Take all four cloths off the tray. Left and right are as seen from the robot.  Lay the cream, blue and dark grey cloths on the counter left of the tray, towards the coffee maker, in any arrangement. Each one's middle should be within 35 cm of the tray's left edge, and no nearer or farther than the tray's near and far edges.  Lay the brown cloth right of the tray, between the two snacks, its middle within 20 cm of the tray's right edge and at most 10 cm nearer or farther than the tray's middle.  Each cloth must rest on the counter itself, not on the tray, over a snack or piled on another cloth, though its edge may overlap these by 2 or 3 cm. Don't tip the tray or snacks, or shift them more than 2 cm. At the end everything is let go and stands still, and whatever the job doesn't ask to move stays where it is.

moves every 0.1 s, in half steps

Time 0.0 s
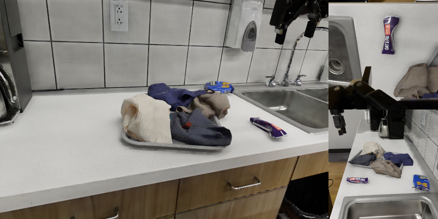C522 R581511402514596523408521467088e600414276

R470508501498492499500
R443516503496482499500
R417522506494474500500
R428518509496478501500
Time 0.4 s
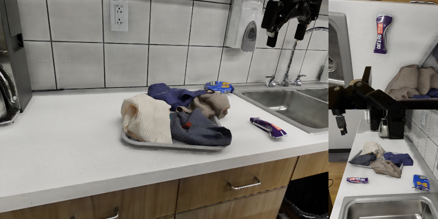C522 R574514401513597523411522460088e599414278

R424518514494474500500
R419516517493468502500
R416516520491466501500
R408518520491462501500
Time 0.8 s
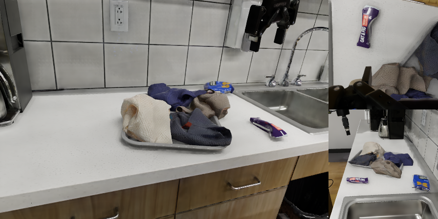C522 R563517401510597521418520447088e598414283

R404518521489460501500
R416516520491466501500
R414516522491462501500
R412518521489460501500
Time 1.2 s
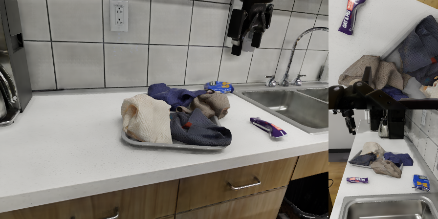C522 R551520402507598518429518432088e595414289

R425514521491466501500
R418516521491464501500
R412516519489460501500
R428512517491466501500
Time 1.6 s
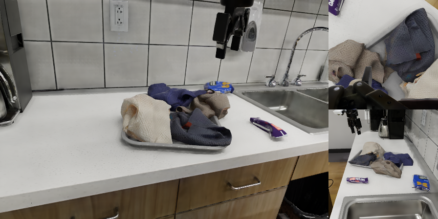C522 R540523403504599515443515419088e591414296

R419514517489464501500
R416516516489460501500
R426512515489466501500
R421514513487464500500
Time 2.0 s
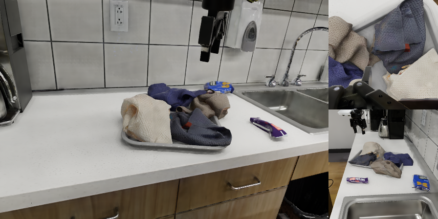C522 R529526404502599512459512410088e587416302

R414516513487462500500
R423512512487466500500
R417514512488466498500
R412516513486464498500
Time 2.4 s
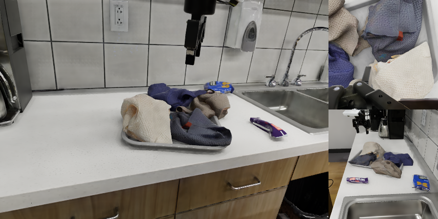C522 R518529404501600509475509404088e582418309

R415516511486466498500
R409518512487466500500
R404520512487466500500
R402518512487468500500
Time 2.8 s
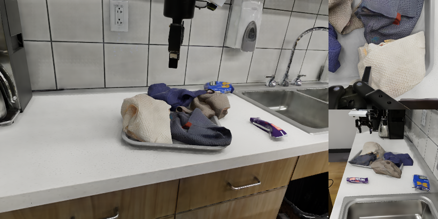C522 R506533405500600505492505400088e576422316

R421514511489476501500
R429510514492484500500
R438508512492490500500
R444506512494492500500
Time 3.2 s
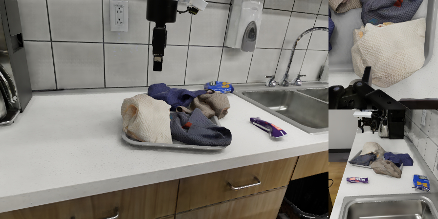C522 R496536406500600502500502400088e571426321

R451504510494494500500
R460502509496496499500
R466500508
R470498508
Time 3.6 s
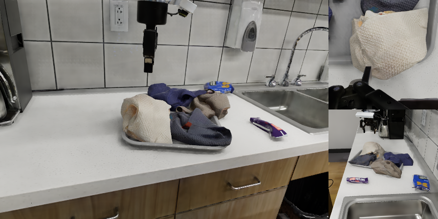C522 R491537406499600501502501400088e568428324

R473498506
R475498507
R475498507497500497500
R481496507
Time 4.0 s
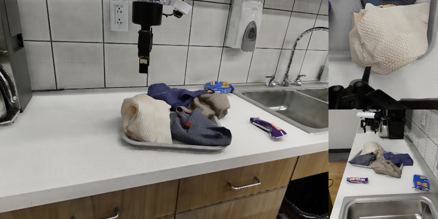C522 R488538406499600501503501400088e567430325

R486494506
R492494506
R494492505
R496494505
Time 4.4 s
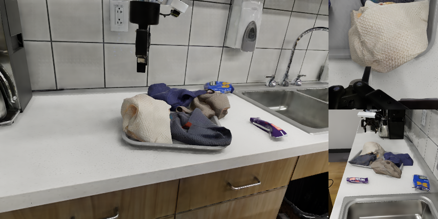C522 R486538407500600500503500400088e566431326

R497496503
hold
hold
hold
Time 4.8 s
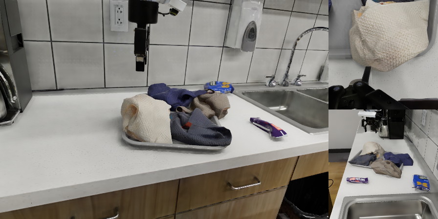C522 R486537407500600500502500400088e566431327

hold
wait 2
R503530505
R503558509
R502576513
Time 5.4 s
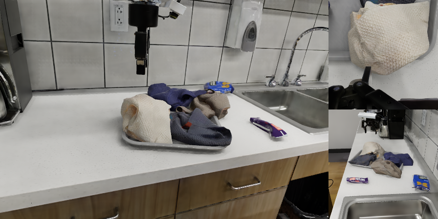C522 R487541407502600499502499400088e565432328

R499592518
R496598520
R496590520
R497580516
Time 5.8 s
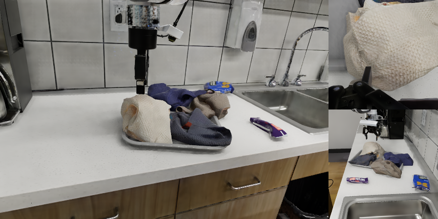C522 R487555408502600498502498400088e562437333

R498568514505500504500
R498554514505500504500
R498544512505500504500
R499536510505500504500
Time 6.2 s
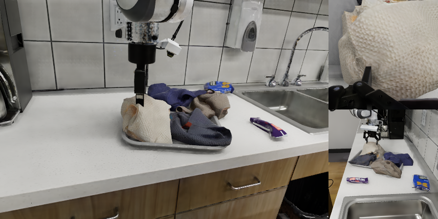C522 R486563409502600498502498400088e560441336

R499530510505500504500
R499526510505500504500
R501518511
R501516511
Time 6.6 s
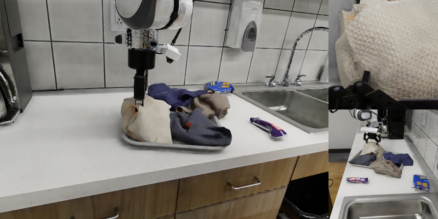C522 R486566409501600498503498400088e560443337

R501516511
R501520511
R501518511
R501516511505500504460
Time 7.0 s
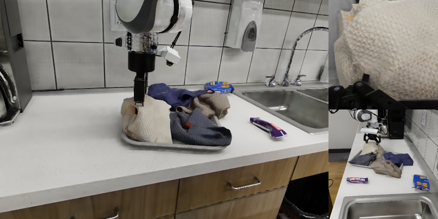C522 R486568409501600498503498400086e559443338

R501510511505500504460
R501506511505500504460
R504510508504500501460
R505514504504500501460
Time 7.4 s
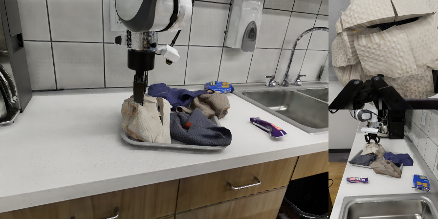C522 R485567410500600499503499400053e559443338

R508518502504500501460
R508520500502500501460
R509524499502500501461
R511526497502500501471
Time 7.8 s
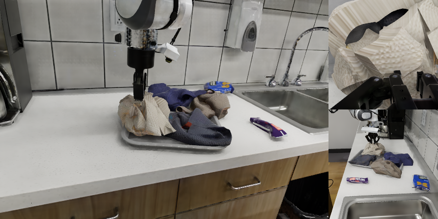C522 R485566411500600499503499400021e559443337

R511528497502500501479
R508528494500500500484
R504526493500500500489
R502524492500498500490
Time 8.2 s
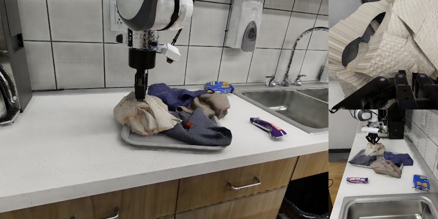C522 R486566411500600500502500400010e559443337

R502524492500498500490
R502524492500498500490
R502524492
R502524492
R503524490
R502524492
R503524490
R503524490
R503524490
R503524490
R503524490
R503524490
R503524490
R503524490
R503524490
R503524490
R503524490
R503524490
R503524490
R501506490
R501486490
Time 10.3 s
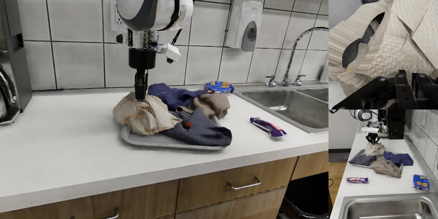C522 R486566411500600500502500400009e560443337

R497454491501498503491
R492424491502496507491
R482386490503494511491
R473358487504492516491
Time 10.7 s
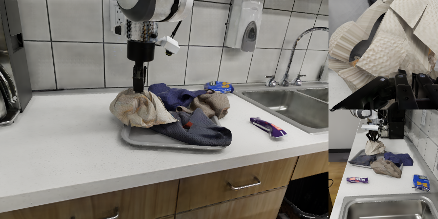C522 R483559412498600502503502400009e561440335

R461346484503490518491
R453344481502490520491
R468388482500490515491
R484432485497492510491
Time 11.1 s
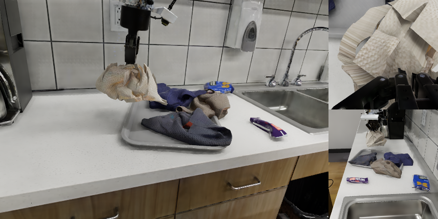C522 R477541412490599505505506400009e564434330

R497470489496494505491
R502488492495496503491
R502490492495496503491
R500490492495496503491
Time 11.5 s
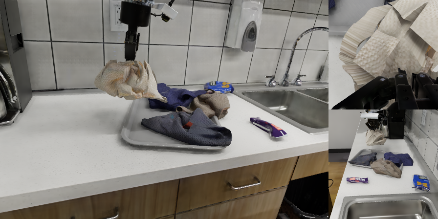C522 R477538411489599504506505400009e565433330

R500488494
R499488496
R499488496
R501490498
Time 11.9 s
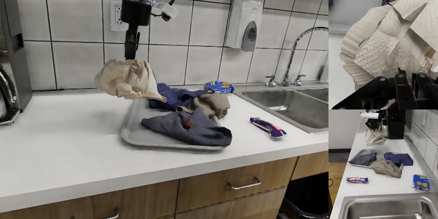C522 R477538410488599503508504400009e565433330

R501494498
hold
hold
hold
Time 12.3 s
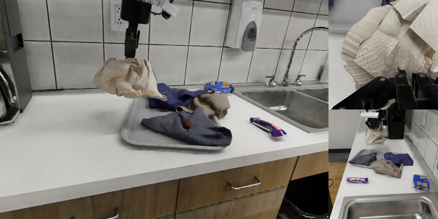C522 R477537410488599503508504400009e565433329

hold
hold
hold
hold
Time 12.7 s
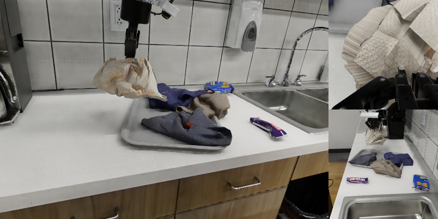C522 R477537410488599503508504400009e565433329

hold
hold
hold
hold
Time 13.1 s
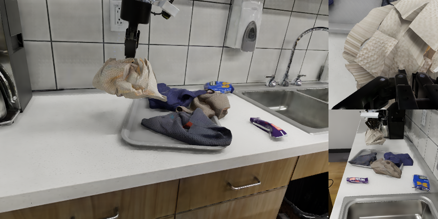C522 R477537410488599503508504400009e565433329

hold
hold
hold
hold
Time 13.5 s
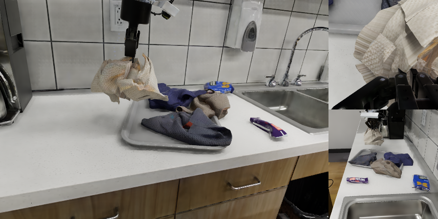C522 R477537410489599503508503400009e565433329

hold
hold
hold
hold
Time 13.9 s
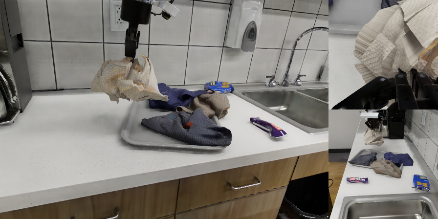C522 R477537410489599502508503400009e565433329

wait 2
R470504501501500503491
R440506498503498505491
R416508499504496508491
R394510503505496510491
R384512508507496513491
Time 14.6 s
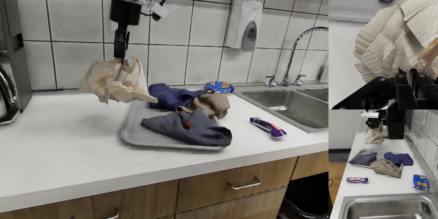C522 R470538408487599502510504401009e563435330

R387514513507496513491
R388514516507496513491
R388514518509496513491
R390512518509496513491
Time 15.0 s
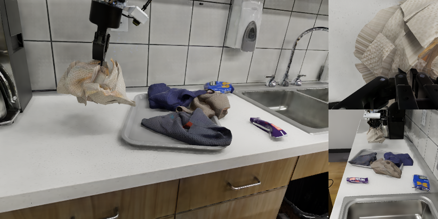C522 R456540407481598503513505401009e557440333

R386512517509496513491
R384512517509496511491
R388512518509496511491
R385520519509498511491
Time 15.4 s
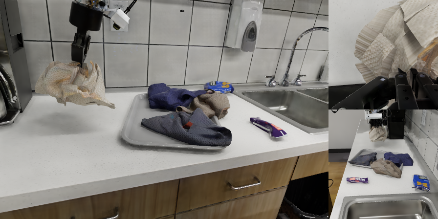C522 R440542406475597504516508402009e550449335

R385526519509498511491
R391530521507498511491
R400548519508500507491
R410560520507502504491
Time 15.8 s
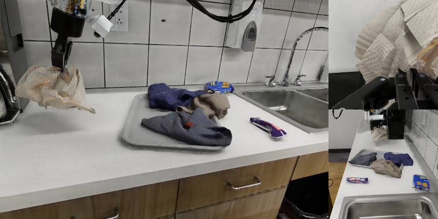C522 R427546406471596505517510402009e543459337

R423566520506502502491
R442550520
R450544518
R459538517506502502491
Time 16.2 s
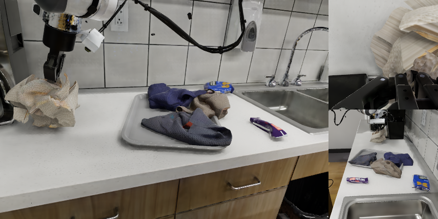C522 R422555407471595505517510402009e538470338

R463534512506502502491
R467534506506502502491
R466530502
R467532498
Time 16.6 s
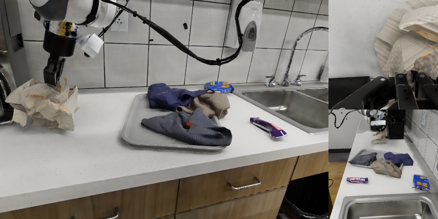C522 R421558409470595506516511402009e537475339

R468534494
R466536494
R469536492
R469532492
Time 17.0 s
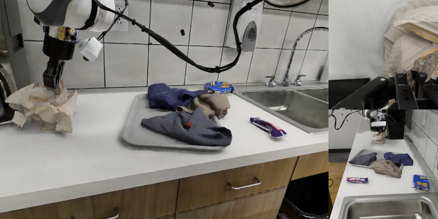C522 R420561410470595506516511402009e536478339

R472528489
R473528487
R473528485
R473526485
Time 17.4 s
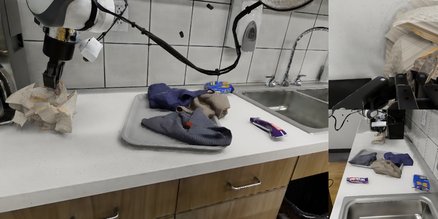C522 R419561411470595506515511402009e536479339

R476526484
R476526484
R476526484
R476526484
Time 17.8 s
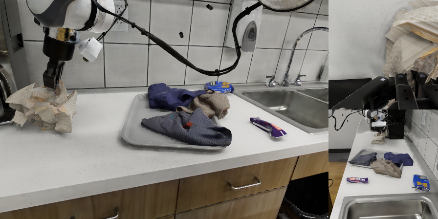C522 R419561411470595506515511402009e536479339

R476526484
R476526484
R476526484
R476526484
R476524484
R476524484
R476524484
R476524484
R483518488504498499532
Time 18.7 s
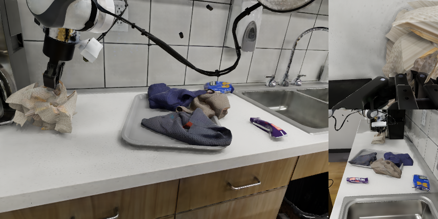C522 R419561411470595506515511402010e536479339

R490510493504498499532
R495504496504498499531
R501496498504498499522
R503490497503498499513
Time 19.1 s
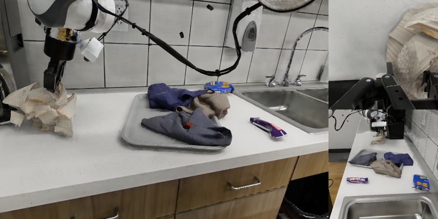C522 R420561412470595507515512402039e536479339

R502484492
R516444490
R529404488
R559382499501504496500
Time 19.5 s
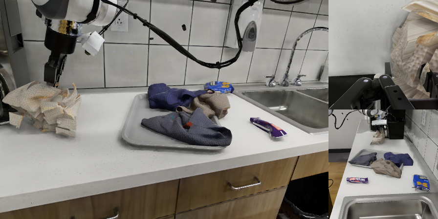C522 R420554413469595508515513402041e538474339

R587376508498508493500
R606414516495516490512
R613452520493520489512
R608484523491522489509
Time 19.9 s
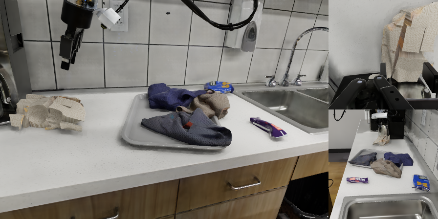C522 R433540419471595509508512401053e545461340

R604504524491524489514
R598510528491526489514
R595508531491528489514
R568502517494520492508
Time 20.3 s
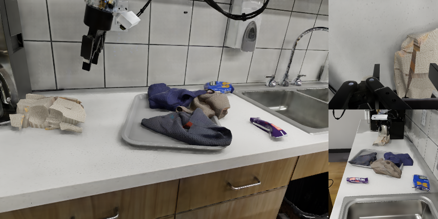C522 R446542426476597509496508400067e550457342

R568500517494522492514
R571500520493524489514
R584500528491528489511
R565498520494522492500
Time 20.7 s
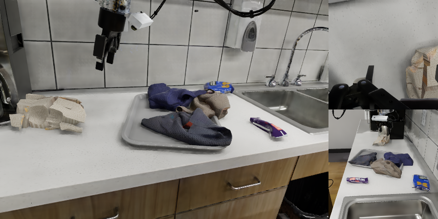C522 R456543431480598508485505401081e552456343

R566498524494524492507
R570498526493526489507
R579500530491530489505
R560496523494522492500
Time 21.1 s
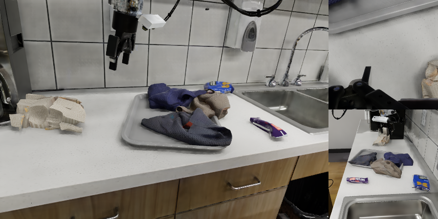C522 R466544437485599507473503404088e554455344

R560496529494522492500
R563496532494526492500
R572496539492530491500
R551494530494522494500
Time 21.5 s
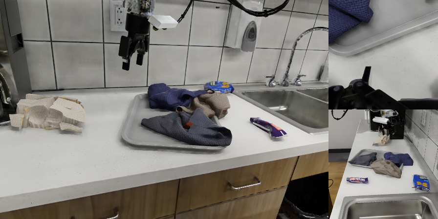C522 R475545441489599506463502407088e556455346

R553496533494522494500
R555500538494524492500
R563504547494528492500
R543504538495520494500
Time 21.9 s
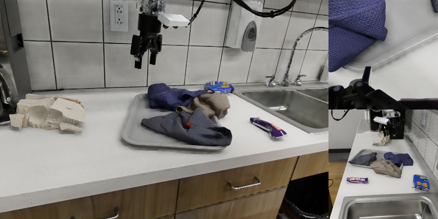C522 R487544447494600504452501412088e559456348

R546506541495520494500
R551508545495522494500
R561508552494524494500
R544506541495518496500
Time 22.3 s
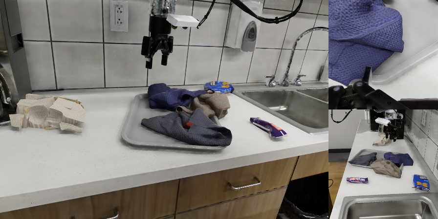C522 R496545453497600502444500417088e561459351

R545506545497518497500
R548508546497518495500
R554508550497518495500
R541506542497514497500
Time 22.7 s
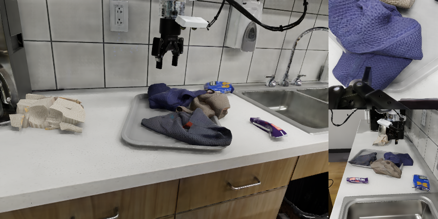C522 R506546459499600500437500422088e563463354

R536506538499508497500
R529504534
R526504531
R523502528
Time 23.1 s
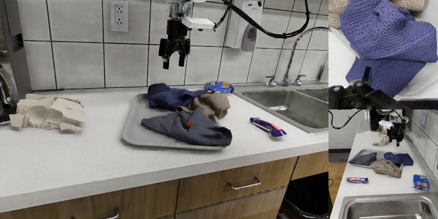C522 R511547463500600499434500424088e564467356

R520502525
R516502522
R513502519
R512502516
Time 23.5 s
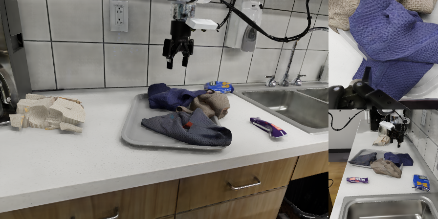C522 R515547465500600500434500425088e565469357

R512502516
R512502516
R509500513
R503500509
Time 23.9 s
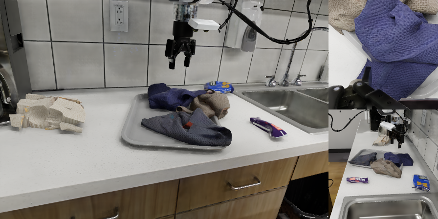C522 R517548467500600500434500425088e566470358

R500500506
R498500506
R498500506
R498500506
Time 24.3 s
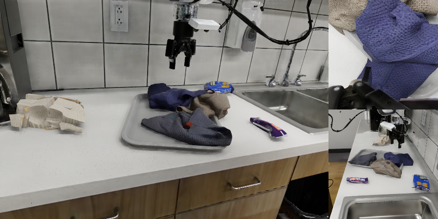C522 R517548467500600499435500424088e566470358

R498500506
R497500503
R496500501
R496500501
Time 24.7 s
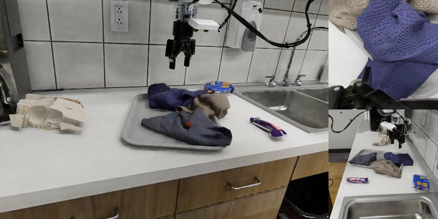C522 R516548468500600500435500424088e566472359

hold
hold
hold
hold
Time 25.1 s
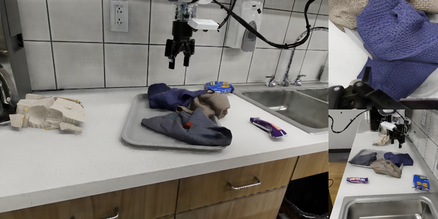C522 R516548468500600500435500424088e565473359

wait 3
R501530498
R501560498
R500588500
R499578502
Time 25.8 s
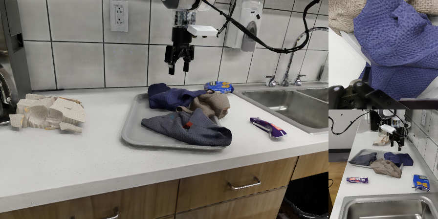C522 R516555467501600498435499424088e565475359

R499576504
R498564506
R498556506
R498550506
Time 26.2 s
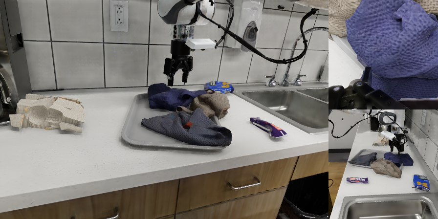C522 R516565467501600498435499424088e565479360

R498542506
R498536506
R498528506
R498522506
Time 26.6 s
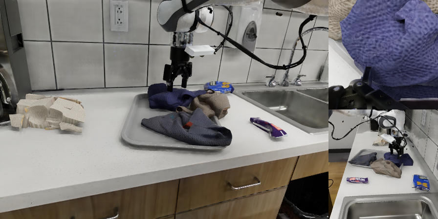C522 R516570467501600498435499424088e564481361

R498522506
R498522506
R498524506
R498520506
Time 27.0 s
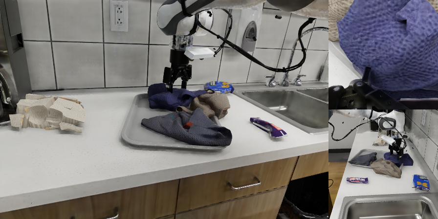C522 R516572467501600498435499424088e564482361

R498514506506502502460
R498508506506502502460
R498506506504502501460
R501506504504502501460
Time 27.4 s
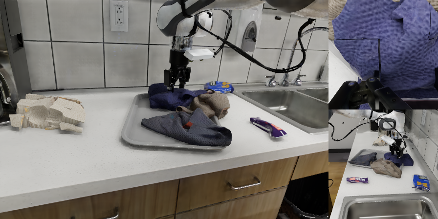C522 R516572467500600499435499424062e564483361

R503510503504502501460
R504512501502502501460
R505514497502502501460
R504514495500500500460
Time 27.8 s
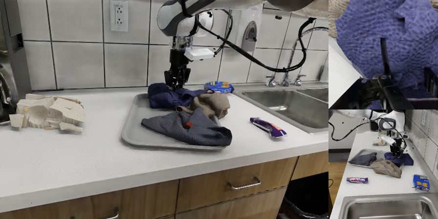C522 R516572468500600500435500424043e564482361

R504512495500500500460
R504512495500500500460
R504512495
R504512495
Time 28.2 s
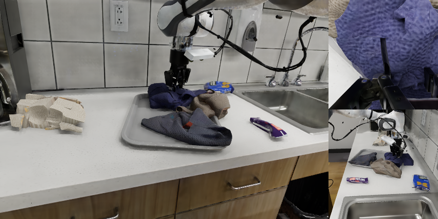C522 R516572468500600500435500424043e564482361

R504512495
R504512495
R504512495
R504512495
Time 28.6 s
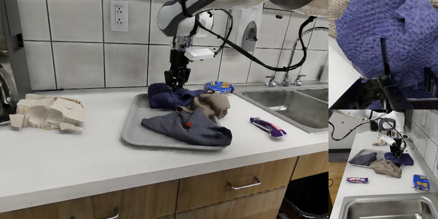C522 R516572468500600500435500424043e564482361

R504512495
R504512495
R504512495
R504512495
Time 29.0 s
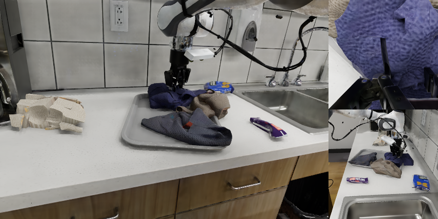C522 R516572468500600500435500424043e564482361

R504512495
R504512495
R504512495
R504512495
R504512495
R504512495
R504512495
R504494495
R504476495
R502446494502498501490
R502420494504498501490
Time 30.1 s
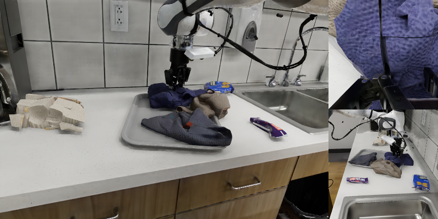C522 R516571468499600500435500424043e565481361

R492388493513490506490
R485364489520482508490
R475358480526476510490
R468358467528472511490
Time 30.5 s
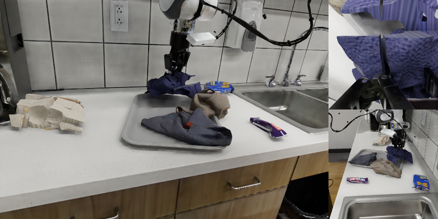C522 R513557472494599511439505421043e566468358

R456364459528470511490
R448368452528470511490
R465406458519478506490
R485442462510486501490
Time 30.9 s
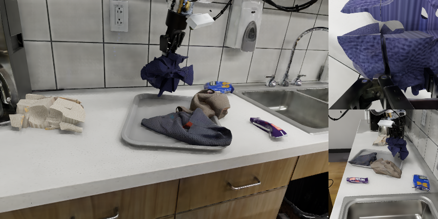C522 R504538469485596524448513416043e568452350

R500472473505490497490
R503486482503494497490
R502490488503494499490
R500486492503494499490
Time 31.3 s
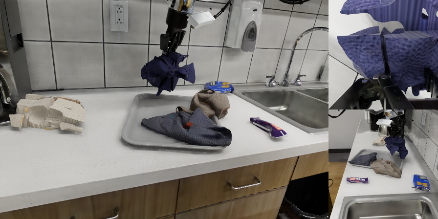C522 R505537467485596525450514415043e569449348

R500482492
R500484494
R499490496
hold
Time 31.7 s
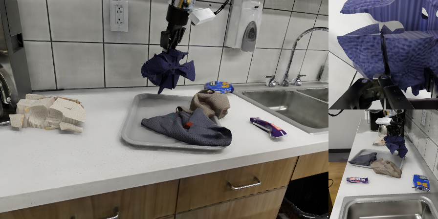C522 R504535466485596525451515414043e570447347

hold
R499504502
R499504504
R499502504
R499502504
R499502504
R499502504
R497502503
R497502503
R468502501503490499490
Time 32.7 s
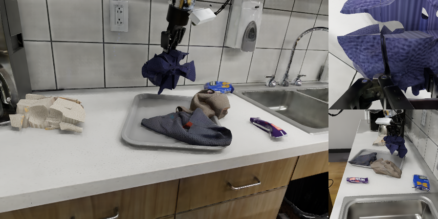C522 R505535466485596525452515414043e570447347

R437502500507478498490
R425502500509474497490
R409504503512466495490
R404504506514460494490
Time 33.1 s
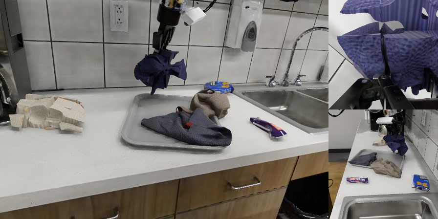C522 R495535464483595526465519408043e567449347

R403504510516454495490
R405504510516452495490
R407510511516452495490
R409512512518452495490
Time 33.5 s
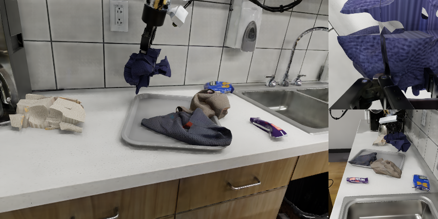C522 R481536462479594528489527404043e563453349

R407522509518450495490
R406528507519450493490
R406540505516452495490
R405548502516456495490
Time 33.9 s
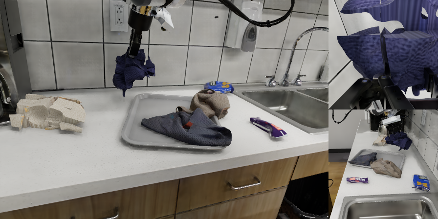C522 R469540461475592530515534407043e559460350

R423544506514466496490
R426550502511476499490
R429556501508484500490
R427558498506490500490
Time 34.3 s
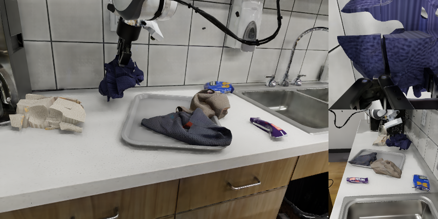C522 R461547459473592530526537411043e555467351

R437548501506494500490
R441542503506496502490
R448536505
R456534505
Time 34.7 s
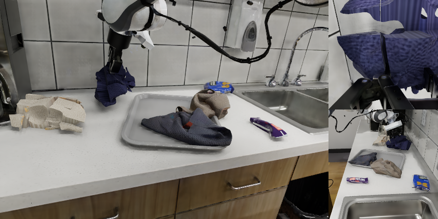C522 R452554458471591530529538412043e551476352

R463534503
R470538501
R477540499
R482538499
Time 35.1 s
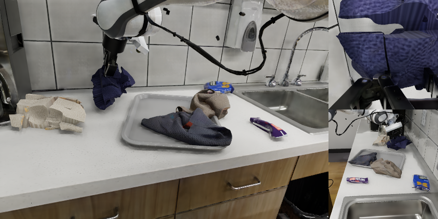C522 R448557457469590530529539413043e548482351

R482528499
R482522499502502494490
R482520497500502494490
R485516495500502494490
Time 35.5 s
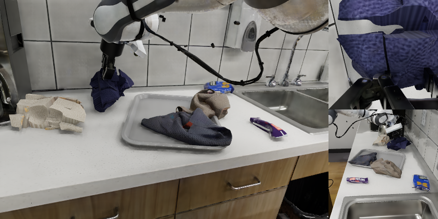C522 R446560458470590530529539413043e547487351

R487514496
R491512495
R492510493e488522492
R494508494
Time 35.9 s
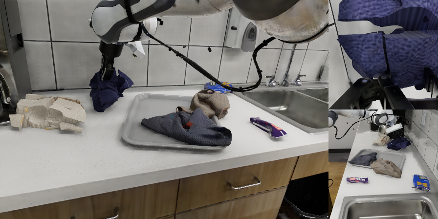C522 R446560458470590531528539413043e545491350

R494508492
R494506492e492510493
R495506494
R497504495
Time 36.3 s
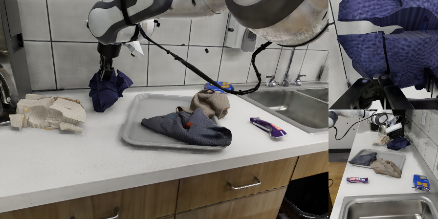C522 R445561457472591532530540413043e544493349

R499504496
R501504498
hold
hold
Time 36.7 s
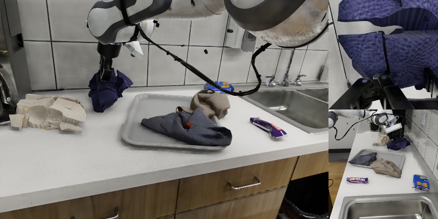C522 R445561457472591531529539413043e544493349

hold
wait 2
R493506487
R486508477497500497490
R482512471e488510490
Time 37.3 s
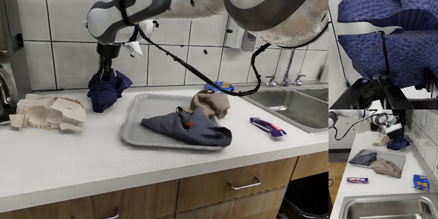C522 R444562456472591530529538412043e544494349

R480512469495500496490
R481512473
R486510479
R487510481497502497490
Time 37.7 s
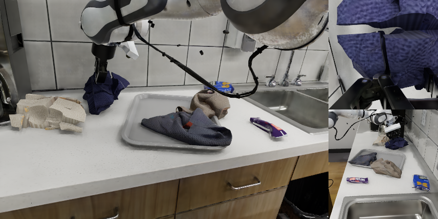C522 R442563452473592528530536412043e542495348

R489512482e487540488
R487512481
R488512490
R493510496e492528491
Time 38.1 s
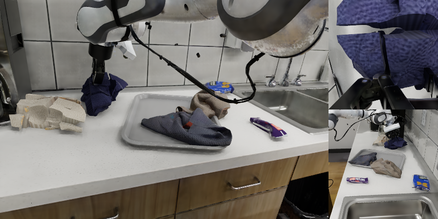C522 R440563450474593527531535411043e541497347

R497508497
R498506499
R500506500
R500506500
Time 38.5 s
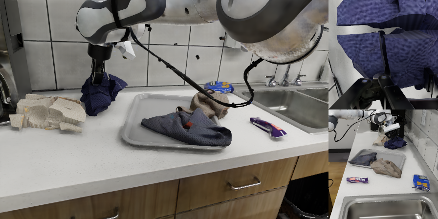C522 R440563450474593527530535411043e541499346

R500506500
R500506500e497508497
R500504500e497508497
R500504500
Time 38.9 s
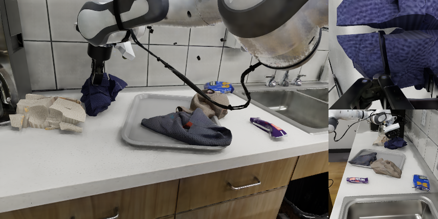C522 R440564450474593528530535411043e541500346

R500504500
hold
hold
hold
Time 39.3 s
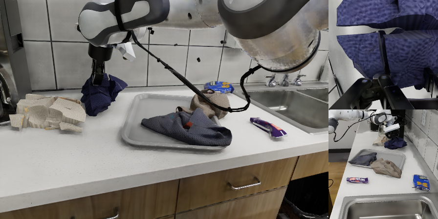C522 R440564450474592528529535411043e541501346

hold
hold
hold
R499502497501498498532
R499502497501498498532
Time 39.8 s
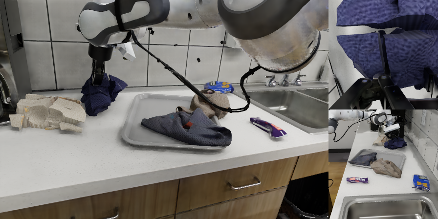C522 R440564450473592527529535411046e541501346

R499502497501498498532
R501500498501498496525
R501498498501498496516
R500494500503498499507
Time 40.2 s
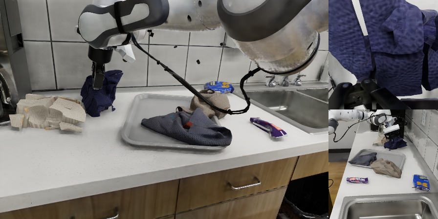C522 R440566449474593527529534411075e541502346

R499486504
R498484506
R498484506
R499486504
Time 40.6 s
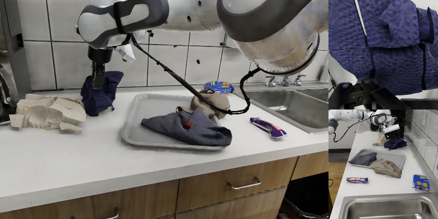C522 R440566449475593527530534411075e541502346

R499488502
R497490501
R498492499e501492503
R501494498e503490503
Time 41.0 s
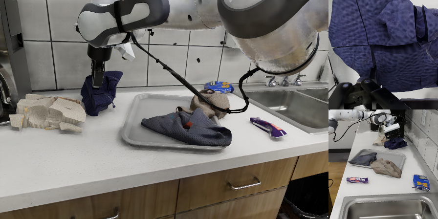C522 R440564450474592529531536412075e541501346

R503498497
R506498494
R507492492e521436519
R514448483e540374525
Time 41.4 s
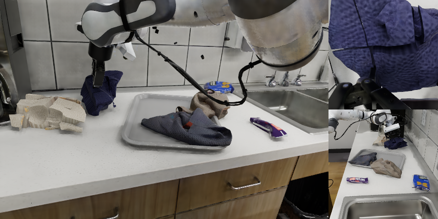C522 R440563450473592528530535411075e543495348

R516446482e538378520
R536414471
R565402459496494492500
R588394446495488488500
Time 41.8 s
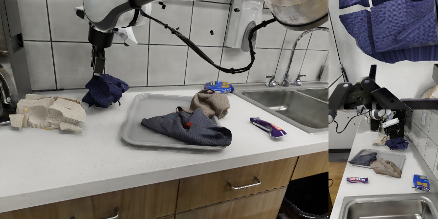C522 R441553448473592528531536412075e547482351

R604418436491482487506
R608446429492476485506
R609472425490474484500
R582492437493480489500
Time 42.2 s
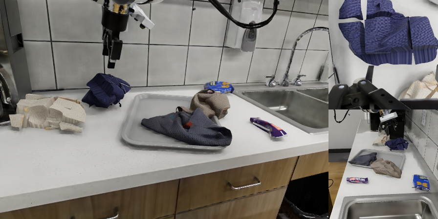C522 R456541442478595523542530414081e560460351

R580502439493478489500
R577504440493474489500
R583504440493472489500
R565498453494478494500
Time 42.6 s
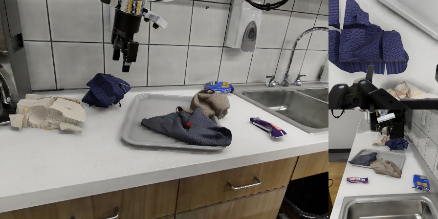C522 R467543435482597517553524418081e568451349

R569496454494478494507
R574494452494474492507
R581496448493472489505
R564494457494478492500
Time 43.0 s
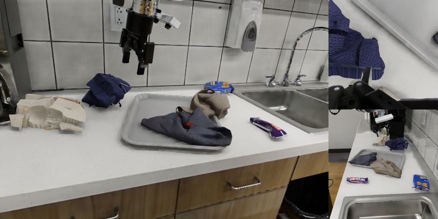C522 R478544430486598512563519424088e575445348

R569492454494478492500
R574492452493474489500
R584494446491472489500
R565490457494478492500
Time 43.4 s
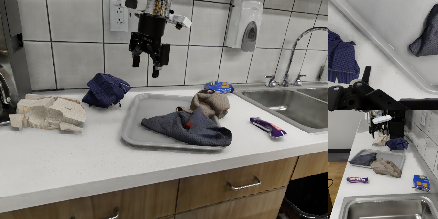C522 R488544424490599508572512432088e580440345

R567490458494480492500
R573490453494478492500
R581492448493476489500
R565490459496482492500
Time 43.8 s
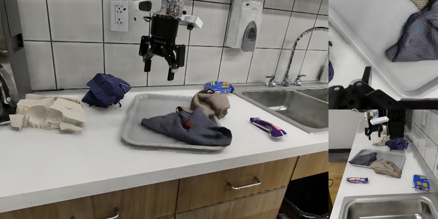C522 R499545419495600504579507439088e585435341

R567490460495482494500
R570488457495482494500
R575490454495480494500
R562488463497484495500
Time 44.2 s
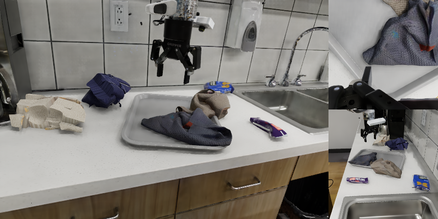C522 R510546413499600501584501446088e588431337

R554486467499490497500
R544486472500494500500
R539486476
R531486480
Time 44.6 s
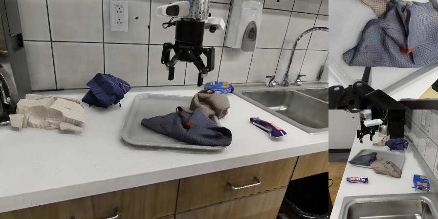C522 R518546409502600499585498448088e591427332

R523486486503496505500
R516486490504496508500
R510486495504498508500
R508488496504498508500
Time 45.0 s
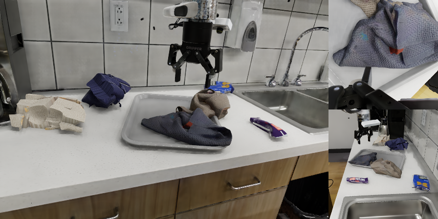C522 R522546406502600498585497448088e591425328

R507488498505498506500
R505488497504498508500
R500486500504498508500
R495484503504498508500
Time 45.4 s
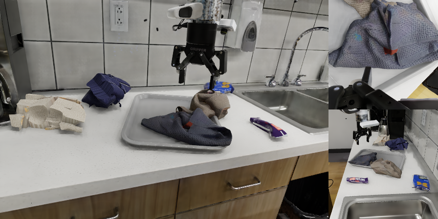C522 R525547405502600498585497448088e592424327

R489484507504498508500
R487484509504498508500
R485486508504498508500
R485486508504498508500
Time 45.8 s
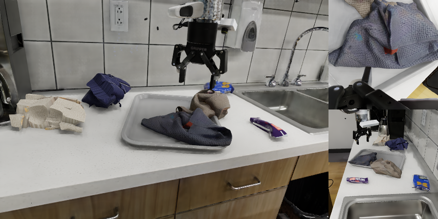C522 R524546405501600499586498448088e592423326

R489488507505498506500
R494492505
R497496501
hold
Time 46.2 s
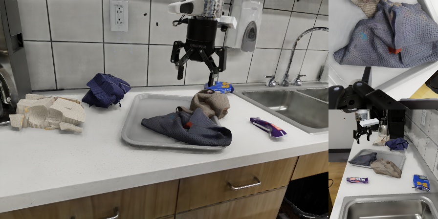C522 R523545406499600501586501449088e592423325

hold
hold
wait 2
R501530503
R501560504
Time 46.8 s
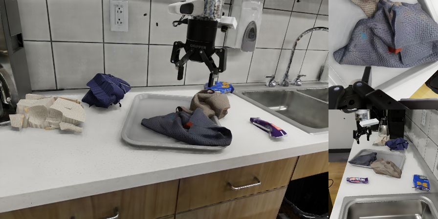C522 R523546405499600501586501449088e592423325

R502572507
R501592509
R496600511
R493596510
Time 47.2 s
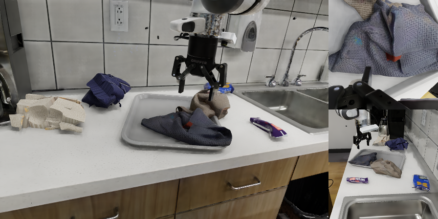C522 R525556406499600501587501450088e593426331

R491590510
R491578510
R491566510
R490556512
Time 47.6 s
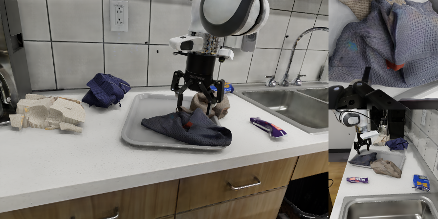C522 R525566405498600500587501450088e593431337

R490548512
R491542514
R491536514
R491536514
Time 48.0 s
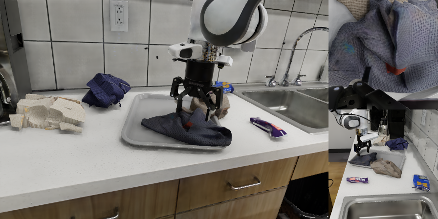C522 R525570405498600500587501450088e592433339

R491536516
R491536516
R491534516
R491528514501502496460
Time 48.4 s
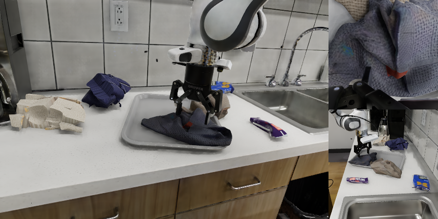C522 R525572405498600500587501450086e592434341

R493524515501502496460
R493520515501502496460
R493518515501502496460
R493518515501502496460
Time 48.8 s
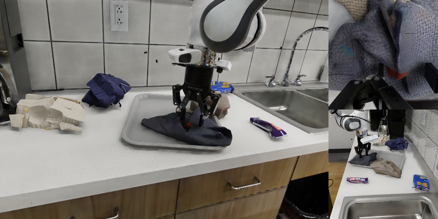C522 R525573405498600500587501450052e592434341

R493518515501502496460
R495518511501502498460
R496512507501502498461
R499508502499502497470
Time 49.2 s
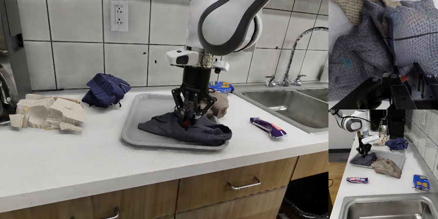C522 R524574407499600501586502449023e591436343

R501508496499500497477
R502508492498500499479
R502508492498500499479
R502508492498500499479
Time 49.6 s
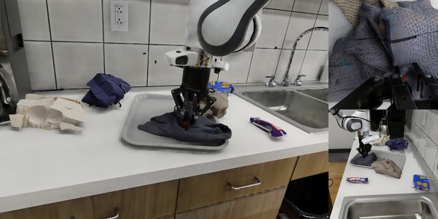C522 R524574408499600501586501449021e591436343

R502506492
R502506492
R502506492
R502506492
R502506492
R502506492
R502506492
R502506492
R502506492
R502506492
R502506492
R502506492
R502506492
R502506492
R502506492
R502506492
R502506492
R502486492
R502468492
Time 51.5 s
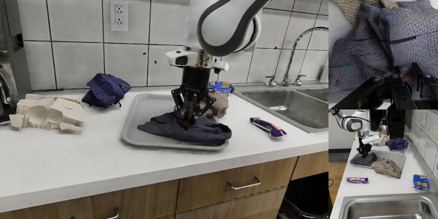C522 R524574408499600501586501449020e591436343

R502438492498502499490
R500408492498504499490
R497374489498514499481
R493350487500522500486
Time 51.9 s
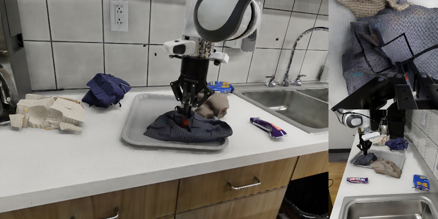C522 R521566407498600500583501444013e591433339

R482338484501530498487
R471338479501536496488
R455346469501538496488
R440356465503536497490
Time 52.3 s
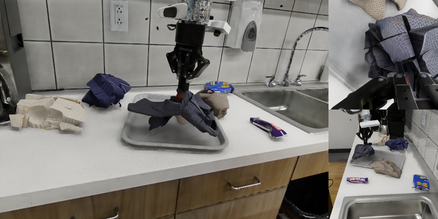C522 R515545406499600500572501431012e589426329

R457398470503524499490
R477434478501514498490
R500464485498508499490
R509480490
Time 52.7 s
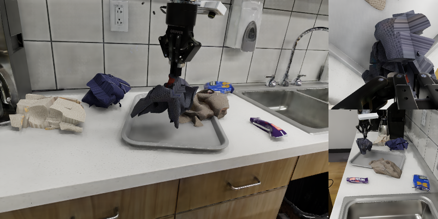C522 R509537404500600501567501426012e587423325

R509482492
R509482492
R506482494
R506482495
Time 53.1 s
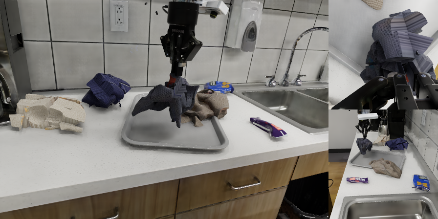C522 R510536404499600500565500424012e587423324

R504486495
R502492494
R503498497
R503504497
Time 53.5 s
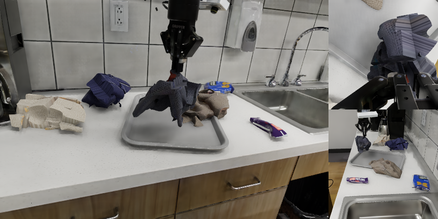C522 R510534403499600500566501425012e587422323

R503506499
R503508499
R501506498
R498504499
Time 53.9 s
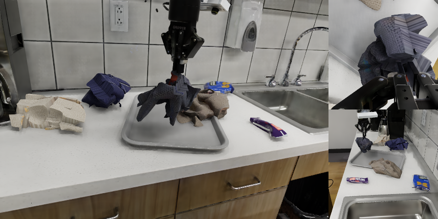C522 R511535403500600500566500425012e587422323

hold
hold
hold
hold
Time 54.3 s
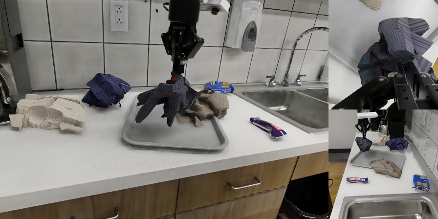C522 R511535403500600500566500425012e587422323

hold
hold
hold
hold
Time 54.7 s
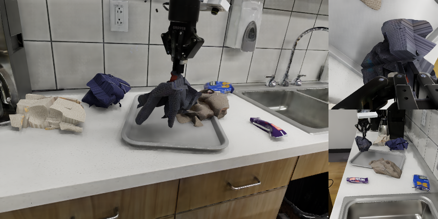C522 R511535403500600500566500425012e587422323

hold
hold
hold
hold
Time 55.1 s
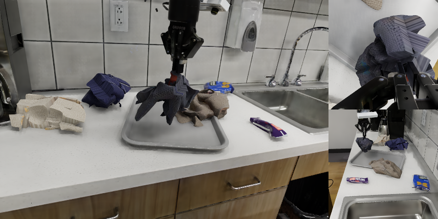C522 R510535403499600500566501425011e587422323

hold
hold
hold
hold
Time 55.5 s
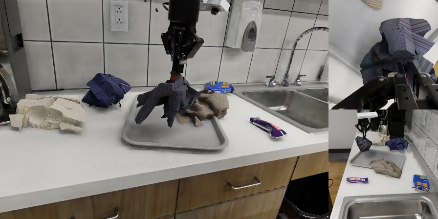C522 R510535403499600500566501425011e587422323

hold
hold
hold
hold
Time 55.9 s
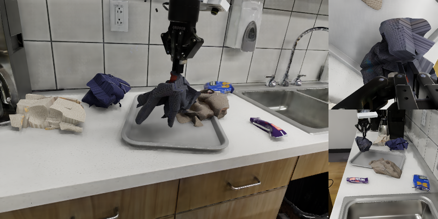C522 R510535403499600500566501425011e587422323

hold
hold
hold
hold
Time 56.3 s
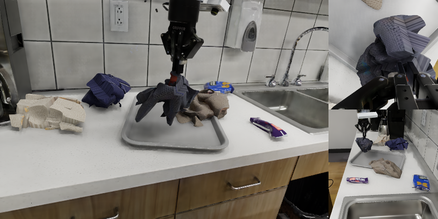C522 R510535403499600500566500425011e587422323

hold
hold
hold
hold
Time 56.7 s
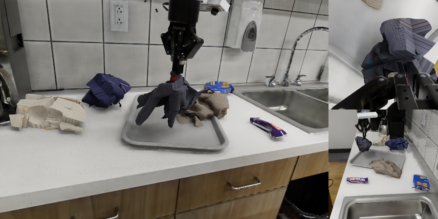C522 R510535403499600500566500425011e587422323

hold
hold
hold
hold
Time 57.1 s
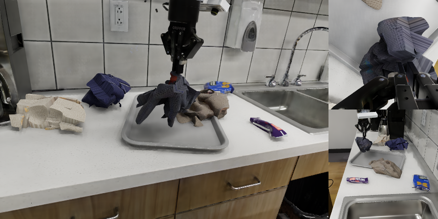C522 R510535403499600500566500425011e587422323

hold
hold
hold
hold
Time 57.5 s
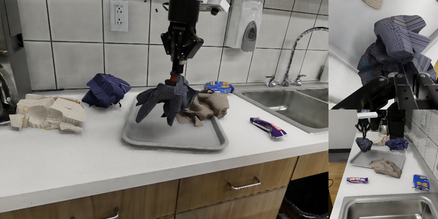C522 R510535403499600500566500425011e587422323

hold
hold
hold
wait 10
R473502494501514498490
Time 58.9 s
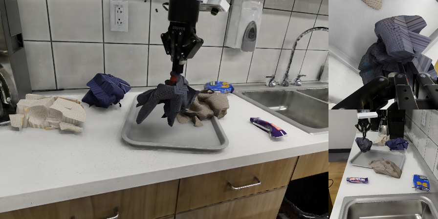C522 R510535403499600500565501424011e587423323

R443504489500528500490
R437504487500528500490
R429506485500534500490
R428508488498540499490
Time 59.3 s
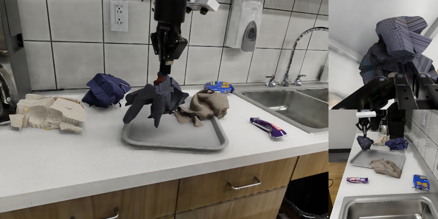C522 R501535400499600502553502415011e584424325

R428508488498548499490
R426508488496550499490
R430508489494552498490
R433506488495552496490
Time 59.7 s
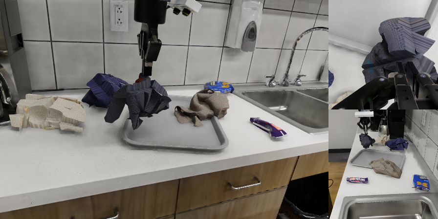C522 R490537398498600503533503406011e580427328

R436504491495554496490
R436504489495554496490
R436506489495552496490
R436506489495552496490
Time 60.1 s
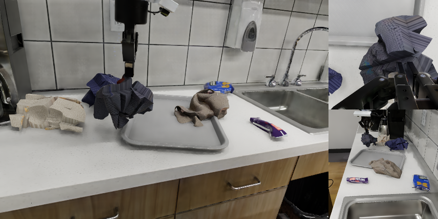C522 R478538395498600502502502400011e573431332

R435510488495552496490
R432512490497554495490
R430524489497554495490
R430532489495552494490
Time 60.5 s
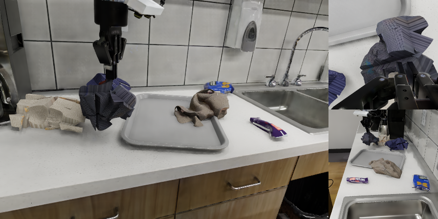C522 R467540393498600502475502403010e566436334

R441554486495546494490
R455570488495540494490
R469572492497532495490
R479566494497520497490
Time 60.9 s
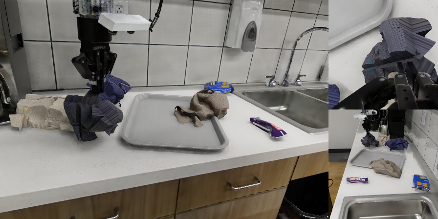C522 R460550389501600501457501410010e560442336

R483556495498510499490
R487544496
R490536497
R493532496
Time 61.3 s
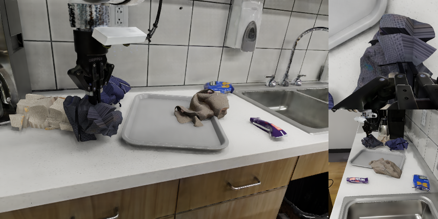C522 R458555389500600501454501411010e557445338

R494534494
R494538492
R497542491
R497544491
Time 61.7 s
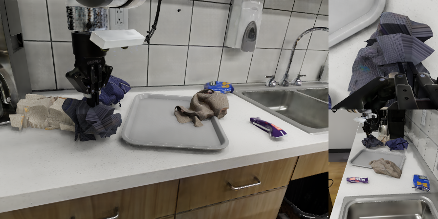C522 R457557388500600501454501411010e557445338

R497546489
R499544489
R502538492
R506534495
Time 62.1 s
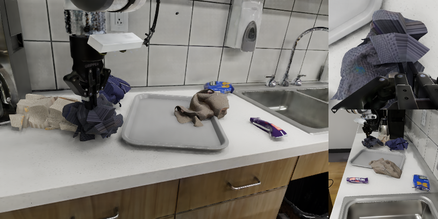C522 R456558387500600501454501411010e556446338

R508534496
R508532496
R508532496
R508532496
R508532496
R508532496
R508532496
R508532496
R508532496
R508532496
R508532496
R507526490499518497490
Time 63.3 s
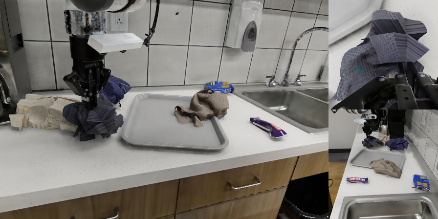C522 R456558387500600501453501412010e556446338

R509518484499534497490
R510510476497544497490
R513504471497550497490
R514502475496536499490
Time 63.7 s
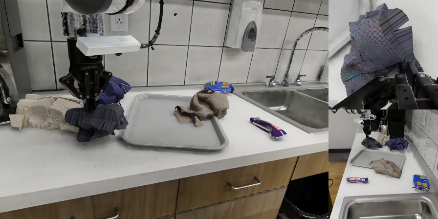C522 R456560386501600502436502423010e555446337

R514496481496522499490
R515492486497510501490
R516490488498506499490
R516490488
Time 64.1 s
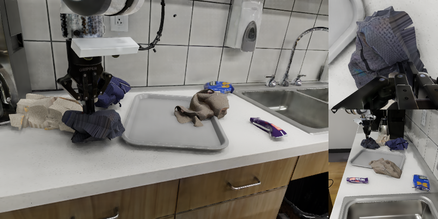C522 R456560385500600502432501427010e554446337

R516490488
R516492490
R511494491
R506496494
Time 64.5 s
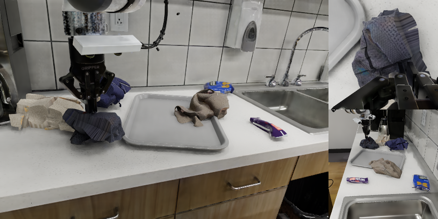C522 R458559384501600501430501428010e555444336

hold
hold
R497504501
R497504503
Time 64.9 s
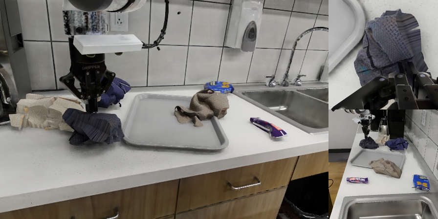C522 R458559383501600501430501428010e556444335

R497502503
R497502503
R496502501
R496502501
R496502501
R496502501
R497504510
R497508518
R497506518497498501534
R495504517497500501534
R492502512497500501533
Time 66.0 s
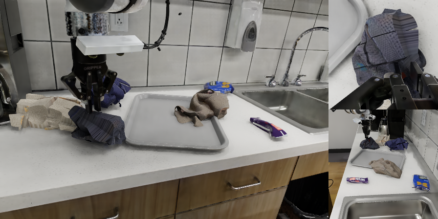C522 R459559385501600501431501428024e555444335

R493498508497500501524
R494492506497500501515
R494486505497500501507
R503440509
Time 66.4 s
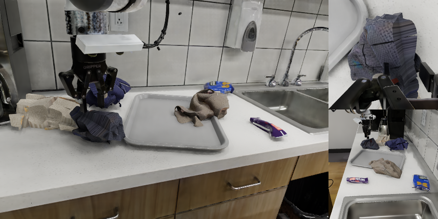C522 R458558385500600501431501428044e556444335

R512396514
R548378536499512497500
R584378553499522496500
R601416558497530495512
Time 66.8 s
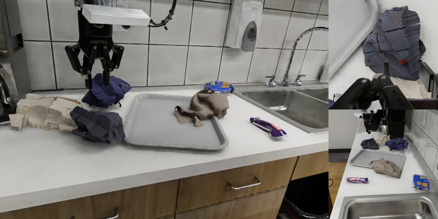C522 R462543392498600502426500432045e560439333

R607458554497534495512
R602490544495536494510
R599506539495540494512
R593508537497542495512
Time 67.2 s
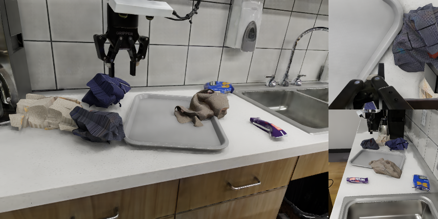C522 R476541402499600500416500445060e566435333

R580502531499538496511
R578498532501542498515
R579498537501546498510
R566498529501540498508
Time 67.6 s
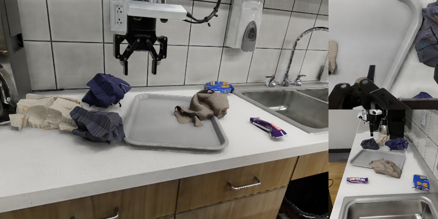C522 R486541409500600499407500463078e569434334

R572498533501540498510
R573500535502544501510
R563500528502538501507
R568500531501540498500
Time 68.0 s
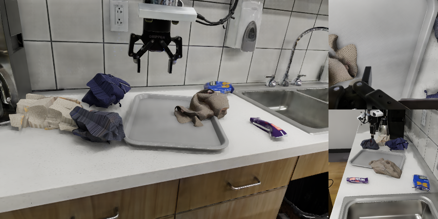C522 R495542415500600500402500478088e572433334

R573500533501544498500
R559498527501538498500
R564500530500540500500
R569500534500544500500
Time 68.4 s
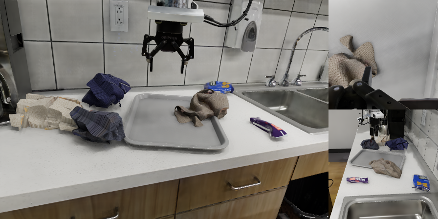C522 R503542422501600500400501496088e574433335

R561500527500538500500
R568502531500540500500
R570502536500542500500
R563502532498538499500
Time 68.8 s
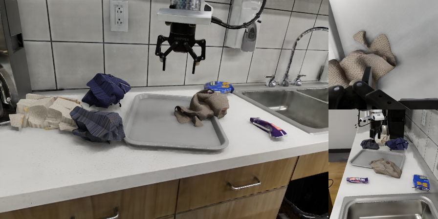C522 R513543428500600500401500515088e576433336

R567502535498538499500
R569502540498540499500
R566502543500540500500
R568502550500538500500
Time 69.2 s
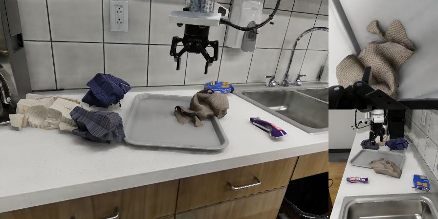C522 R524544434500600500405501533088e578433337

R569504555500536500500
R566506556498534499500
R550508547498528499500
R543510543496518501500
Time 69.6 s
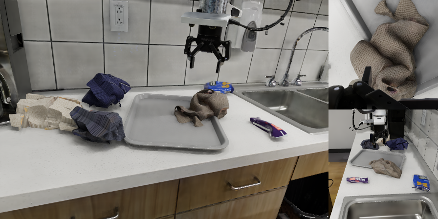C522 R536543443501600501412500547088e581434339

R535510536496512501500
R532510533496508501500
R529508528496506499500
R525508522
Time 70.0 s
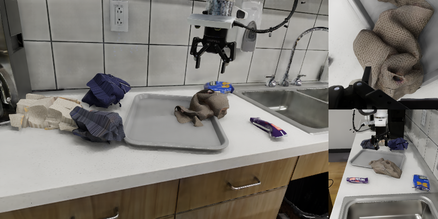C522 R542544447500600502414499551088e582436341

R520506517
R517506514494500500500
R517506514494498500500
R517506514494498500500
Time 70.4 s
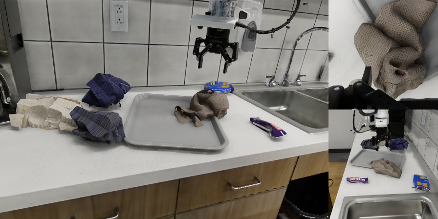C522 R544544449500600502414499551088e583437342

R519506512494500500500
R514506509494500500500
R509504505492500500500
R504504501492500500500
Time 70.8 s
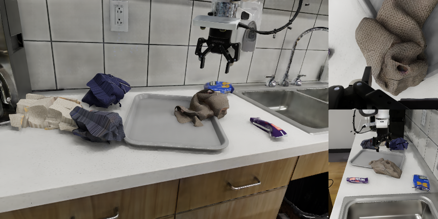C522 R546545451500600502414499551088e584437343

R503504499492500500500
R501504498494500500500
R501504496494500498500
hold
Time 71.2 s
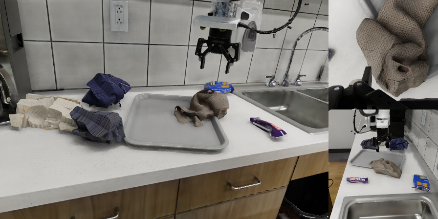C522 R546545451500600501414500551088e583438344

hold
hold
hold
hold
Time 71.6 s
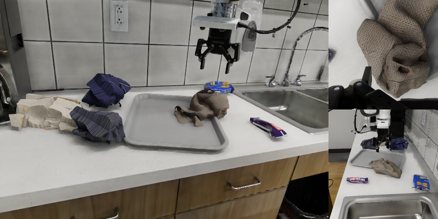C522 R546545451501600500414501551088e583439344

hold
hold
hold
hold
R504530501
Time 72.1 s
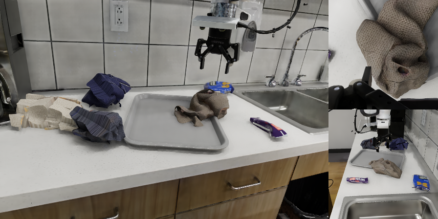C522 R546545451500600499414501551088e583439345

R504560501
R504586501
R503580505
R502578507
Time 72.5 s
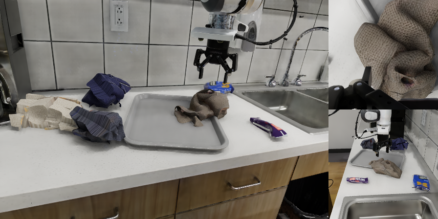C522 R546555450500600497414502551088e583443348

R502568507
R505560506
R505552506
R506544506
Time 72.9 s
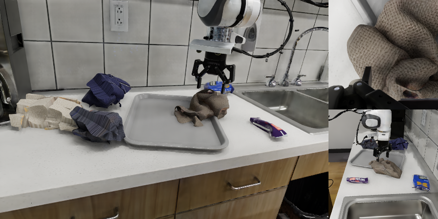C522 R545564450500600497414502551088e582446351

R507538504507500498500
R507530504507502498500
R507524504507502498500
R507522504507502498500
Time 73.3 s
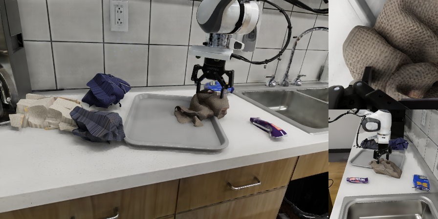C522 R545568450500600497414501551088e582448352

R507522504505502497500
R507524504505502497500
R507522504507500498500
R506516506507500498460
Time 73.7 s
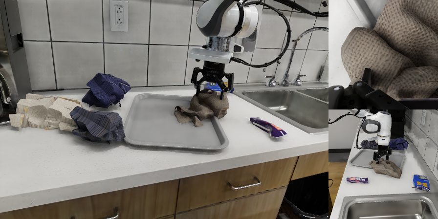C522 R545571450500600496414501551086e582449353

R508510507507500498460
R508506507507500498460
R508504507507500498460
R505504506507500498460
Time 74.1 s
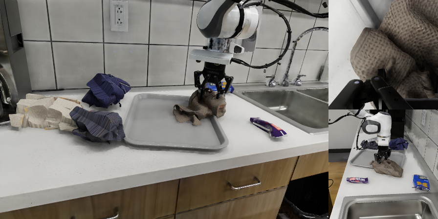C522 R546571451500600497414501551053e582449353

R501504503507500498460
R501508498504500499460
R500512494503502499461
R500512492501502498463
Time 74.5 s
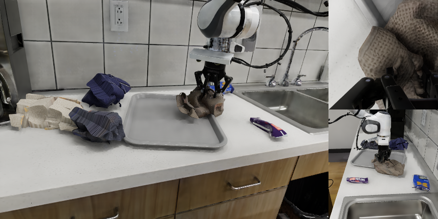C522 R546570452500600499414500550037e582449353

R500510492501502498463
R500510492499502497463
R500510492
R500510492
R500510492
R500510492
R500510492
R500510492
R500510492
R500510492
R500510492
R500510492
R500510492
R500510492
R500510492
R500510492
R500510492
R500510492
R500510492
R511494493
R521476492
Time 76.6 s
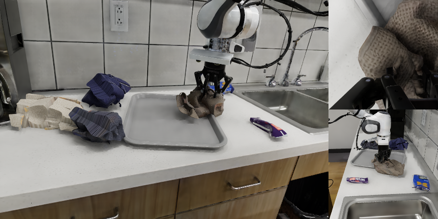C522 R546570452500600500414500550037e582449352

R530444492498498499490
R538412493498496499490
R549390490498480499490
R557376486496466499490
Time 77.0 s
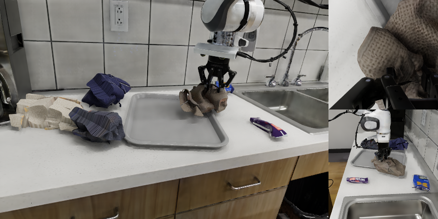C522 R549565453501600501412500548037e583446351

R569392481496456499490
R575416479496450501490
R582450477494448500490
R589474477494446500490
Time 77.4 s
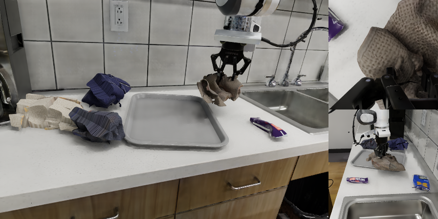C522 R561554453501600502403500524037e589440346

R584504478494452500490
R575522481496458501490
R559528487497468501490
R534532492499478502490
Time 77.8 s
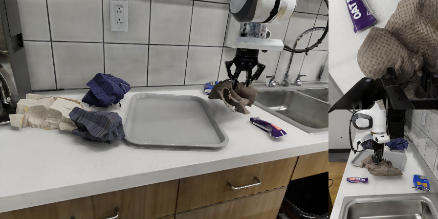C522 R573559451502600499400502506037e593439347

R515532498501486503490
R503530503501492503490
R499526504501494503490
R500518506
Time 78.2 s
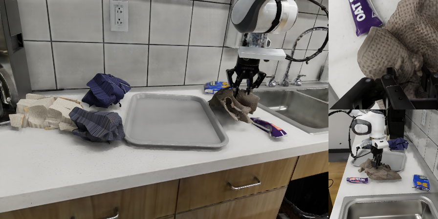C522 R574565450501600499400501503037e594441348

R502512507
R503506509
R505506510
R506506508
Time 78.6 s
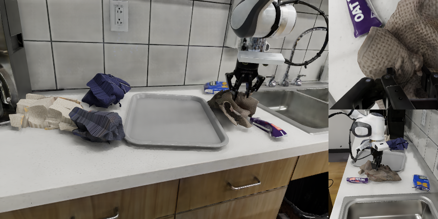C522 R574568450501600499400501502037e594443349

R506508508
R506504508
R504500508
R504496508
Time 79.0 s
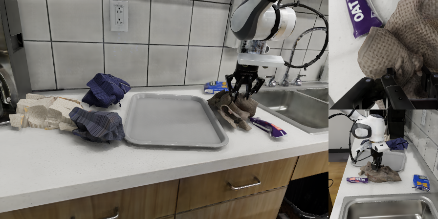C522 R574570450501600500400501502037e594443350

R504494508
R504494508
R502494507
R500496506
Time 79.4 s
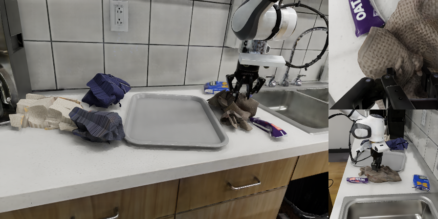C522 R575570450501600500400501501037e595443350

R498496506
R499496504
R497498503
hold
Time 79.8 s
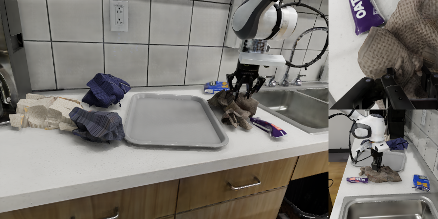C522 R575569451500600500400500501037e595443350

hold
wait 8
R502502492
R504504487
R504504487498500499532
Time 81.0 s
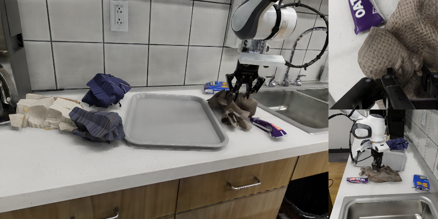C522 R575569451500600500400500501037e595443350

R504502487498500499532
R506500487498500499532
R505496489500500500525
R505490491500500500516
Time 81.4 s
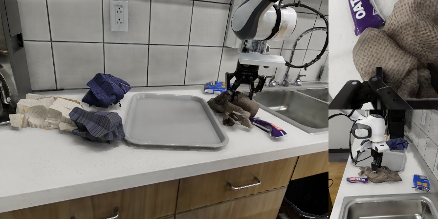C522 R575569451500600500400500501061e595444350

R505482491500500500508
R504440487
R505398485
R507364471500500500508
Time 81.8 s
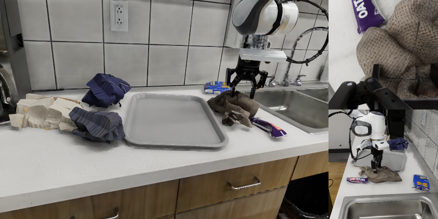C522 R575564451501600500400501501070e595441348

R509346457500500500508
R511352430499500502517
R512366405499500504511
R516386381499502504508
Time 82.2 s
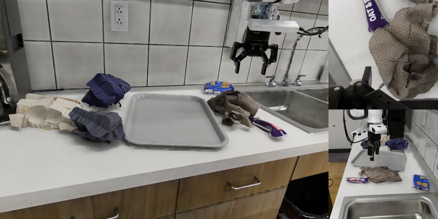C522 R577542446502600500400502501088e595431337

R520398368
R522402360
R523404358
R523404357
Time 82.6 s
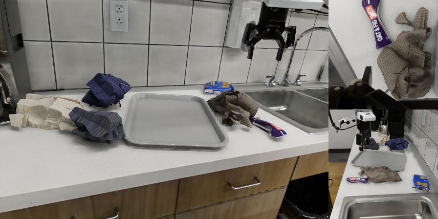C522 R580527431502600499400502501087e595421321

R521404358
R515434390
R509462423
R505490451
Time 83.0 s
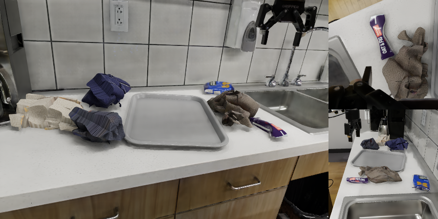C522 R582516419503600500400503501087e594416305

R501506469
R501510477
R499506483500500506500
R500500487
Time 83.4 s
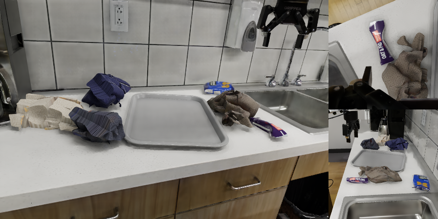C522 R582518416502600498400502501087e594415304

R500496494
R501496498
hold
hold
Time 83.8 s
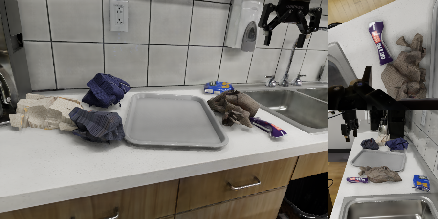C522 R582517415501600499400501501087e594415302

R501502504
R501502504
hold
hold
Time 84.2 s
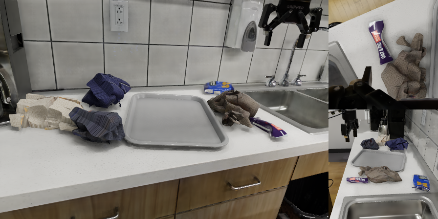C522 R582517415501600500400501501087e594415301

hold
hold
hold
hold
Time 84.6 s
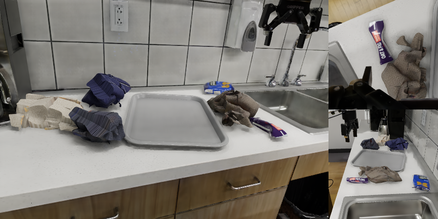C522 R583517415501600500400501501087e594415301

hold
hold
hold
hold
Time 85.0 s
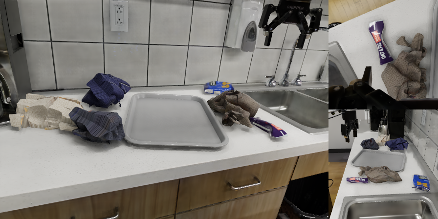C522 R583517415501600499400501501087e594415302

hold
hold
hold
hold
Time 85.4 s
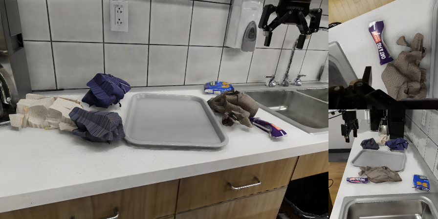C522 R583518415501600499400501501087e594415302

done
